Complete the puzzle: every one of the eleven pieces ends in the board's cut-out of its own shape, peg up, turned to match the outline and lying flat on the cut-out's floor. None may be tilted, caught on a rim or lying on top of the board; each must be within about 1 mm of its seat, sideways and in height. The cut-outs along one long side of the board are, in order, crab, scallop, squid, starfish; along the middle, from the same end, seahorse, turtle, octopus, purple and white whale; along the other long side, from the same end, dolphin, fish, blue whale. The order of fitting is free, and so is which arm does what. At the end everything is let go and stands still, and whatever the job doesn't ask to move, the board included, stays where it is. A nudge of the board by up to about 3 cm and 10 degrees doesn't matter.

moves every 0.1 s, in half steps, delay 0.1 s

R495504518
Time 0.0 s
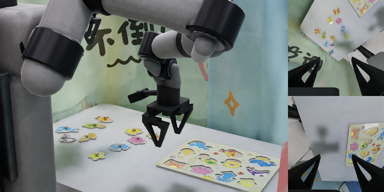C518 R517621527501600502556498583089e532534452 L462571592502600502521501402089e396501557

R489506534
R478514568500500500460
R472520591498498501460
R464522611501498502460e500550611
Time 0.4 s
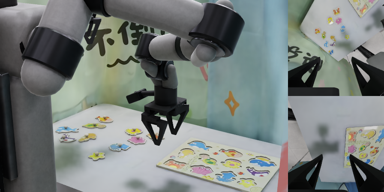C518 R515624537502600501557498582056e532540462 L462571592502600502521501402089e396501557

R459522614501498502481e489546613
R458520617
R456524614
R458526613499498503500
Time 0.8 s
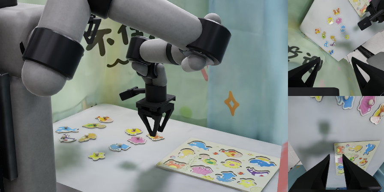C518 R509629559502600501556498583035e529549484 L462571592502600502521501402089e396501557

R459526614
R455532612
R449534611499496506500
R451536603499496506500
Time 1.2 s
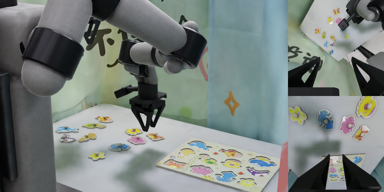C518 R504636581503600500557498582035e519556502 L462571592502600502521501402089e396501557

R454536596
R461534567
R467530541
R481518518
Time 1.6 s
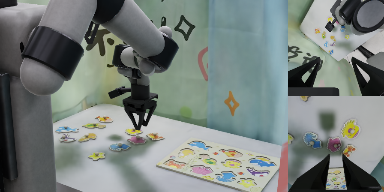C518 R499642596502600501555498583035e508560514 L462571592502600502521501402089e396501557

R493508504
R496502501
hold
R496500501
R496500501
R494502499
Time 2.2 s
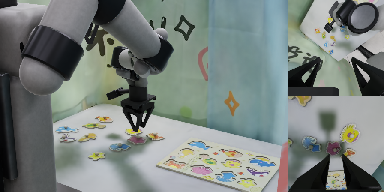C518 R498642596502600501556499583035e506561516 L462571592502600502521501402089e396501557

R497502499
hold
hold
hold
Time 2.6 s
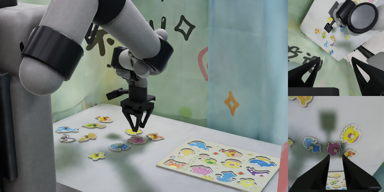C518 R498643596501600500556499583035e506562516 L462571592502600502521501402089e396501557

R496514498
R495528496
R497536495
R502534499
R504522502500502500486
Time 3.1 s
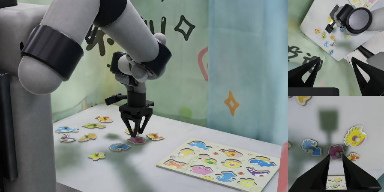C518 R497648595500600499556501583035e504564516 L462571592502600502521501402089e396501557

R502516503500500500486
R501506504502500499470
R501502502502500499479
R502500503502500499490
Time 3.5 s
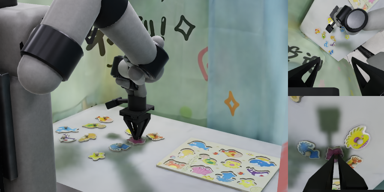C518 R497650595500600499555501583011e503565517 L462571592502600502521501402089e396501557

R504502502502502499490
R503500501502502499490
R503502501
hold
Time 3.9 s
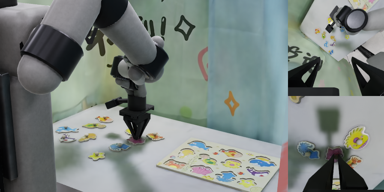C518 R497650596500600499556501583011e503565516 L462571592502600502521501402089e396501557

hold
hold
R506484494500498500490
R509466489
R533448466501492497490
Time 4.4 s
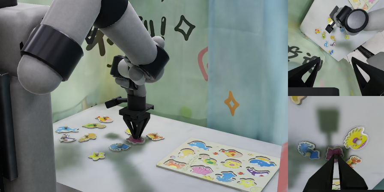C518 R496648595499600501555500584011e507563514 L462571592502600502521501402089e396501557

R559440444500488493490
R584454420499488491490
R594466410499488491490
R593478406499484491490
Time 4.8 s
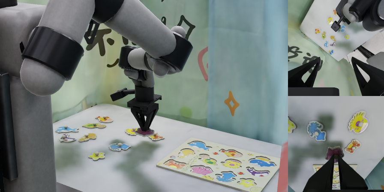C518 R507638583503600502547497588011e519556502 L462571592502600502521501402089e396501557

R590482408500482493490
R590488411502482492490
R590494408502482492490
R587502408502482492490
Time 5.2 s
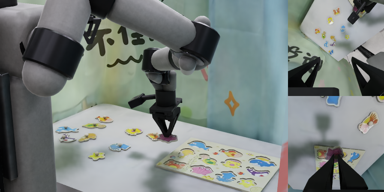C518 R523637565507600503534495594011e529548485 L462571592502600502521501402089e396501557

R587506408503484493490
R582516414503484493490
R575526418502484492490
R549532443499490496490
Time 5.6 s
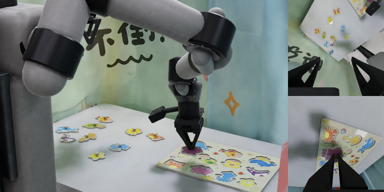C518 R539639550511599507522490597011e533543471 L462571592502600502521501402089e396501557

R526538463499496498490
R510526486
R500516493
R501506497
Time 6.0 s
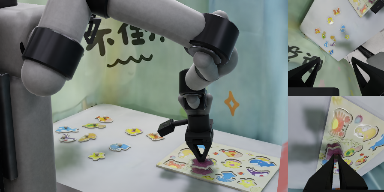C518 R542644545512599507521491597011e533544467 L462571592502600502521501402089e396501557

R502504496
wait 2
R499506498
R498510497498496501490
R496512498
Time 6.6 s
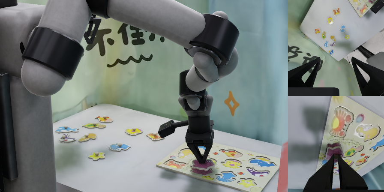C518 R542645545512599507520491598011e533544467 L462571592502600502521501402089e396501557

R496510501
R497508499
R498506501
R500506500
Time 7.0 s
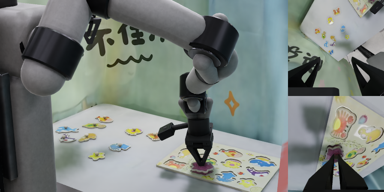C518 R542647545511599507520491598011e533545468 L462571592502600502521501402089e396501557

R498506501
R498506501
R498504501
hold
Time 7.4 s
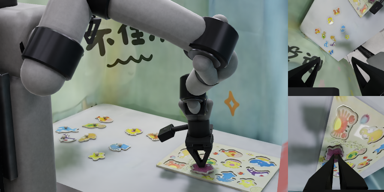C518 R542648545511599506520491598011e533545468 L462571592502600502521501402089e396501557

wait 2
R496502501
R492502498
R489504495
R488502493
R490502492
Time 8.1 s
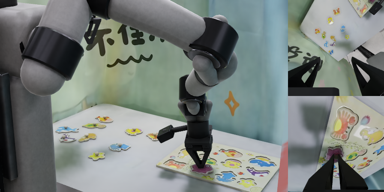C518 R541648545511599507519491598011e533546468 L462571592502600502521501402089e396501557

R489502491
R493500493500500500526
R491500494500500500526
R497500495500500500521
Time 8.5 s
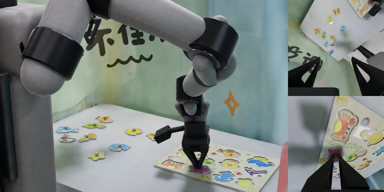C518 R538649544511599507518491598032e533546468 L462571592502600502521501402089e396501557

R502498496
R502498496
R502498496
hold
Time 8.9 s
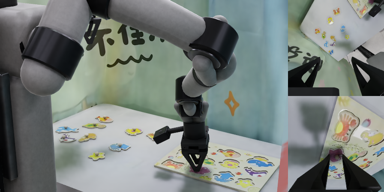C518 R539648544511599507518491598035e533546468 L462571592502600502521501402089e396501557

hold
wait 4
R497484502
R492468506
R467452527498502501500
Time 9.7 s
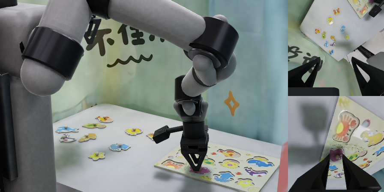C518 R538646544511599508518490598035e533545468 L462571592502600502521501402089e396501557

R445446544497502502500
R419458559496500505500
R398470571498498508500
R395482570497500509500
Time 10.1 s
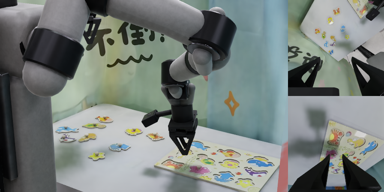C518 R526639553510599505521493597035e532544474 L462571592502600502521501402089e396501557

R398488571496500508500
R399492575497500507500
R400496574497500507500
R401502571497502507500
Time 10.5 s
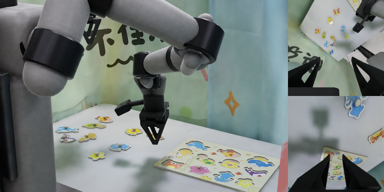C518 R507637566506600503522496598035e527550488 L462571592502600502521501402089e396501557

R399510568496502508500
R401516564497500509500
R405518563498500508500
R432522546
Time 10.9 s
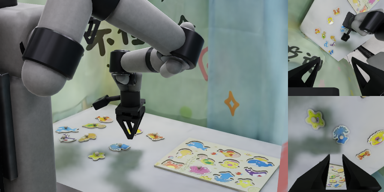C518 R490640578502600501523499597035e520556501 L462571592502600502521501402089e396501557

R451522528
R477512513
R494506506
hold
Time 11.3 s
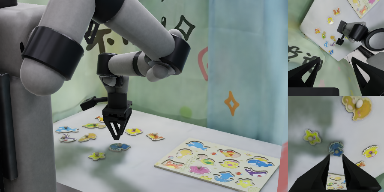C518 R483643581501600501523499597035e515560507 L462571592502600502521501402089e396501557

hold
hold
hold
hold
hold
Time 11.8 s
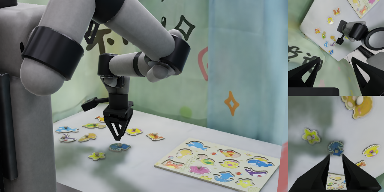C518 R484643581501600501523499597035e515560507 L462571592502600502521501402089e396501557

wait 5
R503514501498500501500
R506526501
R503534498
R497530499
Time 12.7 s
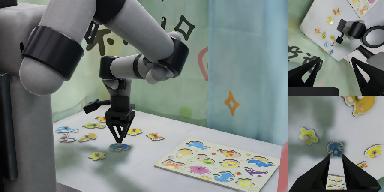C518 R485647581501600498525501597035e514562507 L462571592502600502521501402089e396501557

R495522503501500502487
R496516505503500501487
R498508504502498499470
R498502504502498499479
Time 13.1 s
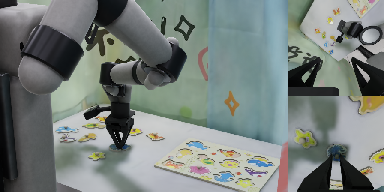C518 R485650581500600498525501597011e513564507 L462571592502600502521501402089e396501557

R498500501502498499490
R498500501502498499490
R498500501503498501490
hold
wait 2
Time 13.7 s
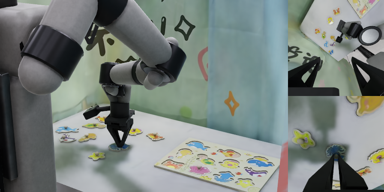C518 R485650582500600499524500597011e513564507 L462571592502600502521501402089e396501557

hold
R507482496500498500490
R513464491498496501490
R550450471498486501490
R582448450497476502490
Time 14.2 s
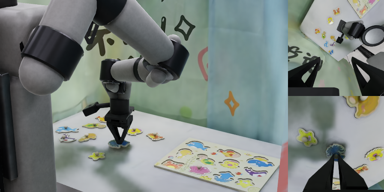C518 R485645581498600501518499598011e517560503 L462571592502600502521501402089e396501557

R613460431497474502490
R622472428496472501490
R620480427497472502490
R616480429497470502490
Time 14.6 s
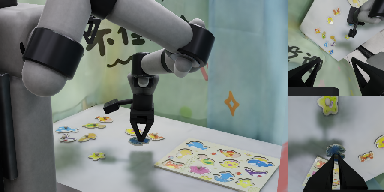C518 R505640567496600498495502600011e527550489 L462571592502600502521501402089e396501557

R616484429497470502490
R617490431497470502490
R625498431496472501490
R622502430496472501490
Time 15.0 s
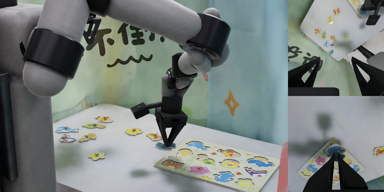C518 R525638554492600494471504596011e532545478 L462571592502600502521501402089e396501557

R615508430497470502490
R609516429495470503490
R602528429494472502490
R594534435496474501490
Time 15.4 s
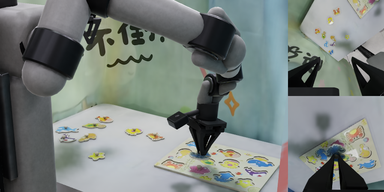C518 R547640540493599490450506586011e533545475 L462571592502600502521501402089e396501557

R559538455497482502490
R527540479498490504490
R503528498499494503490
R494514506
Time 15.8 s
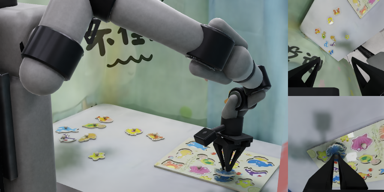C518 R556646534493599487442506581011e533550477 L462571592502600502521501402089e396501557

R499504503
hold
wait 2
R501502502501502502490
R501504502
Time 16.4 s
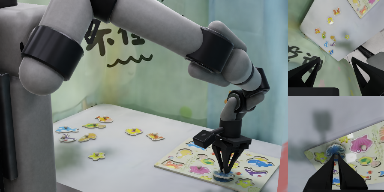C518 R556647534493599488442506581011e532551478 L462571592502600502521501402089e396501557

R500506500
R498506501
R498506501
R500506500
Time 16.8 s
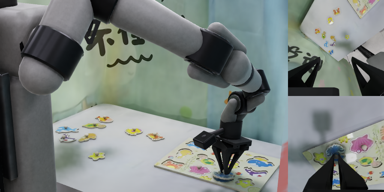C518 R556648534493599488442506581011e532552478 L462571592502600502521501402089e396501557

R500504500
hold
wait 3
R501500502
R503500505
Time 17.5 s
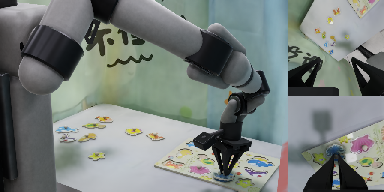C518 R556648534492599488442506581011e532552479 L462571592502600502521501402089e396501557

R504500507
R503500505
R502502503
R503500505
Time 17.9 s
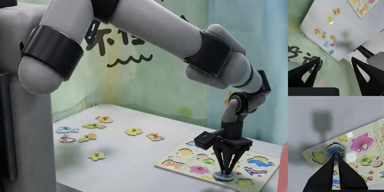C518 R556648535492599488442506581011e532553480 L462571592502600502521501402089e396501557

R503500505500502500526
R502500503500502500526
R501500502500500500521
hold
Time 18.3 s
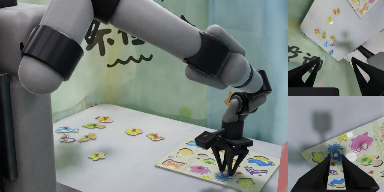C518 R557648536492599488443505582035e532553481 L462571592502600502521501402089e396501557

hold
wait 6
R496484505
R492468510502502499500
R475452538506506494500
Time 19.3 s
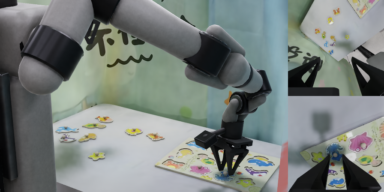C518 R554647537490599488442504582035e532552481 L462571592502600502521501402089e396501557

R464444565507510488500
R449452582508512487500
R444464588508512487500
R435478587509512489500
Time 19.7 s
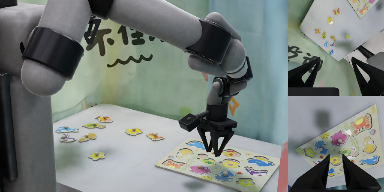C518 R547639551498600494451504587035e531547481 L462571592502600502521501402089e396501557

R427486592508510490500
R424490595508510490500
R425492596507510488500
R422496596507510488500
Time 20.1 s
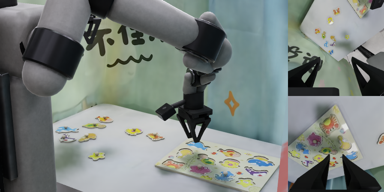C518 R534637570505600500459502591035e528549489 L462571592502600502521501402089e396501557

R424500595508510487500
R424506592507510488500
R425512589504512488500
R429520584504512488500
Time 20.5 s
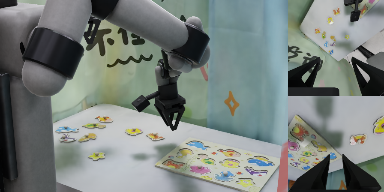C518 R520638588514599504467501594035e521554501 L462571592502600502521501402089e396501557

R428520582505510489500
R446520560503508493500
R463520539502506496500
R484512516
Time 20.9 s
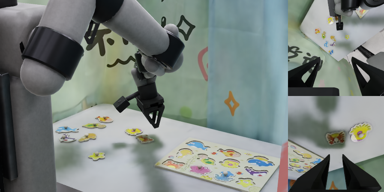C518 R508641602520598506470500596035e511558512 L462571592502600502521501402089e396501557

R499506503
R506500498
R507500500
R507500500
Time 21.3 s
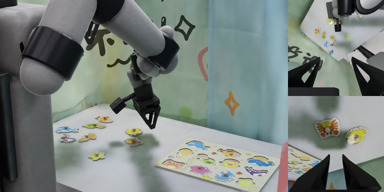C518 R508642602520598506471500596035e509559514 L462571592502600502521501402089e396501557

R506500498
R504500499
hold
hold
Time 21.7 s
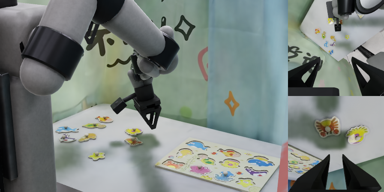C518 R508642602520598506472500596035e510559513 L462571592502600502521501402089e396501557

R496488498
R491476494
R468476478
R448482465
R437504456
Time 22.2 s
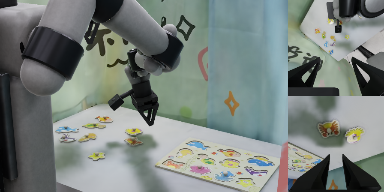C518 R502639599520598507472499596035e512558511 L462571592502600502521501402089e396501557

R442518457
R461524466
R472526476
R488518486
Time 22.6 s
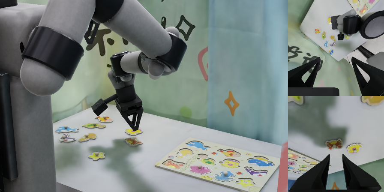C518 R494642593521598506473499596035e513559509 L462571592502600502521501402089e396501557

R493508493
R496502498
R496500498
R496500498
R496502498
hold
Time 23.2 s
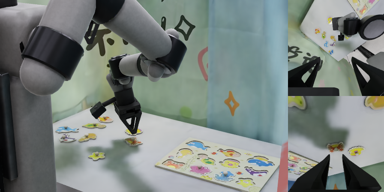C518 R494643592520598506473500596035e513561509 L462571592502600502521501402089e396501557

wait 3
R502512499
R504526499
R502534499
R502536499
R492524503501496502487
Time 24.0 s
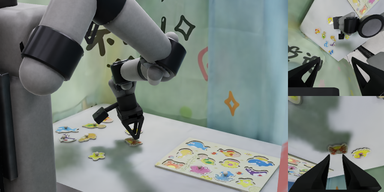C518 R496648591521598505474501597035e512562509 L462571592502600502521501402089e396501557

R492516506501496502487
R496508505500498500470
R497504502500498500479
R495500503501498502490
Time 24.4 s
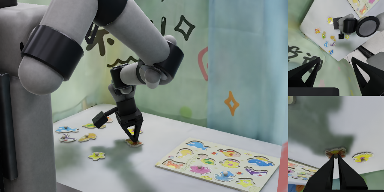C518 R495650592521598505473501596011e511564509 L462571592502600502521501402089e396501557

R497500502501498502490
R497502502500498500490
R497502502
hold
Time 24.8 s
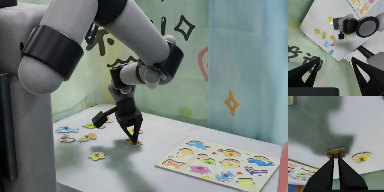C518 R495650592521598505473501596011e512563509 L462571592502600502521501402089e396501557

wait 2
R503484498
R506466494501498502490
R522446471502488503490
R548436449501482502490
R574452427501478502490
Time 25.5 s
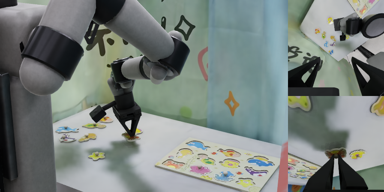C518 R495642587517598508464498593011e517558503 L462571592502600502521501402089e396501557

R581464419502474503490
R578480412502472506490
R575486411502472506490
R574496412500472507490
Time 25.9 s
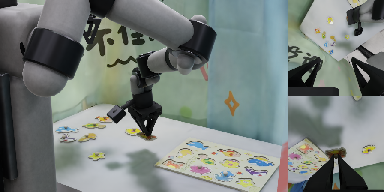C518 R508638572510599513445494584011e528548488 L462571592502600502521501402089e396501557

R572504413499472506490
R570518422501474504490
R564530426501476504490
R543534449499486503490
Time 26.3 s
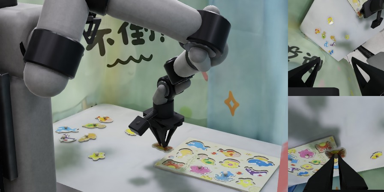C518 R519641557501599515429490570011e531544477 L462571592502600502521501402089e396501557

R527538468
R508526487
R499514496
hold
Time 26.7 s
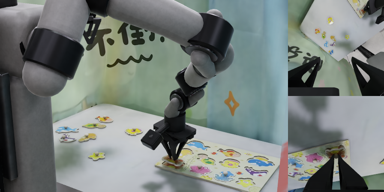C518 R523646552501599514429491569011e532544475 L462571592502600502521501402089e396501557

hold
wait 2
R500504500500498500490
R500506500
R499508498
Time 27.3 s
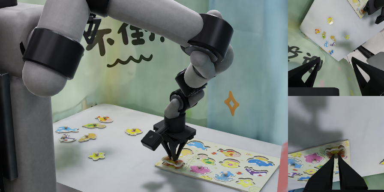C518 R523647552501599514428491569011e532545475 L462571592502600502521501402089e396501557

R497506499
R497506499
R500506500
R502504499
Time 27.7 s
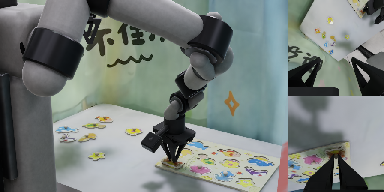C518 R522648552501599514428491569011e532546476 L462571592502600502521501402089e396501557

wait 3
R503500501
R506500501
R508500502
R511500502
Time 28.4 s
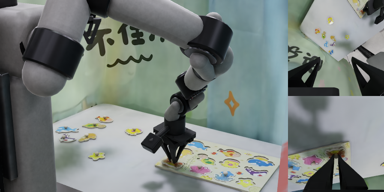C518 R523648552500599514428490568011e532546476 L462571592502600502521501402089e396501557

R514500500
R516500499
R513500498499500498526
R511502498499500498526
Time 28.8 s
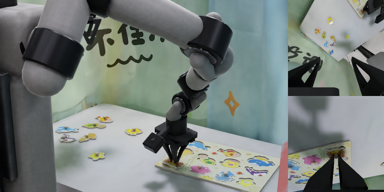C518 R524648552500599514427490568014e532546476 L462571592502600502521501402089e396501557

R506500498499500498521
hold
hold
hold
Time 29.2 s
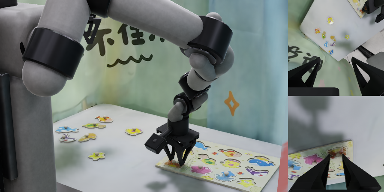C518 R525648552501599513427491568035e532545476 L462571592502600502521501402089e396501557

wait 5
R495482503
R491466504
R460450512497500499500
R436444519496502498500
R407458524493500497500
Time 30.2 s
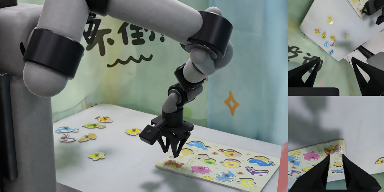C518 R517640554500599512428492569035e531543477 L462571592502600502521501402089e396501557

R394474525492500498500
R383488530493500500500
R380494530494500502500
R384502527491500501500
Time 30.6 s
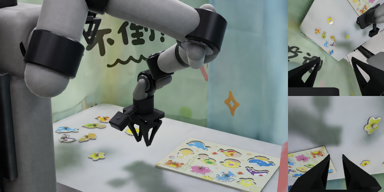C518 R497637560502600507428496569035e529545485 L462571592502600502521501402089e396501557

R380510525491498501500
R382520521491498501500
R388526520491500501500
R425530514493502500500
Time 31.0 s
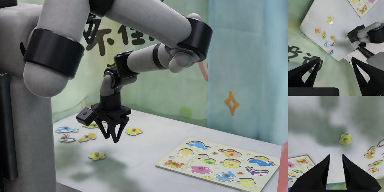C518 R474639566501600503427499569035e524551495 L462571592502600502521501402089e396501557

R452532508
R483522499
R501512497
R506504498
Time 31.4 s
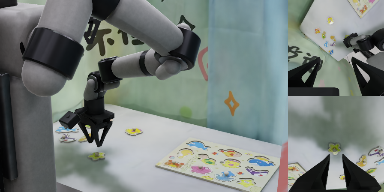C518 R467642567499600501427499568035e520556501 L462571592502600502521501402089e396501557

R508504497
R508504497
R508504497
R505504497
R503504498
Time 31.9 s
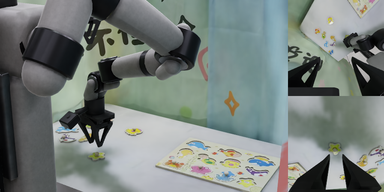C518 R467642567500600501428500569035e520556501 L462571592502600502521501402089e396501557

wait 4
R501514494
R503528491
R500534493
R496530501
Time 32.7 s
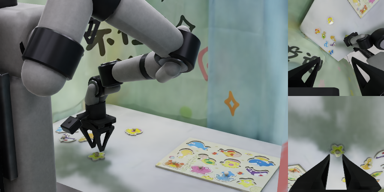C518 R469647565502600499428502569035e520557500 L462571592502600502521501402089e396501557

R493520504502500503487
R489512502501498504487
R491504504501498504470
R493500504502498503479
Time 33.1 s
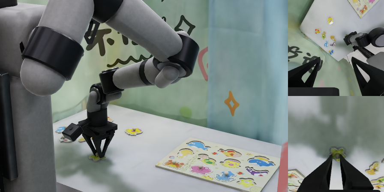C518 R470650565502600499429502570011e519559500 L462571592502600502521501402089e396501557

R492498503502498503490
R492498503502498503490
R492498503501498502490
R492498503
R494498502
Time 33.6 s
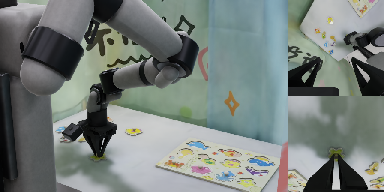C518 R469650565501600499428501570011e519559500 L462571592502600502521501402089e396501557

R497500502
hold
hold
hold
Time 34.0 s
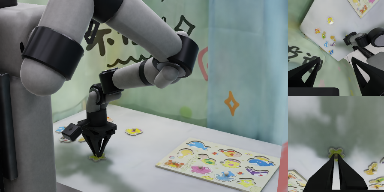C518 R469650565501600500428501569011e520558499 L462571592502600502521501402089e396501557

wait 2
R509482496
R517464493
R559450480501502497490
R599448468501504494490
R632458460500506493490
R635466457501506494490
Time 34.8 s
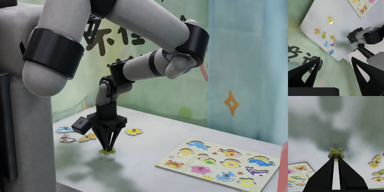C518 R483642559502600500428502569011e525550492 L462571592502600502521501402089e396501557

R633474454501504494490
R632478452503504493490
R634482456503506493490
R637484456502506492490
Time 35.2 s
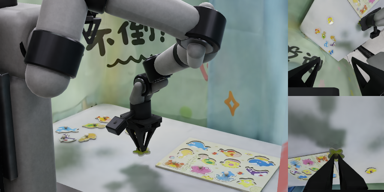C518 R506639550504600500428503570011e530541479 L462571592502600502521501402089e396501557

R639490455502506492490
R640492454502506492490
R636496452501506494490
R635498453503504493490
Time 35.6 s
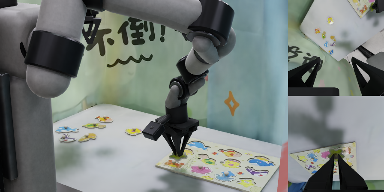C518 R532638541508600501430505571011e532537471 L462571592502600502521501402089e396501557

R632504452502504492490
R627514449498504494490
R619524451499504496490
R611528454501506497490
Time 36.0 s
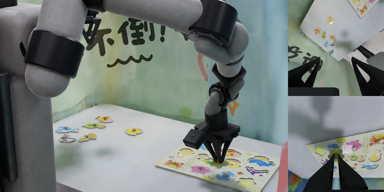C518 R558640532513599502431508572011e532537469 L462571592502600502521501402089e396501557

R571534469
R538536482499502498490
R504526502
R496514508
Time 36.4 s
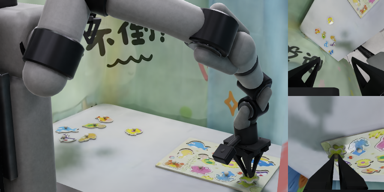C518 R568647527514599500433509573011e533541470 L462571592502600502521501402089e396501557

R504500507
R507496503
R505496504
R503498505
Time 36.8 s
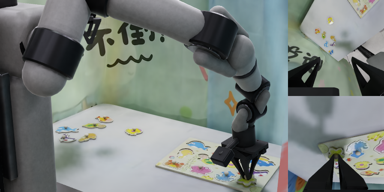C518 R569647527514599500433509573011e533543471 L462571592502600502521501402089e396501557

R503498505
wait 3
R500502500
R499502498
R501504497
R500506500
R500508500
R501506502
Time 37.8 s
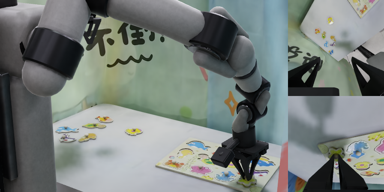C518 R569648527514599500433509573011e533543471 L462571592502600502521501402089e396501557

hold
hold
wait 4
R497500499
R494502499502500499490
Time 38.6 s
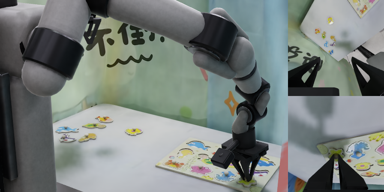C518 R569648527514599501433509574011e533543471 L462571592502600502521501402089e396501557

R491502497
R485502496
R488502489
R488502489
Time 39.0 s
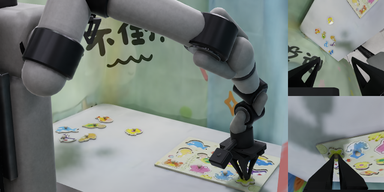C518 R568648528515599503433508574011e533543470 L462571592502600502521501402089e396501557

R492500491498500501526
R494500492498500501526
R494500492498500501521
R496502491
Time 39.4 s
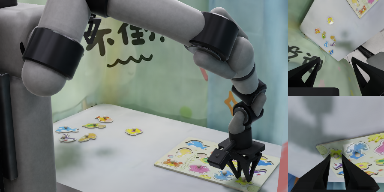C518 R567649528515599503433508574035e533543470 L462571592502600502521501402089e396501557

R497502492
R498500494
R498500494
R498500497
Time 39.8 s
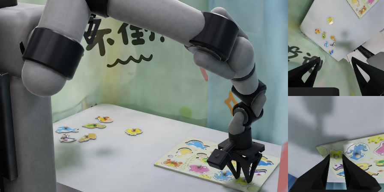C518 R566649527514599503433508574035e533543469 L462571592502600502521501402089e396501557

hold
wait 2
R492482506
R483466511500502500500
R452456537500506500500
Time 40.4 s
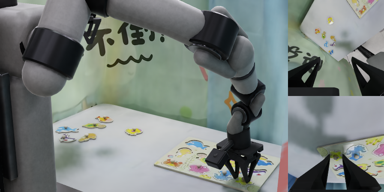C518 R564646528513599502433508574035e533541469 L462571592502600502521501402089e396501557

R429454552500510500500
R406464568501510504500
R400472574502510503500
R394482576502510503500
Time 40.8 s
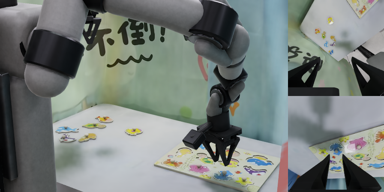C518 R549639538513599500440508580035e532537470 L462571592502600502521501402089e396501557

R385488577501510504500
R390490576501510504500
R388492577501510504500
R385494577501510504500
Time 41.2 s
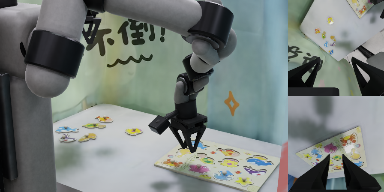C518 R528637552510600499447506585035e531540477 L462571592502600502521501402089e396501557

R384498575501510504500
R381500575502510506500
R380504573502510506500
R380504576502510506500
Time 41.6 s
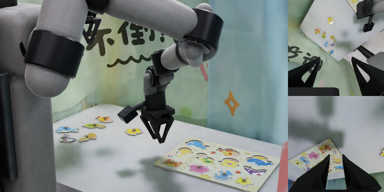C518 R507637566508600498455505589035e527545489 L462571592502600502521501402089e396501557

R380502580502510506500
R382504579502512506500
R384508575502512506500
R381510575503512508500
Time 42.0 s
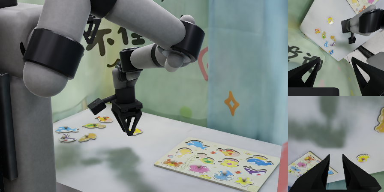C518 R485638580505600498462503592035e518554503 L462571592502600502521501402089e396501557

R381510575502512506500
R386512571503512505500
R390512569503510505500
R416514551503508505500
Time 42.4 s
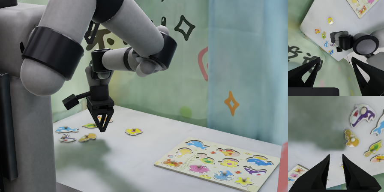C518 R465641593502600499469501595035e505560515 L462571592502600502521501402089e396501557

R444516535501506504500
R472510519
R494504509
R499500506
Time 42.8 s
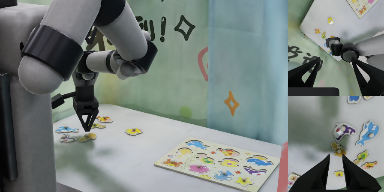C518 R457643597500600499472501596035e497563520 L462571592502600502521501402089e396501557

R499500506
R499498506
R501500504
hold
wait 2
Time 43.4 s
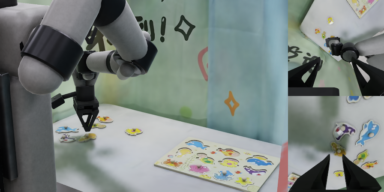C518 R458643597500600499472501596035e497564520 L462571592502600502521501402089e396501557

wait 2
R498506508
R497512517
R493516512
R486516504
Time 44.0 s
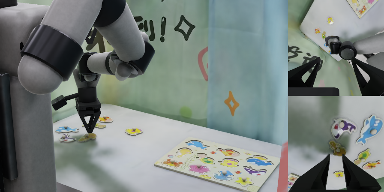C518 R459645599501600499473502596035e495564521 L462571592502600502521501402089e396501557

R489520502
R494526502
R493522500503498501487
R491514501503498501487
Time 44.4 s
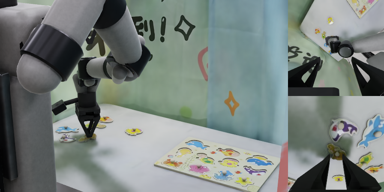C518 R458650599501600499474501596030e493566522 L462571592502600502521501402089e396501557

R492504503500498500470
R494502502500498500479
R493500500500498500490
R496500498500498500490
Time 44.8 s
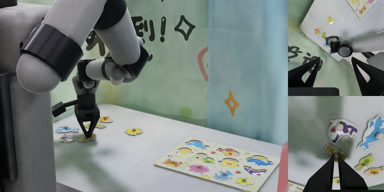C518 R458651600501600499473501596011e492566522 L462571592502600502521501402089e396501557

R496500498500498500490
R494500499
hold
R496498501
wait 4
R505484497
R513468494
R547452483499498498490
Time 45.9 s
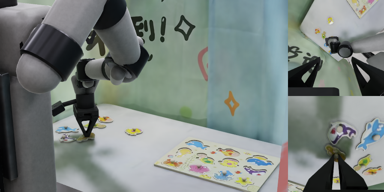C518 R456647600499600501471499596011e495565521 L462571592502600502521501402089e396501557

R588450473498500494490
R621464462496500491490
R628474457494500492490
R626482454493498493490
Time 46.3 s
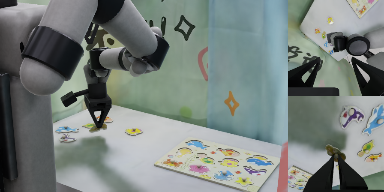C518 R473640594502600499469502595011e507559515 L462571592502600502521501402089e396501557

R624484455496498493490
R624488455496498493490
R622490456497498495490
R622496459498498494490
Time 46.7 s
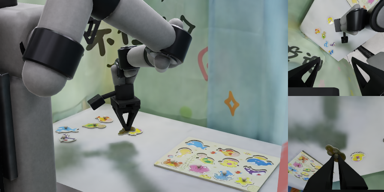C518 R495639584507600494465508593011e517554506 L462571592502600502521501402089e396501557

R619498461498500494490
R619504461498500494490
R619506461499498496490
R619518461500500493490
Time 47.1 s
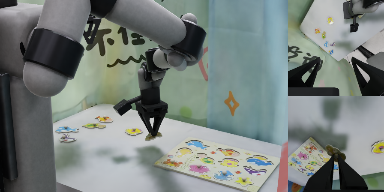C518 R515640576509599493461510592011e523551498 L462571592502600502521501402089e396501557

R613526463500500493490
R574530477
R540534485
R516526494
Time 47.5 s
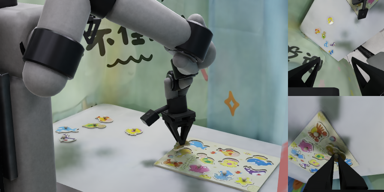C518 R531645570513599492462512592011e525551495 L462571592502600502521501402089e396501557

R507514500
R500500507
R500498507
R503498505
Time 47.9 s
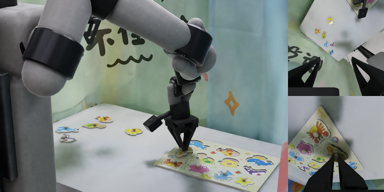C518 R531647570512599492462512592011e525552495 L462571592502600502521501402089e396501557

R503498505
R503498505
hold
hold
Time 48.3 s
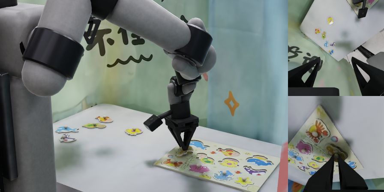C518 R532647570512599493462511592011e525552495 L462571592502600502521501402089e396501557

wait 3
R499500503
R499500506498498501490
R499502506
R498504501
R499506498
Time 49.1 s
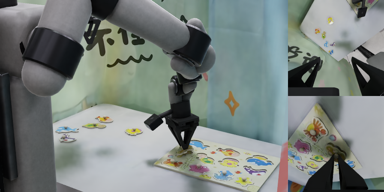C518 R532647572512599493461511592011e524553496 L462571592502600502521501402089e396501557

R501508497
R501508497
R499506498
hold
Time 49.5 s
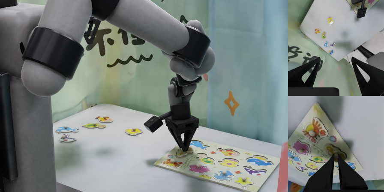C518 R532649571512599492461512592011e524554497 L462571592502600502521501402089e396501557

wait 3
R497500502
R493500504
R492500506
R493500504
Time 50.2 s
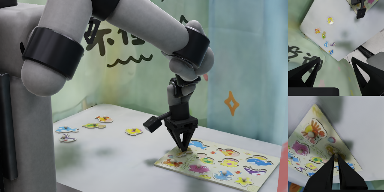C518 R531649572512599492461512591011e524554497 L462571592502600502521501402089e396501557

R493500504
R492500503
R494500502499500498526
R497502499499502498526
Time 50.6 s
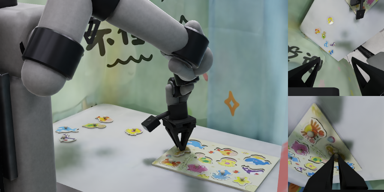C518 R530649573511599493461511591014e523554498 L462571592502600502521501402089e396501557

R499502498499502498521
hold
hold
R502502496
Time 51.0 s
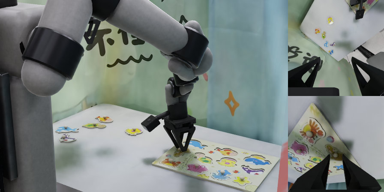C518 R530649573512599493461511592035e523554498 L462571592502600502521501402089e396501557

hold
hold
hold
hold
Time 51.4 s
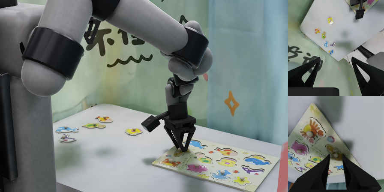C518 R530649573512599492462512592035e523554498 L462571592502600502521501402089e396501557

hold
R492482503
R485466503500504500500
R450454512502512503500
R431448520504520502500
R407460524504524502500
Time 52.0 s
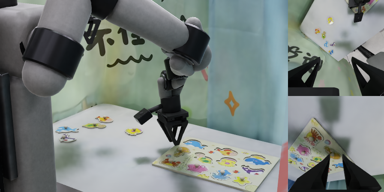C518 R521642575510599493470510595035e523552498 L462571592502600502521501402089e396501557

R397470526502524503500
R388482527503524505500
R379484531505524504500
R379490528503526505500
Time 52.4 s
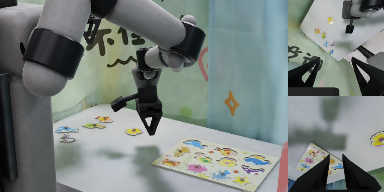C518 R502637581508599494489507599035e520553502 L462571592502600502521501402089e396501557

R378496526502524506500
R377500525503524505500
R375502526503524505500
R376504528505524504500
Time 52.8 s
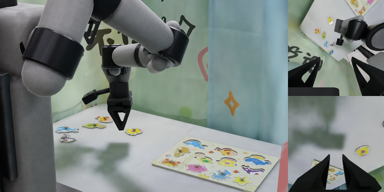C518 R479637586504600495508504600035e511558511 L462571592502600502521501402089e396501557

R381506527505526504500
R384512527505526504500
R383512530507526503500
R385514529507524503500
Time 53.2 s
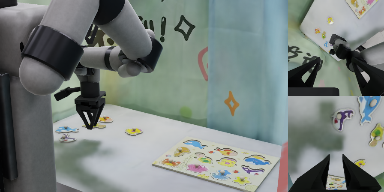C518 R458639591502600496529503596035e495563520 L462571592502600502521501402089e396501557

R386516528507522503500
R418518521506516501500
R446518512503508501500
R477510508
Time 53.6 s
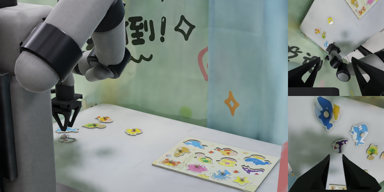C518 R442641594500600499539501592035e481567525 L462571592502600502521501402089e396501557

R500500500500500500500
R500500500500500500500
R502500506
R504500502
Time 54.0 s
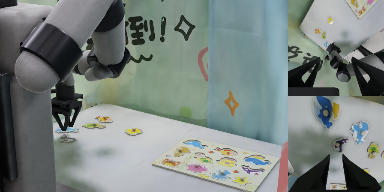C518 R443642593501600497541502591035e481567525 L462571592502600502521501402089e396501557

R504498502
R505498504
R505498504
R504500502
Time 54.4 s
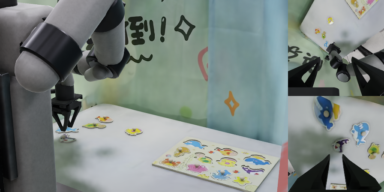C518 R443641593501600498541502591035e481567525 L462571592502600502521501402089e396501557

hold
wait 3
R498496501504510507500
R497492499506520513500
R496498498514544524500
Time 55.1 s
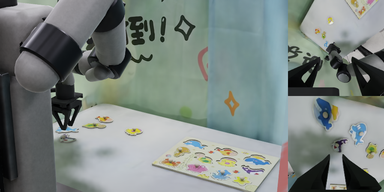C518 R442639595497600502545500589035e483572523 L462571592502600502521501402089e396501557

R496510493522558533500
R494522487529566536500
R495530482531570535500
R491532482532568529500
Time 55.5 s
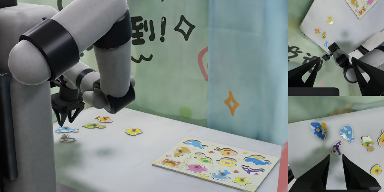C518 R441639596481593530578496562035e480591510 L462571592502600502521501402089e396501557

R486532483532566527500
R484524484517538518500e414562423 Le500500500
R486514486502512511500e472518473 Le500500500
R499494503e507498503 Le500500500
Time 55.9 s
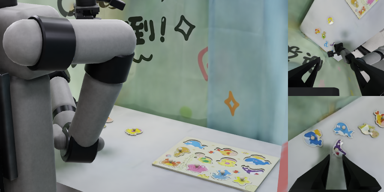C518 R439644593481586547593499538035e467607495 L462571592502600502521501402089e396501557

R508496504e511498505 Le500500500
Re511498505 Le500500500
R503504501507512503500
R502504499507512503500e483510482 Le500500500
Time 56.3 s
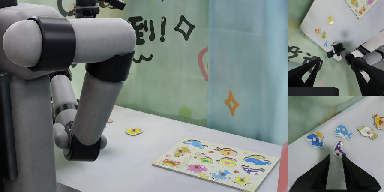C518 R440642594482584551593498535035e467607495 L462571592502600502521501402089e396501557

R494506494501506502500e494504492 Le500500500
R494502499e509498503 Le500500500
Re513498506 Le500500500
Re515498504 Le500500500
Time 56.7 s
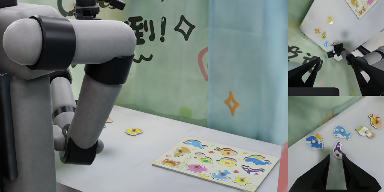C518 R439642594483583553594499533035e466608493 L462571592502600502521501402089e396501557

R503504498e514498503 Le500500500
R501506497507510503500
R499506498505510504500
R494508492501506504500
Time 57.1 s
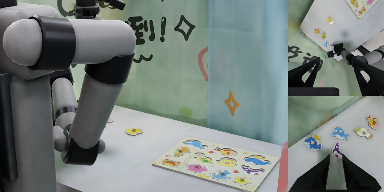C518 R440643594484582555596499529035e466609493 L462571592502600502521501402089e396501557

hold
hold
hold
R498496501
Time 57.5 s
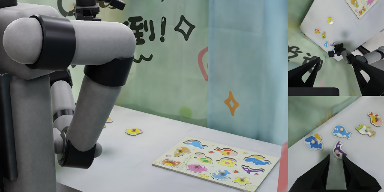C518 R440643594485582555596498529035e465609491 L462571592502600502521501402089e396501557

hold
hold
hold
hold
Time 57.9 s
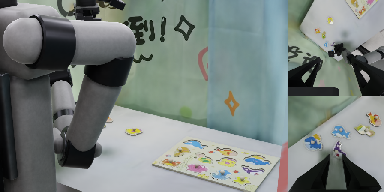C518 R440643594485582555596499528035e465609492 L462571592502600502521501402089e396501557

R494508513
R492518527498498501500
R493528522
R494524513
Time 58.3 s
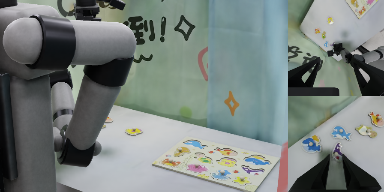C518 R439647596485582555596499528035e465609493 L462571592502600502521501402089e396501557

R497512507500500500487e503498505 Le500500500
R498512501498500501487
R501510502500500500492
R503510501499500498479
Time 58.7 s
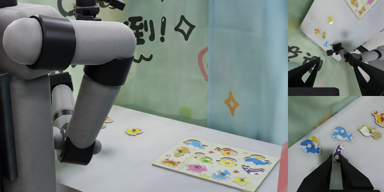C518 R439648598484582555596500528021e465608494 L462571592502600502521501402089e396501557

R499508498499498498478
R501506497499498498490
R499506498499498498490
R497504499500500500490
R497504499
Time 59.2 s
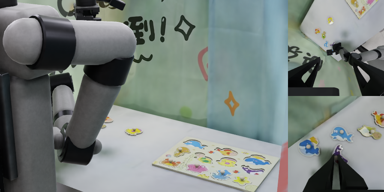C518 R439648598484582555596500528011e465608494 L462571592502600502521501402089e396501557

hold
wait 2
R511486495499498498490
R522470490
R560458474500494500490
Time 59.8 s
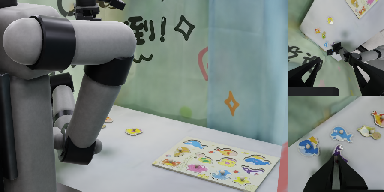C518 R441647597485582555596499528011e469608493 L462571592502600502521501402089e396501557

R588452465503490501490
R616466454502488496490
R625478450501490494490
R625484445501488494490
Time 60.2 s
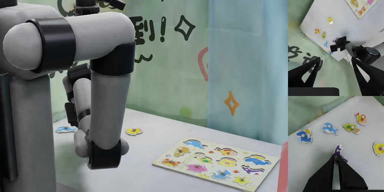C518 R460639590481581555594498535011e485608486 L462571592502600502521501402089e396501557

R622486445502488496490
R623488446502486496490
R623490446502486496490
R623490446502486496490
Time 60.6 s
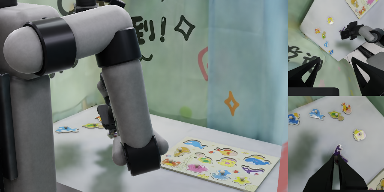C518 R484637579478581555590496542011e504602473 L462571592502600502521501402089e396501557

R620492446502488496490
R616496444502488496490
R614498443502486499490e558442425
R609506439500486500490e551440432
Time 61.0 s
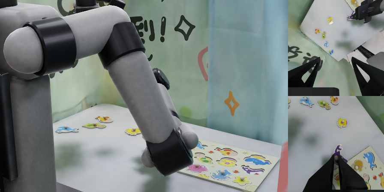C518 R509635570475579556587493549011e517594459 L462571592502600502521501402089e396501557

R614506440499486498490
R619510440499488498490
R611514440500486500490
R611516440500488500490
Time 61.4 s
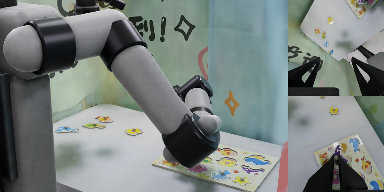C518 R533635561471578556582490556011e524584449 L462571592502600502521501402089e396501557

R612518441499488498490
R610518445500488500490
R611516447500488500490
R609514454502488499490e513486527
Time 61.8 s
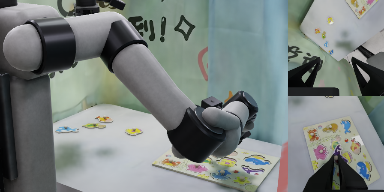C518 R556640549467578553577490562011e526580447 L462571592502600502521501402089e396501557

R607512462503488498490
R570516479503492498490
R532522493503494501490
R503514505504494502490
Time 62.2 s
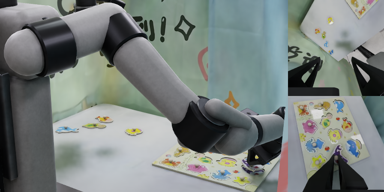C518 R573644542466578553574487566011e528579453 L462571592502600502521501402089e396501557

R497506507
R496498508
R496496505
R495498503
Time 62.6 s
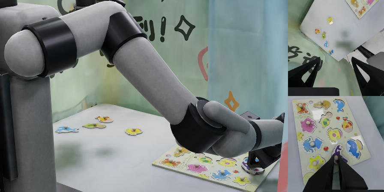C518 R574645542466577554574487566011e527581455 L462571592502600502521501402089e396501557

R495498503
R495498503
R495498503
hold
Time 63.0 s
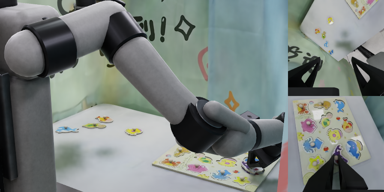C518 R574645542465577553574488566011e527581455 L462571592502600502521501402089e396501557

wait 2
R497502499499498498490
R497504499
R497506499
R500506500
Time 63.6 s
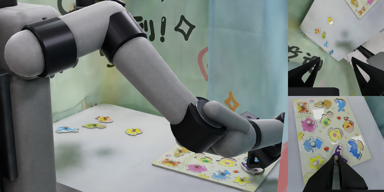C518 R573646542465578553573488567011e527581456 L462571592502600502521501402089e396501557

R500506500
R501504502
hold
hold
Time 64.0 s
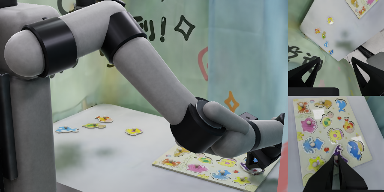C518 R573646543465577553573487567011e527581456 L462571592502600502521501402089e396501557

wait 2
R501504494
R502508492
R501508490
R501506487
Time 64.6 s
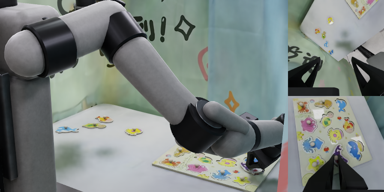C518 R573646543465577553573487568011e527581456 L462571592502600502521501402089e396501557

R500506486
R496510483
R497510481
R496510483498502501526
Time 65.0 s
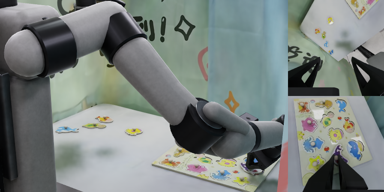C518 R573646542465577553573487567011e527581455 L462571592502600502521501402089e396501557

R498510487498502501526
R499508491498502501521
R502502496
R503498498
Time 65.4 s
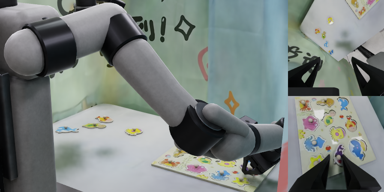C518 R572648540464577553573488567035e527581454 L462571592502600502521501402089e396501557

R503498498
R503500498
hold
hold
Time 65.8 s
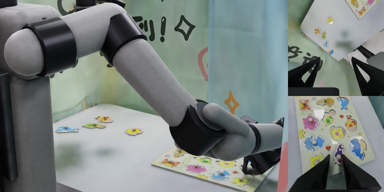C518 R572648540464577553573488567035e527580453 L462571592502600502521501402089e396501557

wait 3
R503488501489500495500
R501476502481500489500
R503466505463496474500
R509462506450496461500
R509456511445494457500
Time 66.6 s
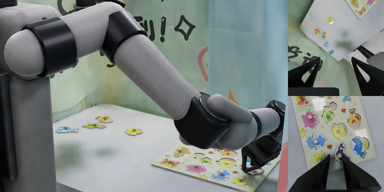C518 R572645539478592531572494569035e530575454 L462571592502600502521501402089e396501557

R508454512446494459500
R506472513461496471500
R497490521476496482500
R496502512487498492500
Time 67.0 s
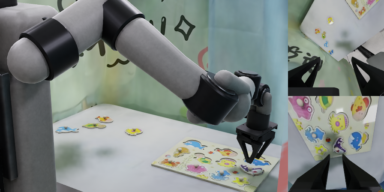C518 R574640540500600502569498572035e532568459 L462571592502600502521501402089e396501557

R495504503e502490513
Re503488505
R504494502
R507492503
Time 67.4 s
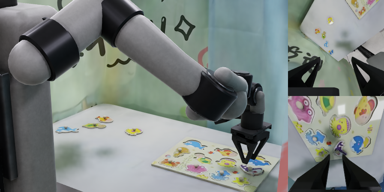C518 R572641541500600499568501573035e532568462 L462571592502600502521501402089e396501557

R504496502
hold
hold
hold
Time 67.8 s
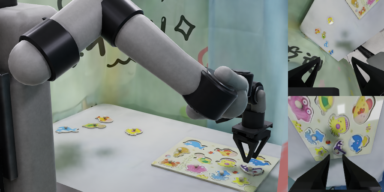C518 R573641541500600499569500573035e532568462 L462571592502600502521501402089e396501557

hold
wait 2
R500516500
R502530499
R499538498
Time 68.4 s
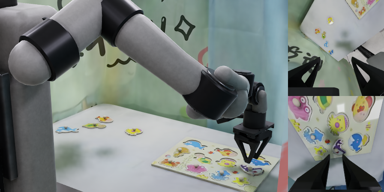C518 R575642540501600499570500571035e532568463 L462571592502600502521501402089e396501557

R492536503
R493530500501498502487
R494522499501500502487
R496514501500498500470
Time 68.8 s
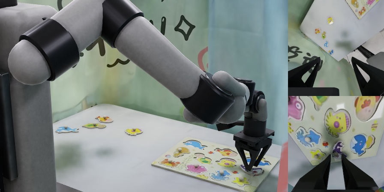C518 R574647540500600500570500571021e532570464 L462571592502600502521501402089e396501557

R494510502500498500479
R497504502500498500490
R497504502500498500490
R496504501500498500490
R496504501
R496504501
R497504499
R497504499
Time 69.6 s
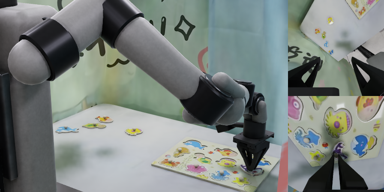C518 R574648540501600500570500572011e531571464 L462571592502600502521501402089e396501557

R497504499
R497504499
R497504499
R497504499
R497498499
R499494498
R501486494494502506490
R503478493491502511490
R506478494486502514490
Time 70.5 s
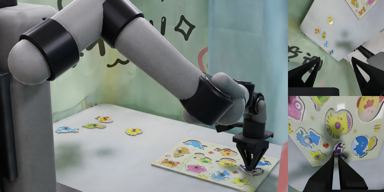C518 R573647539497600496569505572011e531570465 L462571592502600502521501402089e396501557

R509480499487502516490
R506484506492500510490e505472533
R507490507e506470520
R507488507
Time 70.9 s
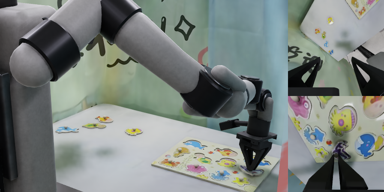C518 R573647538489599490569515571011e532568470 L462571592502600502521501402089e396501557

R511488502
R507488503
R507490503
R507490503
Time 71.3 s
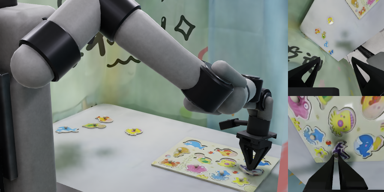C518 R574646539489599490569515571011e532567470 L462571592502600502521501402089e396501557

R506492501
R503496498
R502498499
hold
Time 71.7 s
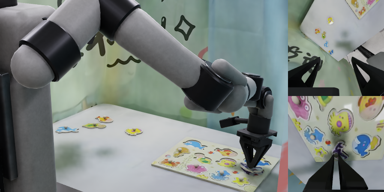C518 R574646539490599490569514571011e532566471 L462571592502600502521501402089e396501557

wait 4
R500502500
R500504500
R502506499
R502508499
R500508500e501488509
R497508502e502486511
R498502504
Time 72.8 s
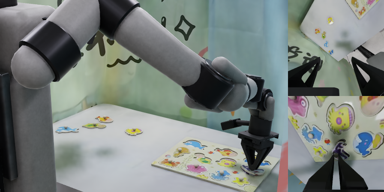C518 R575647538490599490569514571011e532565471 L462571592502600502521501402089e396501557

hold
hold
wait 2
R497494502
R496486505501498502490
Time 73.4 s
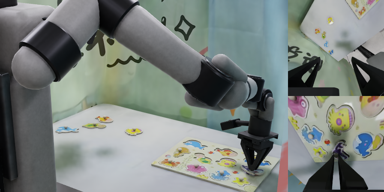C518 R575647539490599490569514571011e532564472 L462571592502600502521501402089e396501557

R498488501
R498494501
R499500498
R499502498e501488509
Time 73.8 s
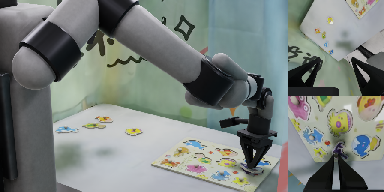C518 R574646540489599491569514571011e533564472 L462571592502600502521501402089e396501557

R499504498e501486509
R504502499
R503504498
R499506498
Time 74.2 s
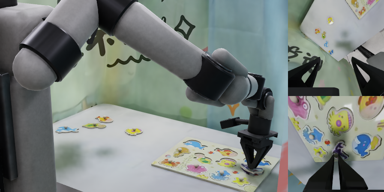C518 R575646539490599491569514571011e533562473 L462571592502600502521501402089e396501557

R499506498
R499504498
R499504498
hold
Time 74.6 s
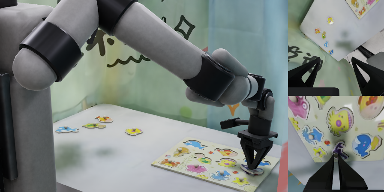C518 R575647539490599491569514571011e533562473 L462571592502600502521501402089e396501557

hold
R497496499
R496488498
R498492497
R499496498
R504500495
R502502496
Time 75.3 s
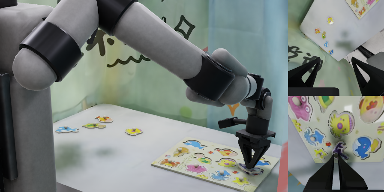C518 R573646540489599491568514572011e533562473 L462571592502600502521501402089e396501557

R501502497e500490507
R502504496e500490507
R505504497
R503504498
hold
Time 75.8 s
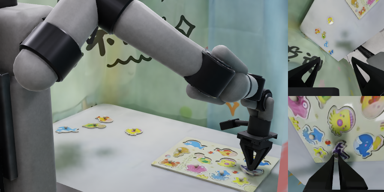C518 R574647539489599490569514571011e533561473 L462571592502600502521501402089e396501557

hold
hold
hold
R504500502500498500490
R506500506
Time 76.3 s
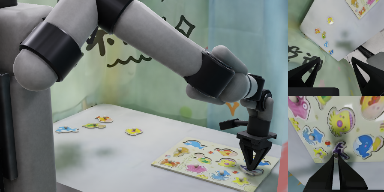C518 R574647539489599491568514572011e533561474 L462571592502600502521501402089e396501557

R506500506
R505500504
R505500504
R503500505
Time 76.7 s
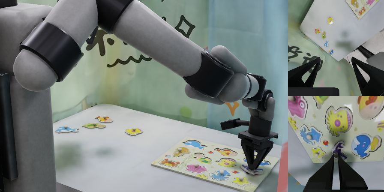C518 R575647540490599491568514572011e532561475 L462571592502600502521501402089e396501557

R501500502498500501526
R498498501498500501526
R497498499498500501521
hold
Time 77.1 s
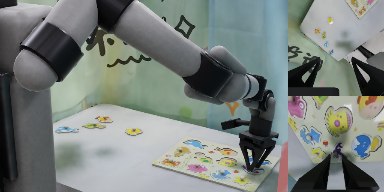C518 R576648541490599491568514572035e532562476 L462571592502600502521501402089e396501557

hold
hold
hold
hold
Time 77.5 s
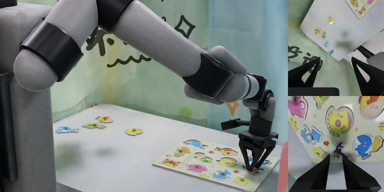C518 R575648540489599490568515572035e532561476 L462571592502600502521501402089e396501557

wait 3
R493484507
R485466513503504501500
R454454543508508502500
R435454558509514503500
R413468575512516507500
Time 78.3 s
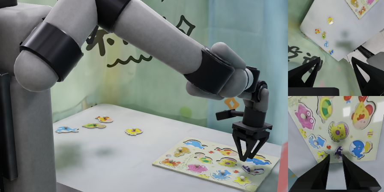C518 R568640547487599494572513568035e532560476 L462571592502600502521501402089e396501557

R403478582513518506500
R393488591515518504500
R391490592516516506500
R394496590518516505500
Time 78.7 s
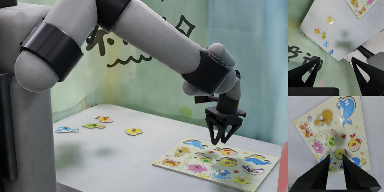C518 R550636564484599506580510559035e530563481 L462571592502600502521501402089e396501557

R395500587515518504500
R389508586513518506500e466538557
R390504591515518504500
R390504591517518503500
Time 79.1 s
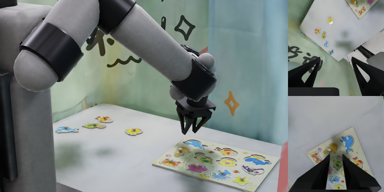C518 R530636581484597518587505549035e524570491 L462571592502600502521501402089e396501557

R388510587517518503500
R391516585517518503500
R392516587514518503500
R399520580514518503500
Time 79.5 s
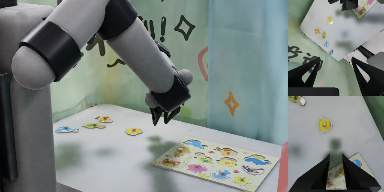C518 R510638598486594531593502537035e511579502 L462571592502600502521501402089e396501557

R400520577514518503500
R426522555508514502500
R447526533504508502500
R478514514
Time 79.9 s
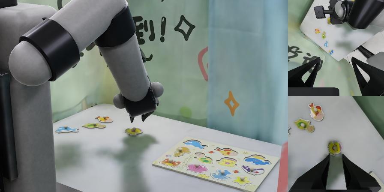C518 R494641610487591538596501529035e498585510 L462571592502600502521501402089e396501557

R498510504
R503504501
R506504498
R506504498
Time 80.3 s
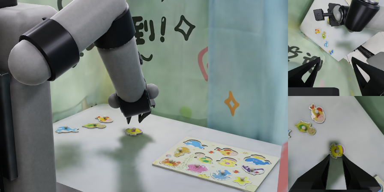C518 R494642610487591538596501529035e496586511 L462571592502600502521501402089e396501557

R504502499
hold
hold
hold
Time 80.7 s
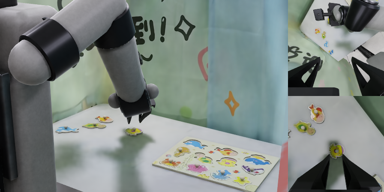C518 R494642610488591539596500528035e496586512 L462571592502600502521501402089e396501557

R498514511
R497528521
R498532516
R493520512
R496514508502500499487
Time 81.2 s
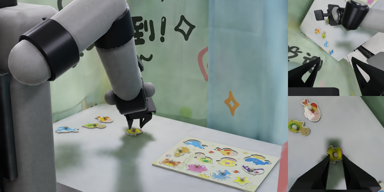C518 R495648613489591539596500528035e494585514 L462571592502600502521501402089e396501557

R498516501500500500487
R497510499498500501470
R500502500500500500479
R497500499500500500490
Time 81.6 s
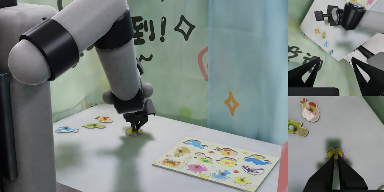C518 R494650613489591539596500528011e493585514 L462571592502600502521501402089e396501557

R499500498500500500490
R499502498498500501490
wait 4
R506482494500498500490
R512466489
R543450467503488501490
R569448444503480501490
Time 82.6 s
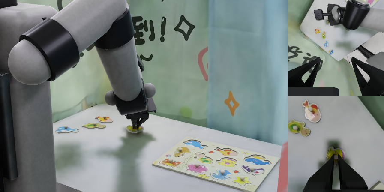C518 R495644611486590540595501532011e499585509 L462571592502600502521501402089e396501557

R601464420502478499490
R610478412502478499490
R602486412503474501490
R601488413501474502490
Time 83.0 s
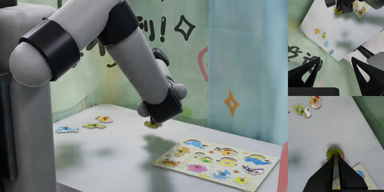C518 R514638596478589539588501547011e515583494 L462571592502600502521501402089e396501557

R603492414502476503490
R606492414504476502490
R601498413502476503490
R593512409499474506490
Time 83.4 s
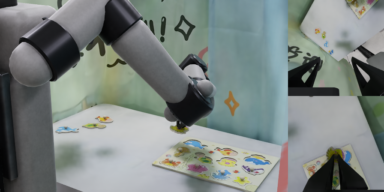C518 R533635581469587538578501562011e526577479 L462571592502600502521501402089e396501557

R592516412499474506490
R597522408498476504490
R589530414499478506490
R582536421501480504490
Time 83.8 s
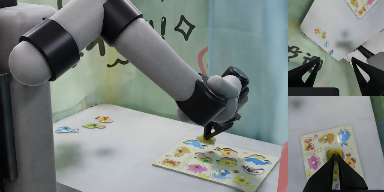C518 R552638565460586532566502575011e530574471 L462571592502600502521501402089e396501557

R553540443499486503490
R528540467498492504490
R502526492499494503490
R492512506
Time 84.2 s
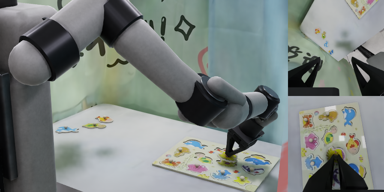C518 R561646556457585529561505579011e530574471 L462571592502600502521501402089e396501557

R495502503e502490506
R496500505e503490505
R501496504
R502496503
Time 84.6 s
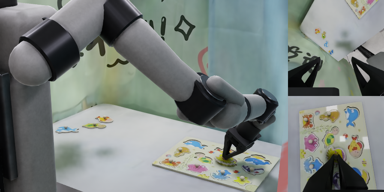C518 R559647556456585528560505580011e530574473 L462571592502600502521501402089e396501557

R501496502
R502496503
R501496504
R499496503
hold
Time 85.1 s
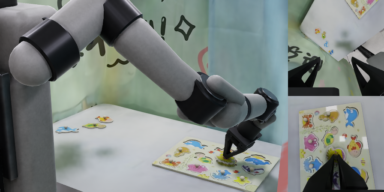C518 R560646557456585528560504580011e530574473 L462571592502600502521501402089e396501557

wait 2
R501502497
R502504496
R501506497
R500506500
R502508499
R501510497
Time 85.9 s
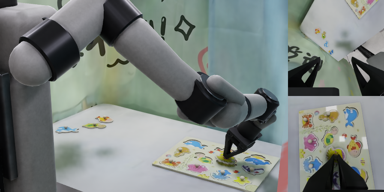C518 R560647556456585529560504580011e530574473 L462571592502600502521501402089e396501557

R497506499
R497504502
hold
hold
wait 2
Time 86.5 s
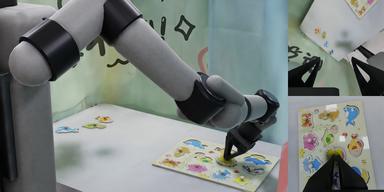C518 R560647557456585528560504580011e529574473 L462571592502600502521501402089e396501557

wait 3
R503502498
R508506497500502500490
R505504497
R503500498
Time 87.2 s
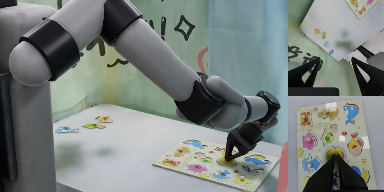C518 R561648556457585529561504579011e529574474 L462571592502600502521501402089e396501557

R505500497
R508500494
R510502493
R506502494498500501526
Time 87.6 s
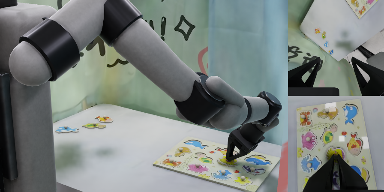C518 R562648556457585530561503579011e529574474 L462571592502600502521501402089e396501557

R501502494497500499526
R499502496498500501521
hold
hold
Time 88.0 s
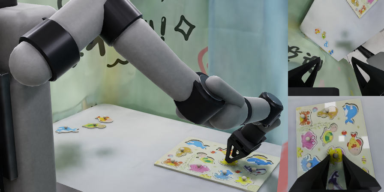C518 R563648556457585530561503579035e529574474 L462571592502600502521501402089e396501557

hold
hold
hold
hold
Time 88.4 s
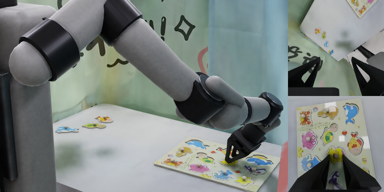C518 R562648556457585530561504579035e530574473 L462571592502600502521501402089e396501557

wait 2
R489484505
R480468509
R444458528503498501500
R419462540504498502500
R393474552505498504500
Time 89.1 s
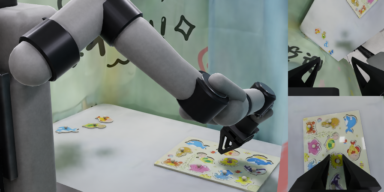C518 R553640561456584530560503580035e530573470 L462571592502600502521501402089e396501557

R388486551505500504500
R381492553505498504500
R384494556505498504500
R381494560506500506500
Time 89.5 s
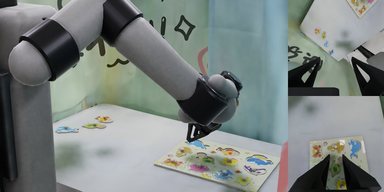C518 R531638571453583531560504580035e529574471 L462571592502600502521501402089e396501557

R373492566509498506500
R375494565508498504500e478520543
R376500564506498506500e476522550
R378496565506498506500
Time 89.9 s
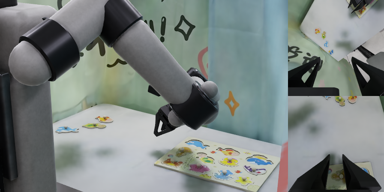C518 R506639581449580533558504581035e525579478 L462571592502600502521501402089e396501557

R381490570509498503500
R380494569508498502500
R378500562506498506500
R379504564506500506500
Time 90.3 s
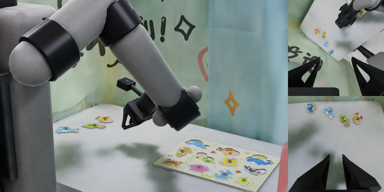C518 R483638594446576535557502582035e517584489 L462571592502600502521501402089e396501557

R379504564508500504500
R373510561506498506500
R373510559504498507500
R380512559506500506500
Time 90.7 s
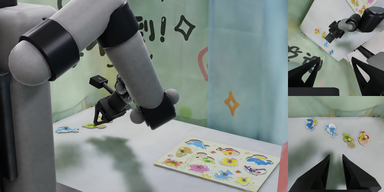C518 R461640606443574537556501583035e504588501 L462571592502600502521501402089e396501557

R384512556506498506500
R412514542505498504500
R440512528
R470506516
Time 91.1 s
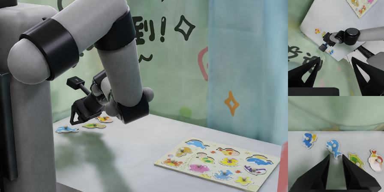C518 R444643614441571538555501583035e493589510 L462571592502600502521501402089e396501557

R489506505
R498500504
R498498504
hold
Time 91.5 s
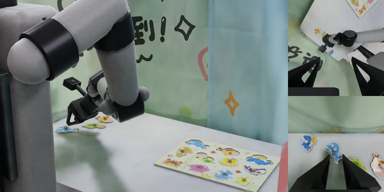C518 R443644615441571538556501583035e491589511 L462571592502600502521501402089e396501557

hold
hold
hold
hold
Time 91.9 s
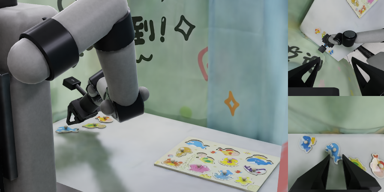C518 R443644615442571539556500583035e490588512 L462571592502600502521501402089e396501557

hold
R478506507
R456514517
R460518515
R475516509
R496516505500500500487
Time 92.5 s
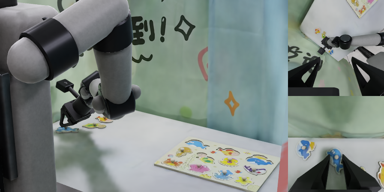C518 R436647617441571539555500584035e486588514 L462571592502600502521501402089e396501557

R503518501498502501487
R507506503501502502470
R504500502501502502479
R504500502500502500490
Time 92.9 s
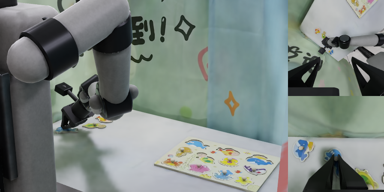C518 R436650617441571539555500584011e485588515 L462571592502600502521501402089e396501557

R506502501500502500490
R506502501500502500490
R506502501
R504502499
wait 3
R511484498
R518466495497502499490
R552458484497508499490
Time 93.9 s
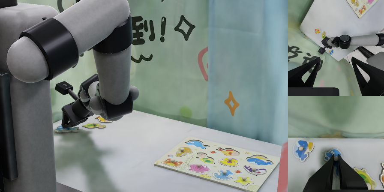C518 R438647618442571541557500582011e487589513 L462571592502600502521501402089e396501557

R583454476497514499490
R611472464493518497490
R621484462492520498490
R625486464493520497490
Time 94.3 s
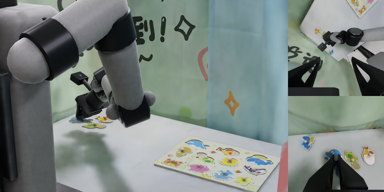C518 R455639612447571545566502575011e497590505 L462571592502600502521501402089e396501557

R621488465494520499490
R619492461494520499490
R621496462494520499490
R616502461494520502490
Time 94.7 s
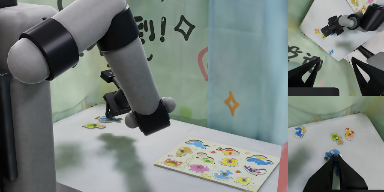C518 R480636607455573551577503564011e507591495 L462571592502600502521501402089e396501557

R615504459492520503490
R613506460492520503490
R610506460494518502490
R610508460494518502490
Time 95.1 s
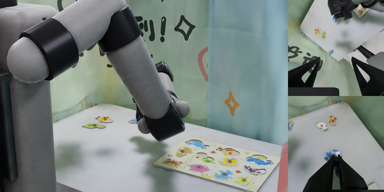C518 R504636600463574556586505551011e514590487 L462571592502600502521501402089e396501557

R610510460493518504490
R610514463493520504490
R610518463495520503490
R601530461495518503490
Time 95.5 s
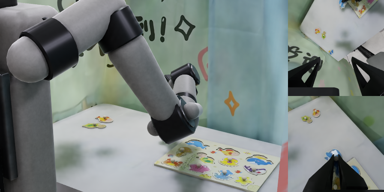C518 R527637594471575559592507537011e518589482 L462571592502600502521501402089e396501557

R595536465494516506490
R561536476496510505490
R533530488498504504490
R508516497
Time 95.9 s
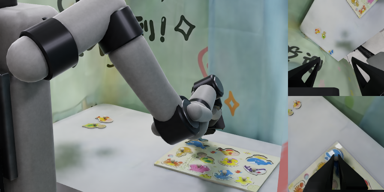C518 R542644588475576559595509529011e519588481 L462571592502600502521501402089e396501557

R500510500
R496498505
R496498505
R495496503
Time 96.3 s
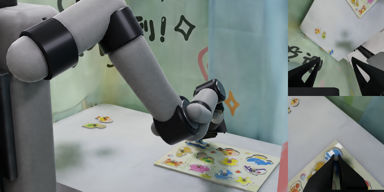C518 R542646588475576559595510528011e519589481 L462571592502600502521501402089e396501557

R495496503
R495496503
R495494503
R497496502
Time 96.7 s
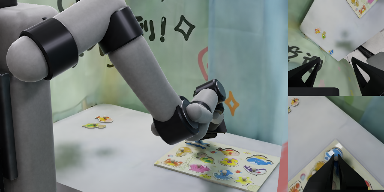C518 R542646588474576559595510529011e519589481 L462571592502600502521501402089e396501557

R497498502
hold
hold
hold
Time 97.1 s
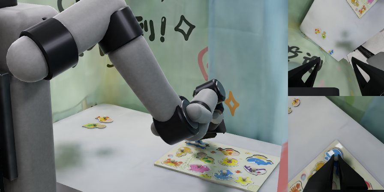C518 R542646588473576559595511529011e519589481 L462571592502600502521501402089e396501557

hold
R501500502500502500490
R502502503
R504504502
R506508501
R507506500
R506506501
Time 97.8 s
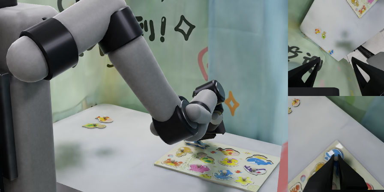C518 R541647588473576559595511529011e518589482 L462571592502600502521501402089e396501557

R504504499
R506502498
R504500499
R504500499
R504500499
R504500499
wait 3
R506502501
R508504504
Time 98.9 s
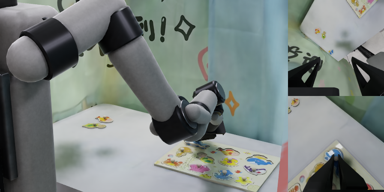C518 R542648588473576559595511528011e518589482 L462571592502600502521501402089e396501557

R507500507
R503500508
R503498508
R504500507
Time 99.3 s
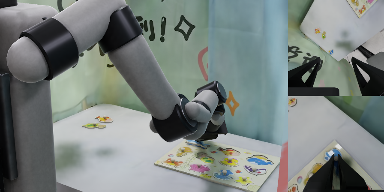C518 R543648590474576559596510528011e518588484 L462571592502600502521501402089e396501557

R502498503500500500526
R499498503500500500526
R498498501500500500521
hold
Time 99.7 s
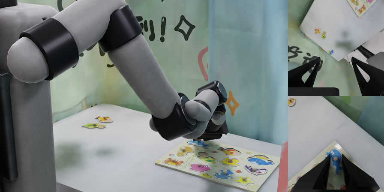C518 R544648590475576559596510528035e518588484 L462571592502600502521501402089e396501557

hold
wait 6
R488486501
R478470500501496502500
R440460504504490499500
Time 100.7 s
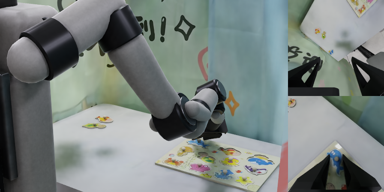C518 R542644592474575560595510528035e518588483 L462571592502600502521501402089e396501557

R413470496504486499500
R382484497506482501500
R377498496506480501500
R381504495506482501500
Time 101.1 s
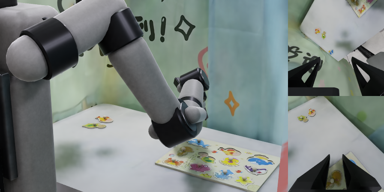C518 R522637593468573561591507540035e517591480 L462571592502600502521501402089e396501557

R380502496506482501500
R379502499506482501500
R376502501507482503500
R379504502507482503500
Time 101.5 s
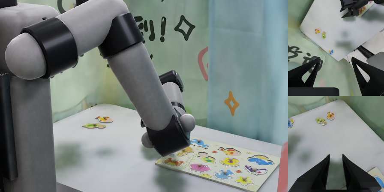C518 R499637593459570559585506552035e513595478 L462571592502600502521501402089e396501557

R374502505507480503500
R374502505508480502500
R375500507509482503500
R375502507509482503500
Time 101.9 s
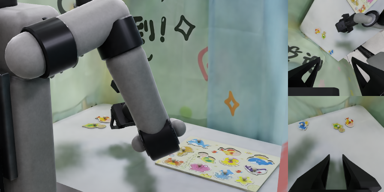C518 R475638593451567555578505563035e508598481 L462571592502600502521501402089e396501557

R374504505509480503500
R375508507508480504500
R378512505508482504500
R376514506508482504500
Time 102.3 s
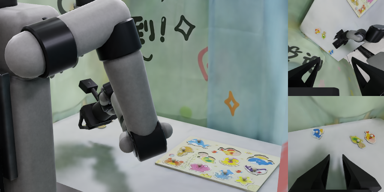C518 R450639595443563552568502573035e501600486 L462571592502600502521501402089e396501557

R374512505509480506500
R381516505506482506500
R385516505506484506500
R416518504505488504500
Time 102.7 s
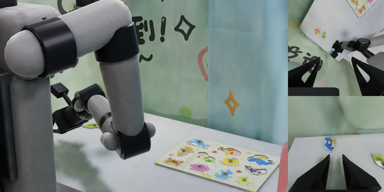C518 R428643596435560547558501581035e493602491 L462571592502600502521501402089e396501557

R441518501505492504500
R477512501
R490506499
R493500497
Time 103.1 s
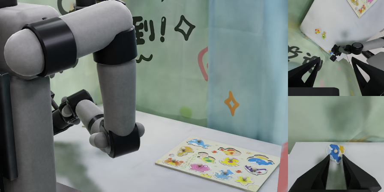C518 R421645596432558545556500583035e489603494 L462571592502600502521501402089e396501557

R494500499
R494502499
R493502497
R495502496
R498502497
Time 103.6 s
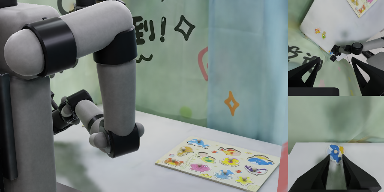C518 R420645596432557545556500583035e489603494 L462571592502600502521501402089e396501557

hold
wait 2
R483504511
R468504524
R467508520
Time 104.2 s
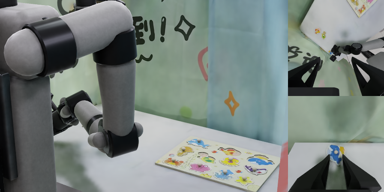C518 R418647598433558545556500583035e487603495 L462571592502600502521501402089e396501557

R479510512
R495518503500500500487
R500518500497500499487
R499504503500500500470
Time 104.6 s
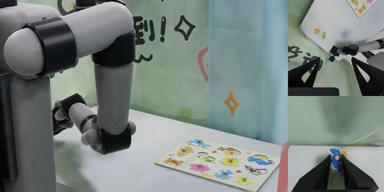C518 R415649599432558545555500583021e484603497 L462571592502600502521501402089e396501557

R499500503500500500478
R501500502500500500490
R501500502500500500490
R501500502500500500490
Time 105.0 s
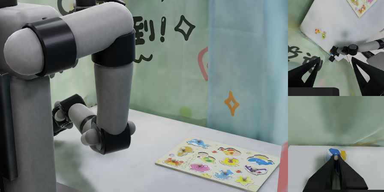C518 R415649599432558545555500584011e484603497 L462571592502600502521501402089e396501557

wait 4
R508482497
R514466496
R551448490
R585450476
R619470469
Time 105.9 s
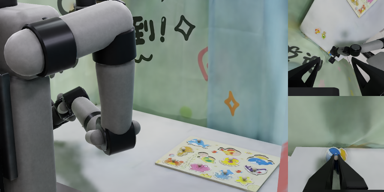C518 R422640597431556546555499584011e490602494 L462571592502600502521501402089e396501557

R628486465
R629496462
R626498461499498498490
R626502461
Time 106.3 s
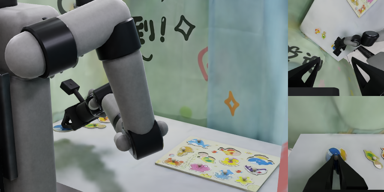C518 R447638591432557546555499583011e504599484 L462571592502600502521501402089e396501557

R624506463499496498490
R624512463
R622514464
R615526464
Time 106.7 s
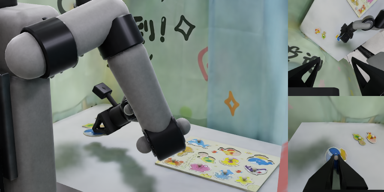C518 R471639585431557545554499584011e513595475 L462571592502600502521501402089e396501557

R608536466
R574542474
R538540482
R509524489
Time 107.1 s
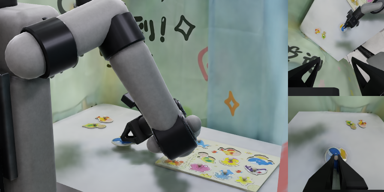C518 R487646581432558545555498584011e517592471 L462571592502600502521501402089e396501557

R498514494
hold
hold
hold
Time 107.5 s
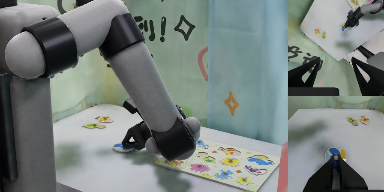C518 R487648580432558545555499584011e517593471 L462571592502600502521501402089e396501557

hold
hold
hold
R500504500
R500508500
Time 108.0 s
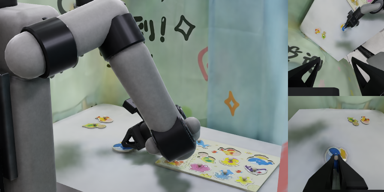C518 R487648580431557544554499584011e516593471 L462571592502600502521501402089e396501557

R502508499
R502508499
R501510502
R500508500
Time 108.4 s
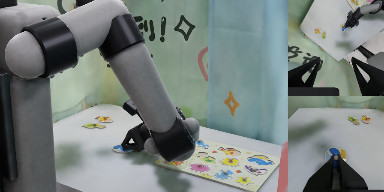C518 R487649580431557545554499584011e516593471 L462571592502600502521501402089e396501557

R501506497
R502506496
R502506496
R502506496
R502506496
R502506496
R500500500
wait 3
R500500500500500500514
R500500500500500500512
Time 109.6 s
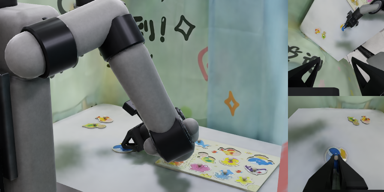C518 R487649581431557545554499584012e516594471 L462571592502600502521501402089e396501557

R500500500500500500510
hold
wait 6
R502488499497506495500
R502476499492514488500
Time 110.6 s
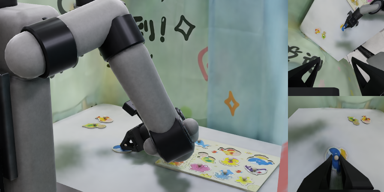C518 R487649580432558545555500583021e516593471 L462571592502600502521501402089e396501557

R505466497478536471514
R507462493468552459514
R506458494459556457509
R509464496454560461500
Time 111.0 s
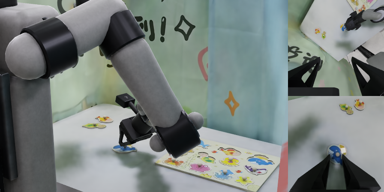C518 R489645577465583544580502561035e517591473 L462571592502600502521501402089e396501557

R497476509473538477500
R484490516490516492500
R496502508498506497500
R503506501
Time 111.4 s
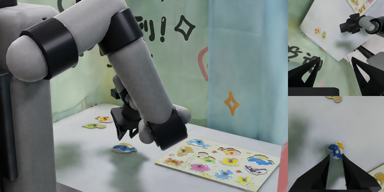C518 R489643578481591536590501545035e513592482 L462571592502600502521501402089e396501557

hold
hold
hold
R494514509
R488526518499500498500
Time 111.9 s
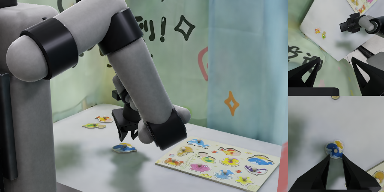C518 R490644578483591537590500544035e512593483 L462571592502600502521501402089e396501557

R487530516
R489524512
R496518508502498499487
R497516502500500500487
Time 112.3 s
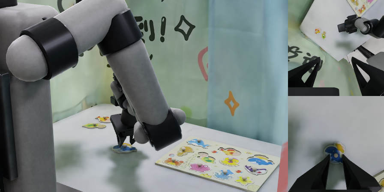C518 R488649580483592535590500544030e511594485 L462571592502600502521501402089e396501557

R495506503503500501470
R496500505503500501478
R498500504501500502490
R499500503501500502490
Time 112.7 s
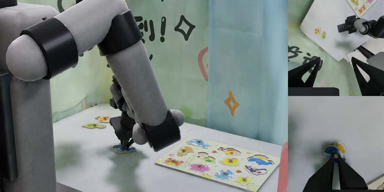C518 R488650580483592536590499544011e510594484 L462571592502600502521501402089e396501557

R498500501501500502490
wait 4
R506484498
R517468496
R555452492503504498490
R594446483505506497490
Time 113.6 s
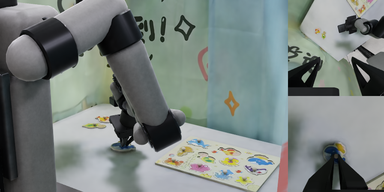C518 R489646579482591537590500544011e513593482 L462571592502600502521501402089e396501557

R625454474504508495490
R627466470503508498490
R625474471505508497490
R625478471505508497490
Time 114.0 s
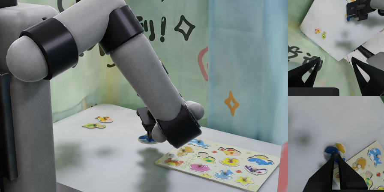C518 R514639575486590541592497538011e521587474 L462571592502600502521501402089e396501557

R621488469503506498490
R623494468503506498490
R625500464503508498490
R625502464503510498490
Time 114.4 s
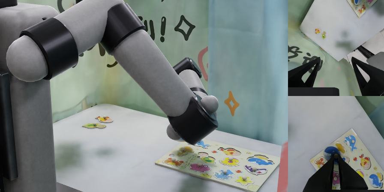C518 R538636570489588546594494534011e526581466 L462571592502600502521501402089e396501557

R624506465503508501490e519470478
R623506468503508501490e515470487
R627506467503510498490
R629498476507508496490
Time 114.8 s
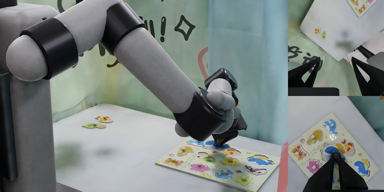C518 R561640563491587549596494528011e529578463 L462571592502600502521501402089e396501557

R617508477505506497490
R611518479505508497490
R570520494506504498490
R537518504
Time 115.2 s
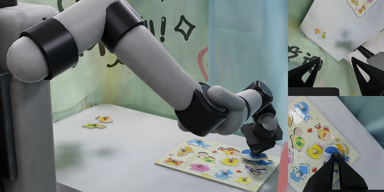C518 R583645556496586551597491522011e529577465 L462571592502600502521501402089e396501557

R511508509
R506496513
R503496508
R503494505
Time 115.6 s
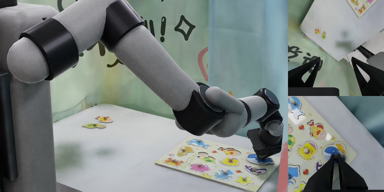C518 R584647557496585552597491523011e529578468 L462571592502600502521501402089e396501557

R503492505
R503492505
R502494503
R502494503
R502496503
R501496502
hold
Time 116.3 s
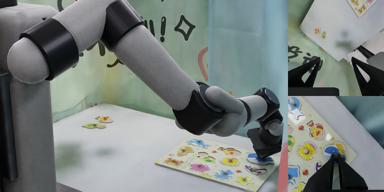C518 R585647558496585552597491523011e529577469 L462571592502600502521501402089e396501557

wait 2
R503500501
R503500501
R502500503
R501502502
R499506503
R498506501
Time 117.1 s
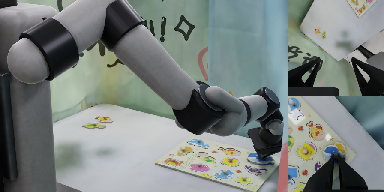C518 R585647558496585552597491523011e529577469 L462571592502600502521501402089e396501557

R498506501
hold
hold
hold
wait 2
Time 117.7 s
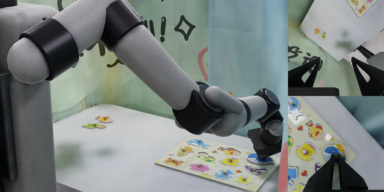C518 R585647558496585552597491523011e528578469 L462571592502600502521501402089e396501557

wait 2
R499502496
R499504491
R500504493
R499506491
R498506487
R496506483
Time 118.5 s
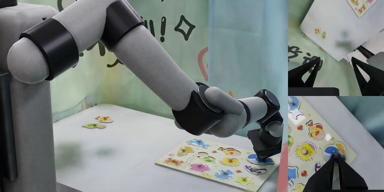C518 R585648558495585552597491524011e528578469 L462571592502600502521501402089e396501557

R498504482
R498504487498500501526
R502504492498500501526
R500504493498500501521
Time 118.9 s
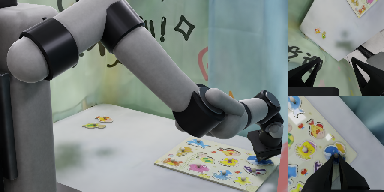C518 R584648556495585552597491524032e529578467 L462571592502600502521501402089e396501557

hold
hold
hold
R501502497
hold
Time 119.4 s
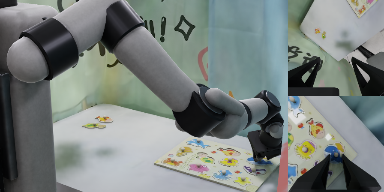C518 R584648556495585552597491524035e529578467 L462571592502600502521501402089e396501557

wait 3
R491486504
R481470511
R450460529
R419462545501500502500
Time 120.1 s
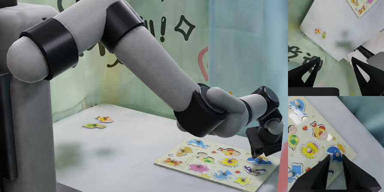C518 R581643558495585552597492524035e529577465 L462571592502600502521501402089e396501557

R395474556
R391486554501498502500
R390490555
R384490561502500503500
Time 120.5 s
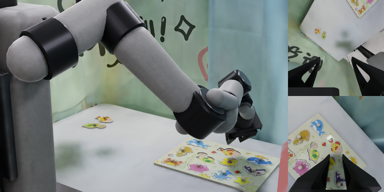C518 R561638568494585552597492524035e528579466 L462571592502600502521501402089e396501557

R383492566503500505500
R383492566
R383492566504498502500
R384488568
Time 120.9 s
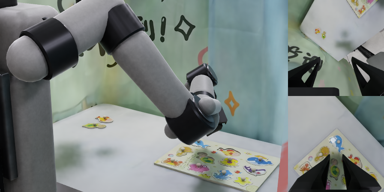C518 R538639579490585552597496525035e523585473 L462571592502600502521501402089e396501557

R390488569504498502500
R388488570
R388488570
R390496566503500501500
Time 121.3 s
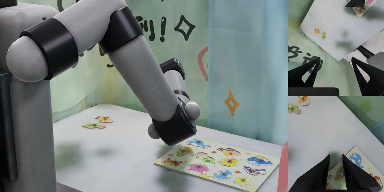C518 R515638591489584553596497526035e515590484 L462571592502600502521501402089e396501557

R388498566
R388498566502500503500
R385500565
R385504562502498503500
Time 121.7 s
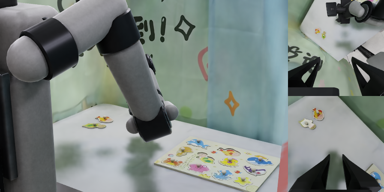C518 R494638604487583554596498527035e503593497 L462571592502600502521501402089e396501557

R384506561
R383506562
R388506563504500502500
R391506561
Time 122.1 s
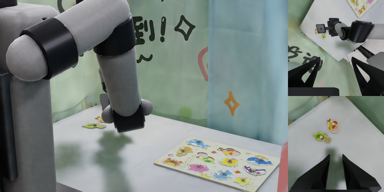C518 R473641615485583554596499527035e490593508 L462571592502600502521501402089e396501557

R421508543
R444510528
R477504516
R494502506
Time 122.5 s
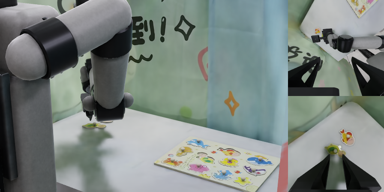C518 R461644621484583554596500528035e481591514 L462571592502600502521501402089e396501557

R501496504
R501496504
R501496504
R501496504
R499496503
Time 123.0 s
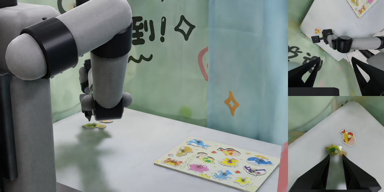C518 R461644621485583554596499528035e481590515 L462571592502600502521501402089e396501557

hold
hold
hold
R496508512501498502500
R492518524
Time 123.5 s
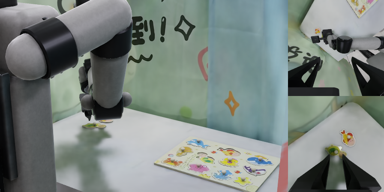C518 R461644622485582555596499528035e480590516 L462571592502600502521501402089e396501557

R495522521
R496514515
R494510509501498502487
R498512501498500501487
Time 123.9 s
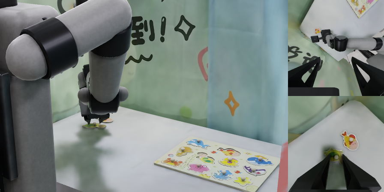C518 R460649624485582555596499528030e478587518 L462571592502600502521501402089e396501557

R498504501499500503470
R499498503501500502479
R501500502500500500490
R501500502498500501490
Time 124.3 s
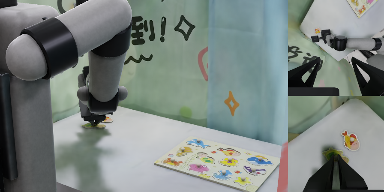C518 R460650625485582555596499528011e478587519 L462571592502600502521501402089e396501557

R500498500499500503490
hold
hold
hold
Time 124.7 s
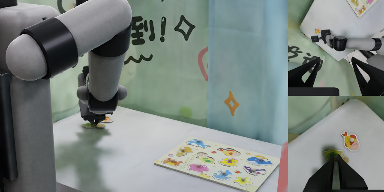C518 R460649625485582555596499528011e478587519 L462571592502600502521501402089e396501557

hold
hold
R503484498500496500490
R506468494
R524454474501482497490
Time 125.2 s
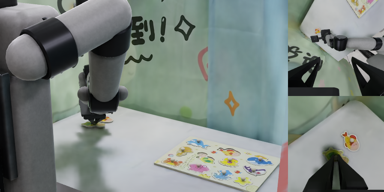C518 R461647624483582555596500529011e481587517 L462571592502600502521501402089e396501557

R534450458501468497490
R561468440498458497490
R572486432497456495490
R575496428498454494490
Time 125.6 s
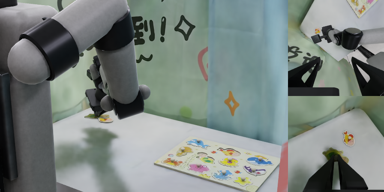C518 R467638614468582548584501554011e496586510 L462571592502600502521501402089e396501557

R570496432499454496490
R568502433501454497490
R568506433501454497490
R566514429499452496490
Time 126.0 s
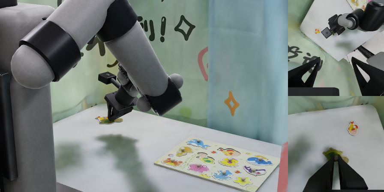C518 R479638602454581536562500579011e513579499 L462571592502600502521501402089e396501557

R564520430499452496490
R561530437498458497490
R561540440498462497490
R544542458499476498490
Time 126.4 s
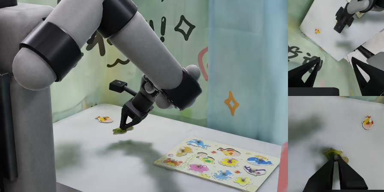C518 R488642589445582519533500594011e520575493 L462571592502600502521501402089e396501557

R526540478499488498490
R510526493
R501518497
R495504503
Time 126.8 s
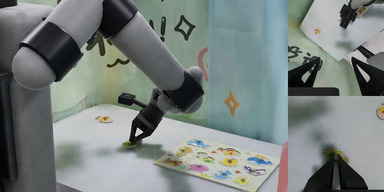C518 R492648585446583516528501596011e521575491 L462571592502600502521501402089e396501557

R496500505
hold
hold
hold
hold
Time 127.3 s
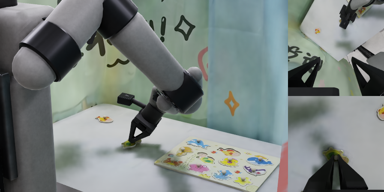C518 R492648586446582516528500596011e521575492 L462571592502600502521501402089e396501557

hold
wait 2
R500506500
R500510500
R500510500
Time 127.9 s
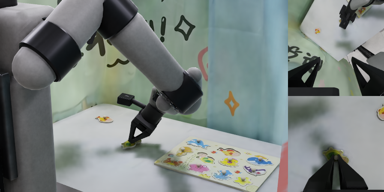C518 R492649586445582516528500596011e520576492 L462571592502600502521501402089e396501557

R500508500
R499508503
R500508500
R499506498
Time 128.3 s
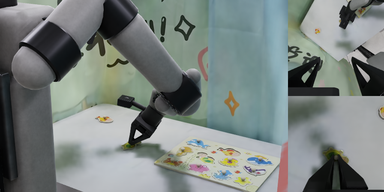C518 R492650586445582516528500596011e520576492 L462571592502600502521501402089e396501557

R500500500
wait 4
R500500500500500500514
R500500500500500500512
R500500500500500500510
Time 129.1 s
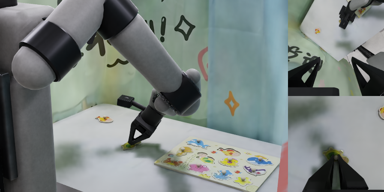C518 R492650586445582516528500596021e520576492 L462571592502600502521501402089e396501557

hold
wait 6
R500492500499504491500
R500484500496508483500
R500470500488520460514
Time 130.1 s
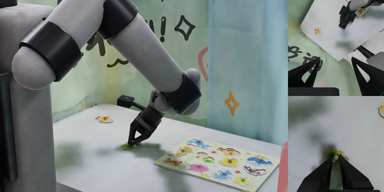C518 R490649586449585515530501595021e520574494 L462571592502600502521501402089e396501557

R511462502479532440514
R507452507474532433509
R500450514473532434500
R487470516483518461500
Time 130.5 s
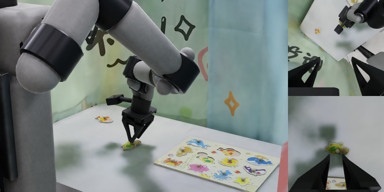C518 R494643584494600503554501584035e517566502 L462571592502600502521501402089e396501557

R491496511493506486500
R506512498
R510510493
R499504496
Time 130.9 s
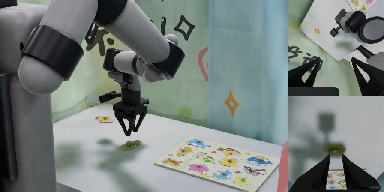C518 R493642587500600501556499583035e512563509 L462571592502600502521501402089e396501557

R499504496
R501504494
R503504493
R501504494
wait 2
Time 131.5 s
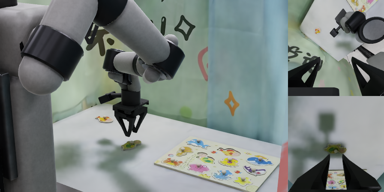C518 R493643586500600500556500583035e512564509 L462571592502600502521501402089e396501557

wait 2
R501514497
R502528496
R502536496
R503532501
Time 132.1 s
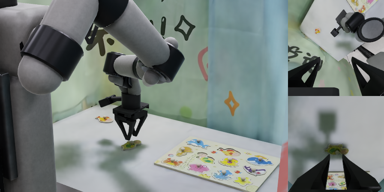C518 R493647584500600499556501583035e511565509 L462571592502600502521501402089e396501557

R499522506504498499487
R496512508504498499487
R498506508503500501470
R501500509502500499479
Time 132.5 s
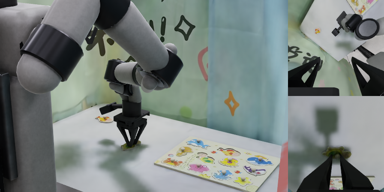C518 R493650584500600499556500583011e511568509 L462571592502600502521501402089e396501557

R499500506502500499490
R501500504503500501490
R501500504503500501490
hold
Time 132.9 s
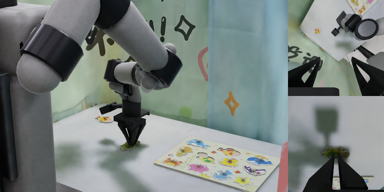C518 R493650585501600500556500583011e510568509 L462571592502600502521501402089e396501557

hold
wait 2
R504482499500496500490
R509466496500494500490
R540446488503480498490
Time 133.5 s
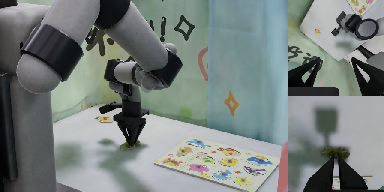C518 R493648585500600501554499584011e513565507 L462571592502600502521501402089e396501557

R568438476504468495490
R599450460503460493490
R608462456503458493490
R609476454504456495490
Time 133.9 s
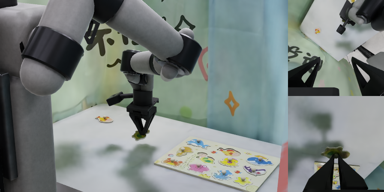C518 R506639580501600505528495596011e522556497 L462571592502600502521501402089e396501557

R606482453506454494490
R608486456507454496490
R607488462509454496490
R609494465509456496490
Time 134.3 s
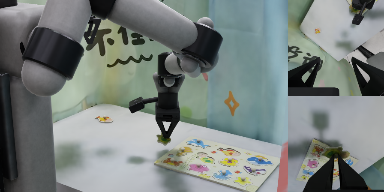C518 R523638572498600509492491599011e529550485 L462571592502600502521501402089e396501557

R613502460507456496490
R601516461506458498490
R589528464507460500490
R557538474504474499490
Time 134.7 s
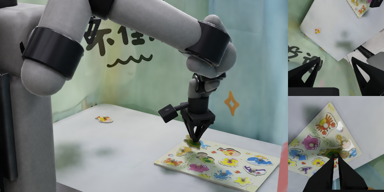C518 R543640564496599514461486591011e531550481 L462571592502600502521501402089e396501557

R532538486500488500490
R497522507502494503490
R490506514
R503498508
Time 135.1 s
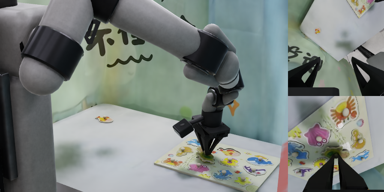C518 R546646562495599513456486589011e531553483 L462571592502600502521501402089e396501557

R508496504
R506494506
R502494506
R503494505
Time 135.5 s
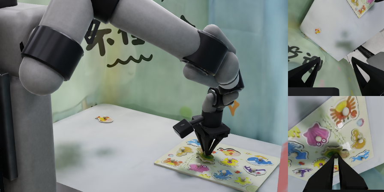C518 R547646562495599513457486589011e531553483 L462571592502600502521501402089e396501557

R503494505
R503494505
R502496503
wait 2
R501500504501500497490
R500502507501502494490
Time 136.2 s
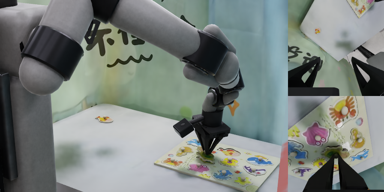C518 R547646562496599514457486589011e531553483 L462571592502600502521501402089e396501557

R499502506
R497504502
R499508498
R499508498
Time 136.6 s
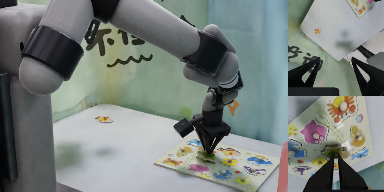C518 R548646563498599515457486589011e531553483 L462571592502600502521501402089e396501557

R496508501
R496510498
R498510497
R498508497
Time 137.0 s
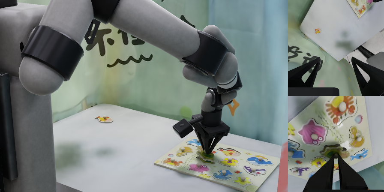C518 R547647564498599515457486589011e531554483 L462571592502600502521501402089e396501557

R499506496
R498504497
R498504497
R501504497
R501504497
hold
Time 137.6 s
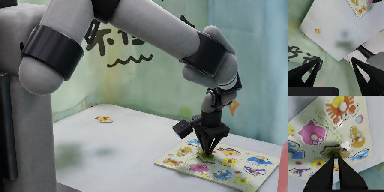C518 R547647564498599515457486589011e530554483 L462571592502600502521501402089e396501557

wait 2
R501504494
R502506492
R501510490
R502506489
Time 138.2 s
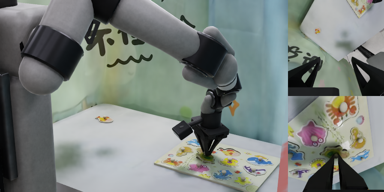C518 R547648563498599515457485589011e531554483 L462571592502600502521501402089e396501557

R503506486
R503506483
R505506482
R503504486497502499526
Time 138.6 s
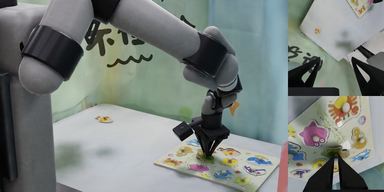C518 R547648562498599516457485589011e531554482 L462571592502600502521501402089e396501557

R502506489497502499526
R502504492497500499521
R501502494
R501500497
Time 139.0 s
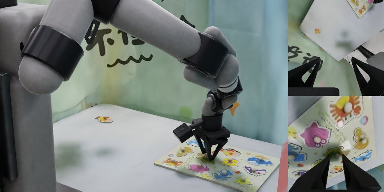C518 R548649561498599515457485589035e531554482 L462571592502600502521501402089e396501557

R501500497
R502500496
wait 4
L511510505500508500500
L522520512500514500500
L542544515498528501460
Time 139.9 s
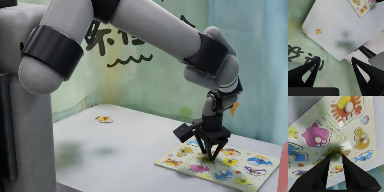C518 R548649561498599515457486589035e531554482 L463572594502600503518503402089e398502558

L559560520498540501460e552510506
L564572524497550502460e560512503
L556570533500550507479
L553564539500550507500
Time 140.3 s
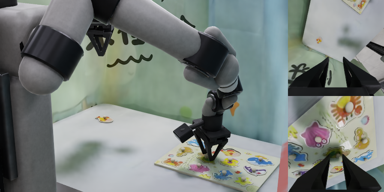C518 R548649561498599515457486589035e531554482 L475584600502600502486503401035e407506560

L541578540499552510500
L530588538501554512500
L522586540503552512500
L513584542504552514500
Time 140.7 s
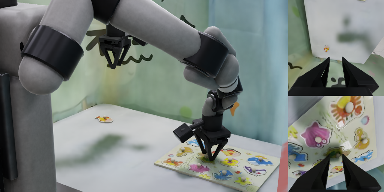C518 R548649561498599515457486589035e531554481 L482599610497600506451503413035e415513563

L506584544506552516500
L494588545508552516500
L485586546510550515500
L478586546512550514500
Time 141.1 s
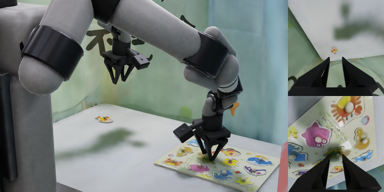C518 R548649561498599515457486589035e531554481 L481615619490598515422501437035e420523566

L474584551516550513500
L466584549518548512500
L462584547518548509500
L458580545520544508500
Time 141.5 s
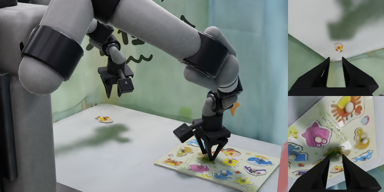C518 R548649561498599515457486589035e531554481 L475630630490594531405501468035e421532567

L456576542519540507500
L469560526512528504500
L480546513507516503500
L495524503503508501500
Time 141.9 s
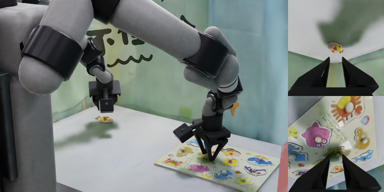C518 R548649561498599515457486589035e531554481 L467642637494590542401500487035e421539568

L502510499
hold
hold
hold
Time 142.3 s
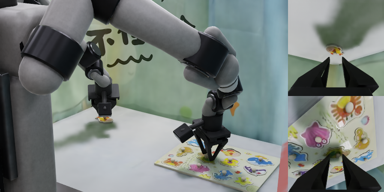C518 R548649561498599515457486589035e531554481 L468643637495590543401500488035e422541568

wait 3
L502508511
L506516520
L503528512
L508534497
L507528493497502499487
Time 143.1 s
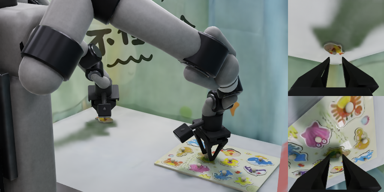C518 R548649561498599515457486589035e531554481 L467647640494590544401499489035e424545568

L505518497499500498487
L504506499499498498470
L504502499500498500479
L503502498500500500490
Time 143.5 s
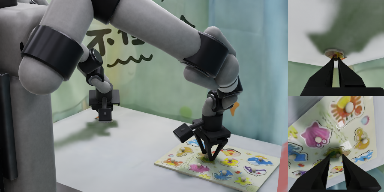C518 R548649561498599515457486589035e531554481 L468649640494590543401499489011e426547567

L503502498499500498490
L501502497499498498490
hold
hold
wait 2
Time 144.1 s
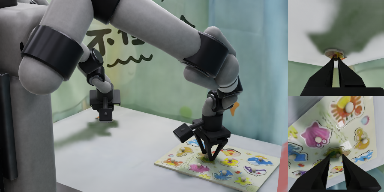C518 R548649561498599515457486589035e531554481 L468649640495590543401499489011e426547567

hold
hold
hold
L501484497
L503468493
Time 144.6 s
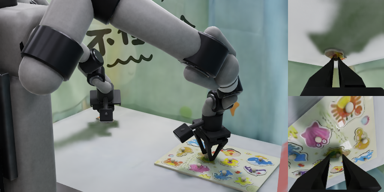C518 R548649561498599515457486589035e531554481 L469649639496590543401501489011e425545567

L512450468
L517436453
L524446428
L529460421
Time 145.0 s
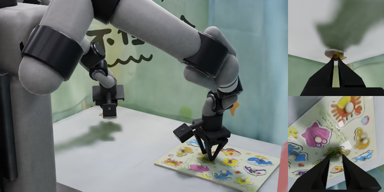C518 R548649561498599515457486589035e531554481 L474640628497591542401501489011e422537568

L529480411
L530492408502502503490
L531506407
L538512402
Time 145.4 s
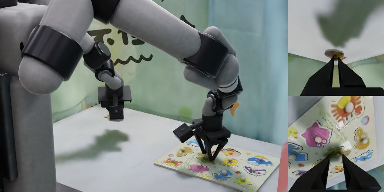C518 R548649561498599515457486589035e531554481 L480638610496590543401501488011e423531566

L537526408
L528538416
L515542444
L503544464
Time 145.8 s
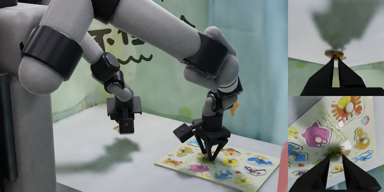C518 R548649561498599515457486589035e531554481 L488644594497590543401501489011e428533564

L496528491
L494514506
L495504511
L497500509
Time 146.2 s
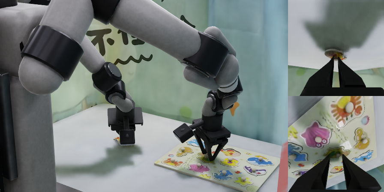C518 R548649561498599515457486589035e531554481 L487647591496591542401500489011e430537564

L496502508
L496502505
L496500505
hold
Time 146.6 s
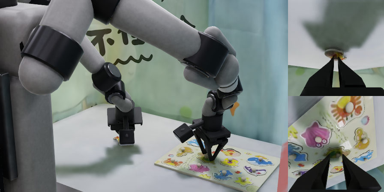C518 R548649561498599515457486589035e531554481 L487648592495590543401500489011e430537564

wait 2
L500504500
L500510500
L500514500
L499516498
L501510497
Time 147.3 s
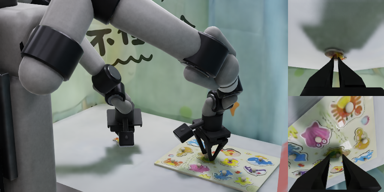C518 R548649561498599515457486589035e531554481 L487649593495590543401499489011e430538564

L500500500
L500500500
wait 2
L500500500500500500514
L500500500500500500512
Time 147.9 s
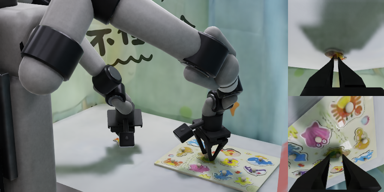C518 R548649561498599515457486589035e531554481 L487649593495590544401499489011e431538564

L500500500500500500510
hold
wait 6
R494482502500504500500 L498482501
R489466505498508501500 L497462502497502499500
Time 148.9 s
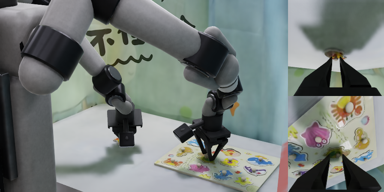C518 R547648560498599514458486590035e531553481 L487649593495590544401500489021e429536564

R466452521497524502500 L491426508492508498500
R448446537495538503500 L483400521487512499500
R425456543496546508500 L480380535484514498540
R421470543496550508500 L480374538482518498540
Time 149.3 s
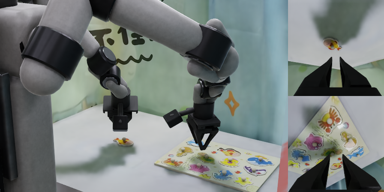C518 R539639566498599511482488598035e531550480 L484633595498593535400498499033e422524564

R415482542494550509500 L473378535477520498540
R406486546495548511500 L470380534477520498537
R402490551496550512500 L468382538477520501525
R401496550496550512500 L466382539478520503512
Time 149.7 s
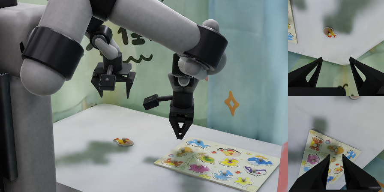C518 R525636574497600509520492598035e529553485 L478611600502598518401500516088e412512562

R400504548497550514500 L468390538479520504500
R397506547500550514500 L469400533477522506500
R399506551503550515500 L476430526481518503500
R399506554504550514500 L481462518485512503500
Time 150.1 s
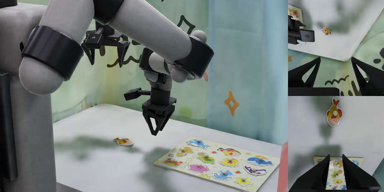C518 R507638582492599510555496584035e523561496 L473589608502600504405501530089e409509561

R404512550505548511500 L489492505491506504500
R410520546503548512500 L499504496
R435526532502534511500 L509500492
R453526520502520506500 L508498494
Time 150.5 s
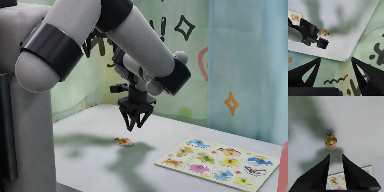C518 R491640591488598516577499564035e514571504 L470589609499600500405500532089e409510562

R478516507501510502500 L507496496
R497506502500506500500 L507498496
R502498503 L505498497
R503496505
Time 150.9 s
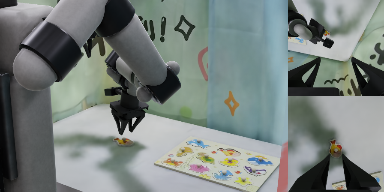C518 R488643591487598516580501560035e510576506 L471589608500600500405500532089e410510562

R503496505
R503496505
R502498503
hold
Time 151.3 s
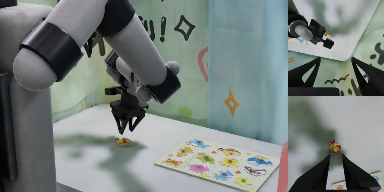C518 R488643591488598516580500560035e510576506 L471589608500600500405500533089e410510562

hold
hold
R494514506
R488526511
R484532508
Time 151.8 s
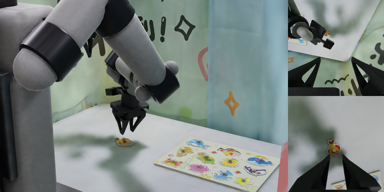C518 R489645592490598516581499559035e509576507 L471589608500600499405500533089e410510562

R485532503
R494524502501500502487
R496518501501500502487
R494510502501498502470
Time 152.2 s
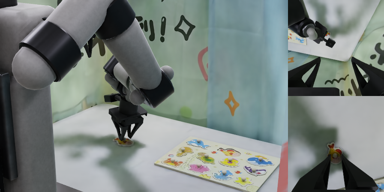C518 R488649592489598516581500558021e506578507 L471589608500600499405500533089e410510562

R494504502501498502479
R496500501500498500490
R496502501500498500490
R496502501500498500490
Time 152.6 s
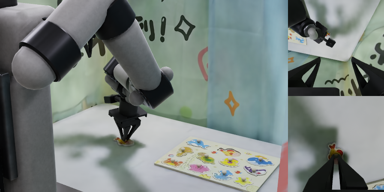C518 R487650593489598517581499559011e508578507 L471589608500600499405500533089e410510562

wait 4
R506484498
R512466497
R547450488502500499490
R578446476503502498490
R611462464502502496490
R621472462502502496490
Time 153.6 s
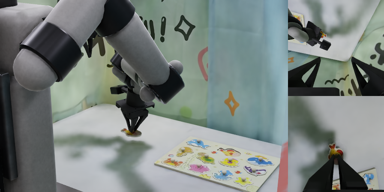C518 R499641590490598519580497559011e514574502 L471589608500600499405500533089e410510562

R622480464502502496490
R618484464502502496490
R617490463502502496490
R617492463505502497490
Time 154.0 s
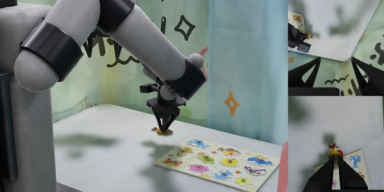C518 R522638584493597521581493559011e524568492 L471589608500600499405500533089e410510562

R617496463
R616504461503502498490
R614518458501502497490
R617522455501502497490
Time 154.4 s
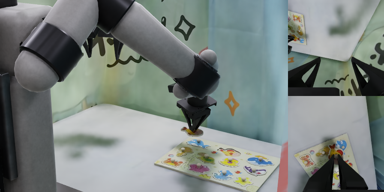C518 R544637579495596526580488559011e528565485 L471589608500600499405500533089e410510562

R609532458501502497490
R603536463501502497490
R563540472
R531540482498502501490
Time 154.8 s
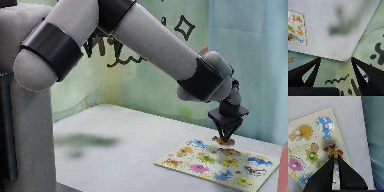C518 R566643571499596527581485557011e529566482 L471589608500600499405500533089e410510562

R502528496
R492514506
R498504501
hold
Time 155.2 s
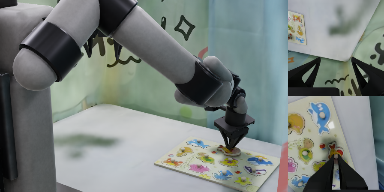C518 R565646571497596527581486558011e529567482 L471589608500600499405500533089e410510562

hold
hold
R501500504
R503500508502502499490
R500500507
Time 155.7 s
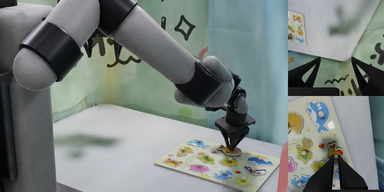C518 R566647571498596527581486557011e529568483 L471589608500600499405500533089e410510562

R499502506
R501504502
R503506501
R501506502
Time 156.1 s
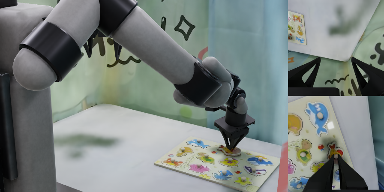C518 R566647572498596527581486557011e528568483 L471589608500600499405500533089e410510562

R501506502
R498504501
hold
hold
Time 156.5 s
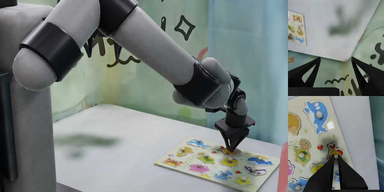C518 R566648572498596527581486557011e528569484 L471589608500600499405500533089e410510562

hold
R498502497
R494502494
R492504491
R493502490
R495502489
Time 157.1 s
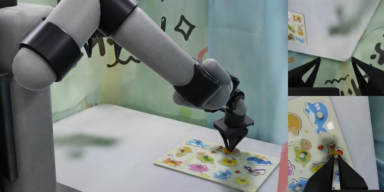C518 R565648572498596528581485557011e528569483 L471589608500600499405500533089e410510562

R496502486
R496502491498500501526
R499502491498500501526
R498502494498500501521
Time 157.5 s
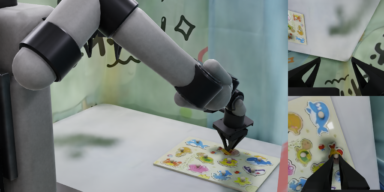C518 R564648571498596529581485557032e529569481 L471589608500600499405500533089e410510562

R498502494
R498502497
R498502497
hold
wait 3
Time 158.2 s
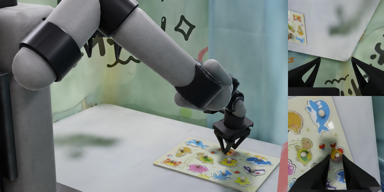C518 R564648571498596528581485557035e529568481 L471589608500600499405500533089e410510562

hold
R500484500
R499472498
R494444499492500498500
R493424497486500497500
R487404502483500497540
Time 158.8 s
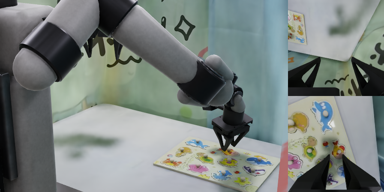C518 R562641569498598522581489557035e530564480 L471589608500600499405500533089e410510562

R484400498481500496540
R481408493476500497540
R482414495476500497522
R488432501483500497510
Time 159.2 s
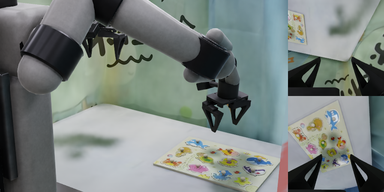C518 R559625565499600505582498557087e531553483 L471589608500600499405500533089e410510562

R486448507491500497500
R493476504493500497500
R497494502
R498498504
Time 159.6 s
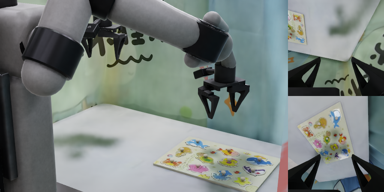C518 R557619566500600500582500557089e531548485 L471589608500600499405500533089e410510562

R499496503
R499496503
R499496503
hold
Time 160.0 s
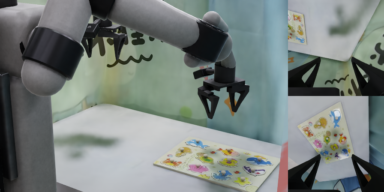C518 R557618566500600500582500557089e531547485 L471589608500600499405500533089e410510562

hold
hold
hold
hold
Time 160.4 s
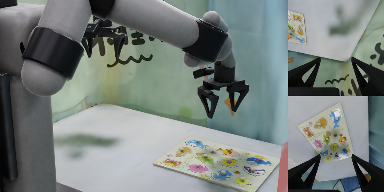C518 R557618566500600500582500558089e531547485 L471589608500600499405500533089e410510562

hold
hold
hold
hold
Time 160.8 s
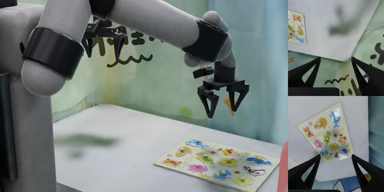C518 R557618566500600500582500558089e531547485 L471589608500600499405500533089e410510562

hold
hold
hold
hold
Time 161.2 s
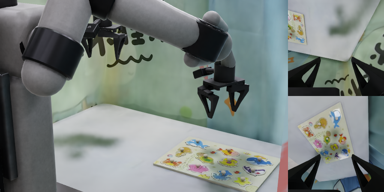C518 R557618566500600500582500558089e531547485 L471589608500600499405500533089e410510562

done
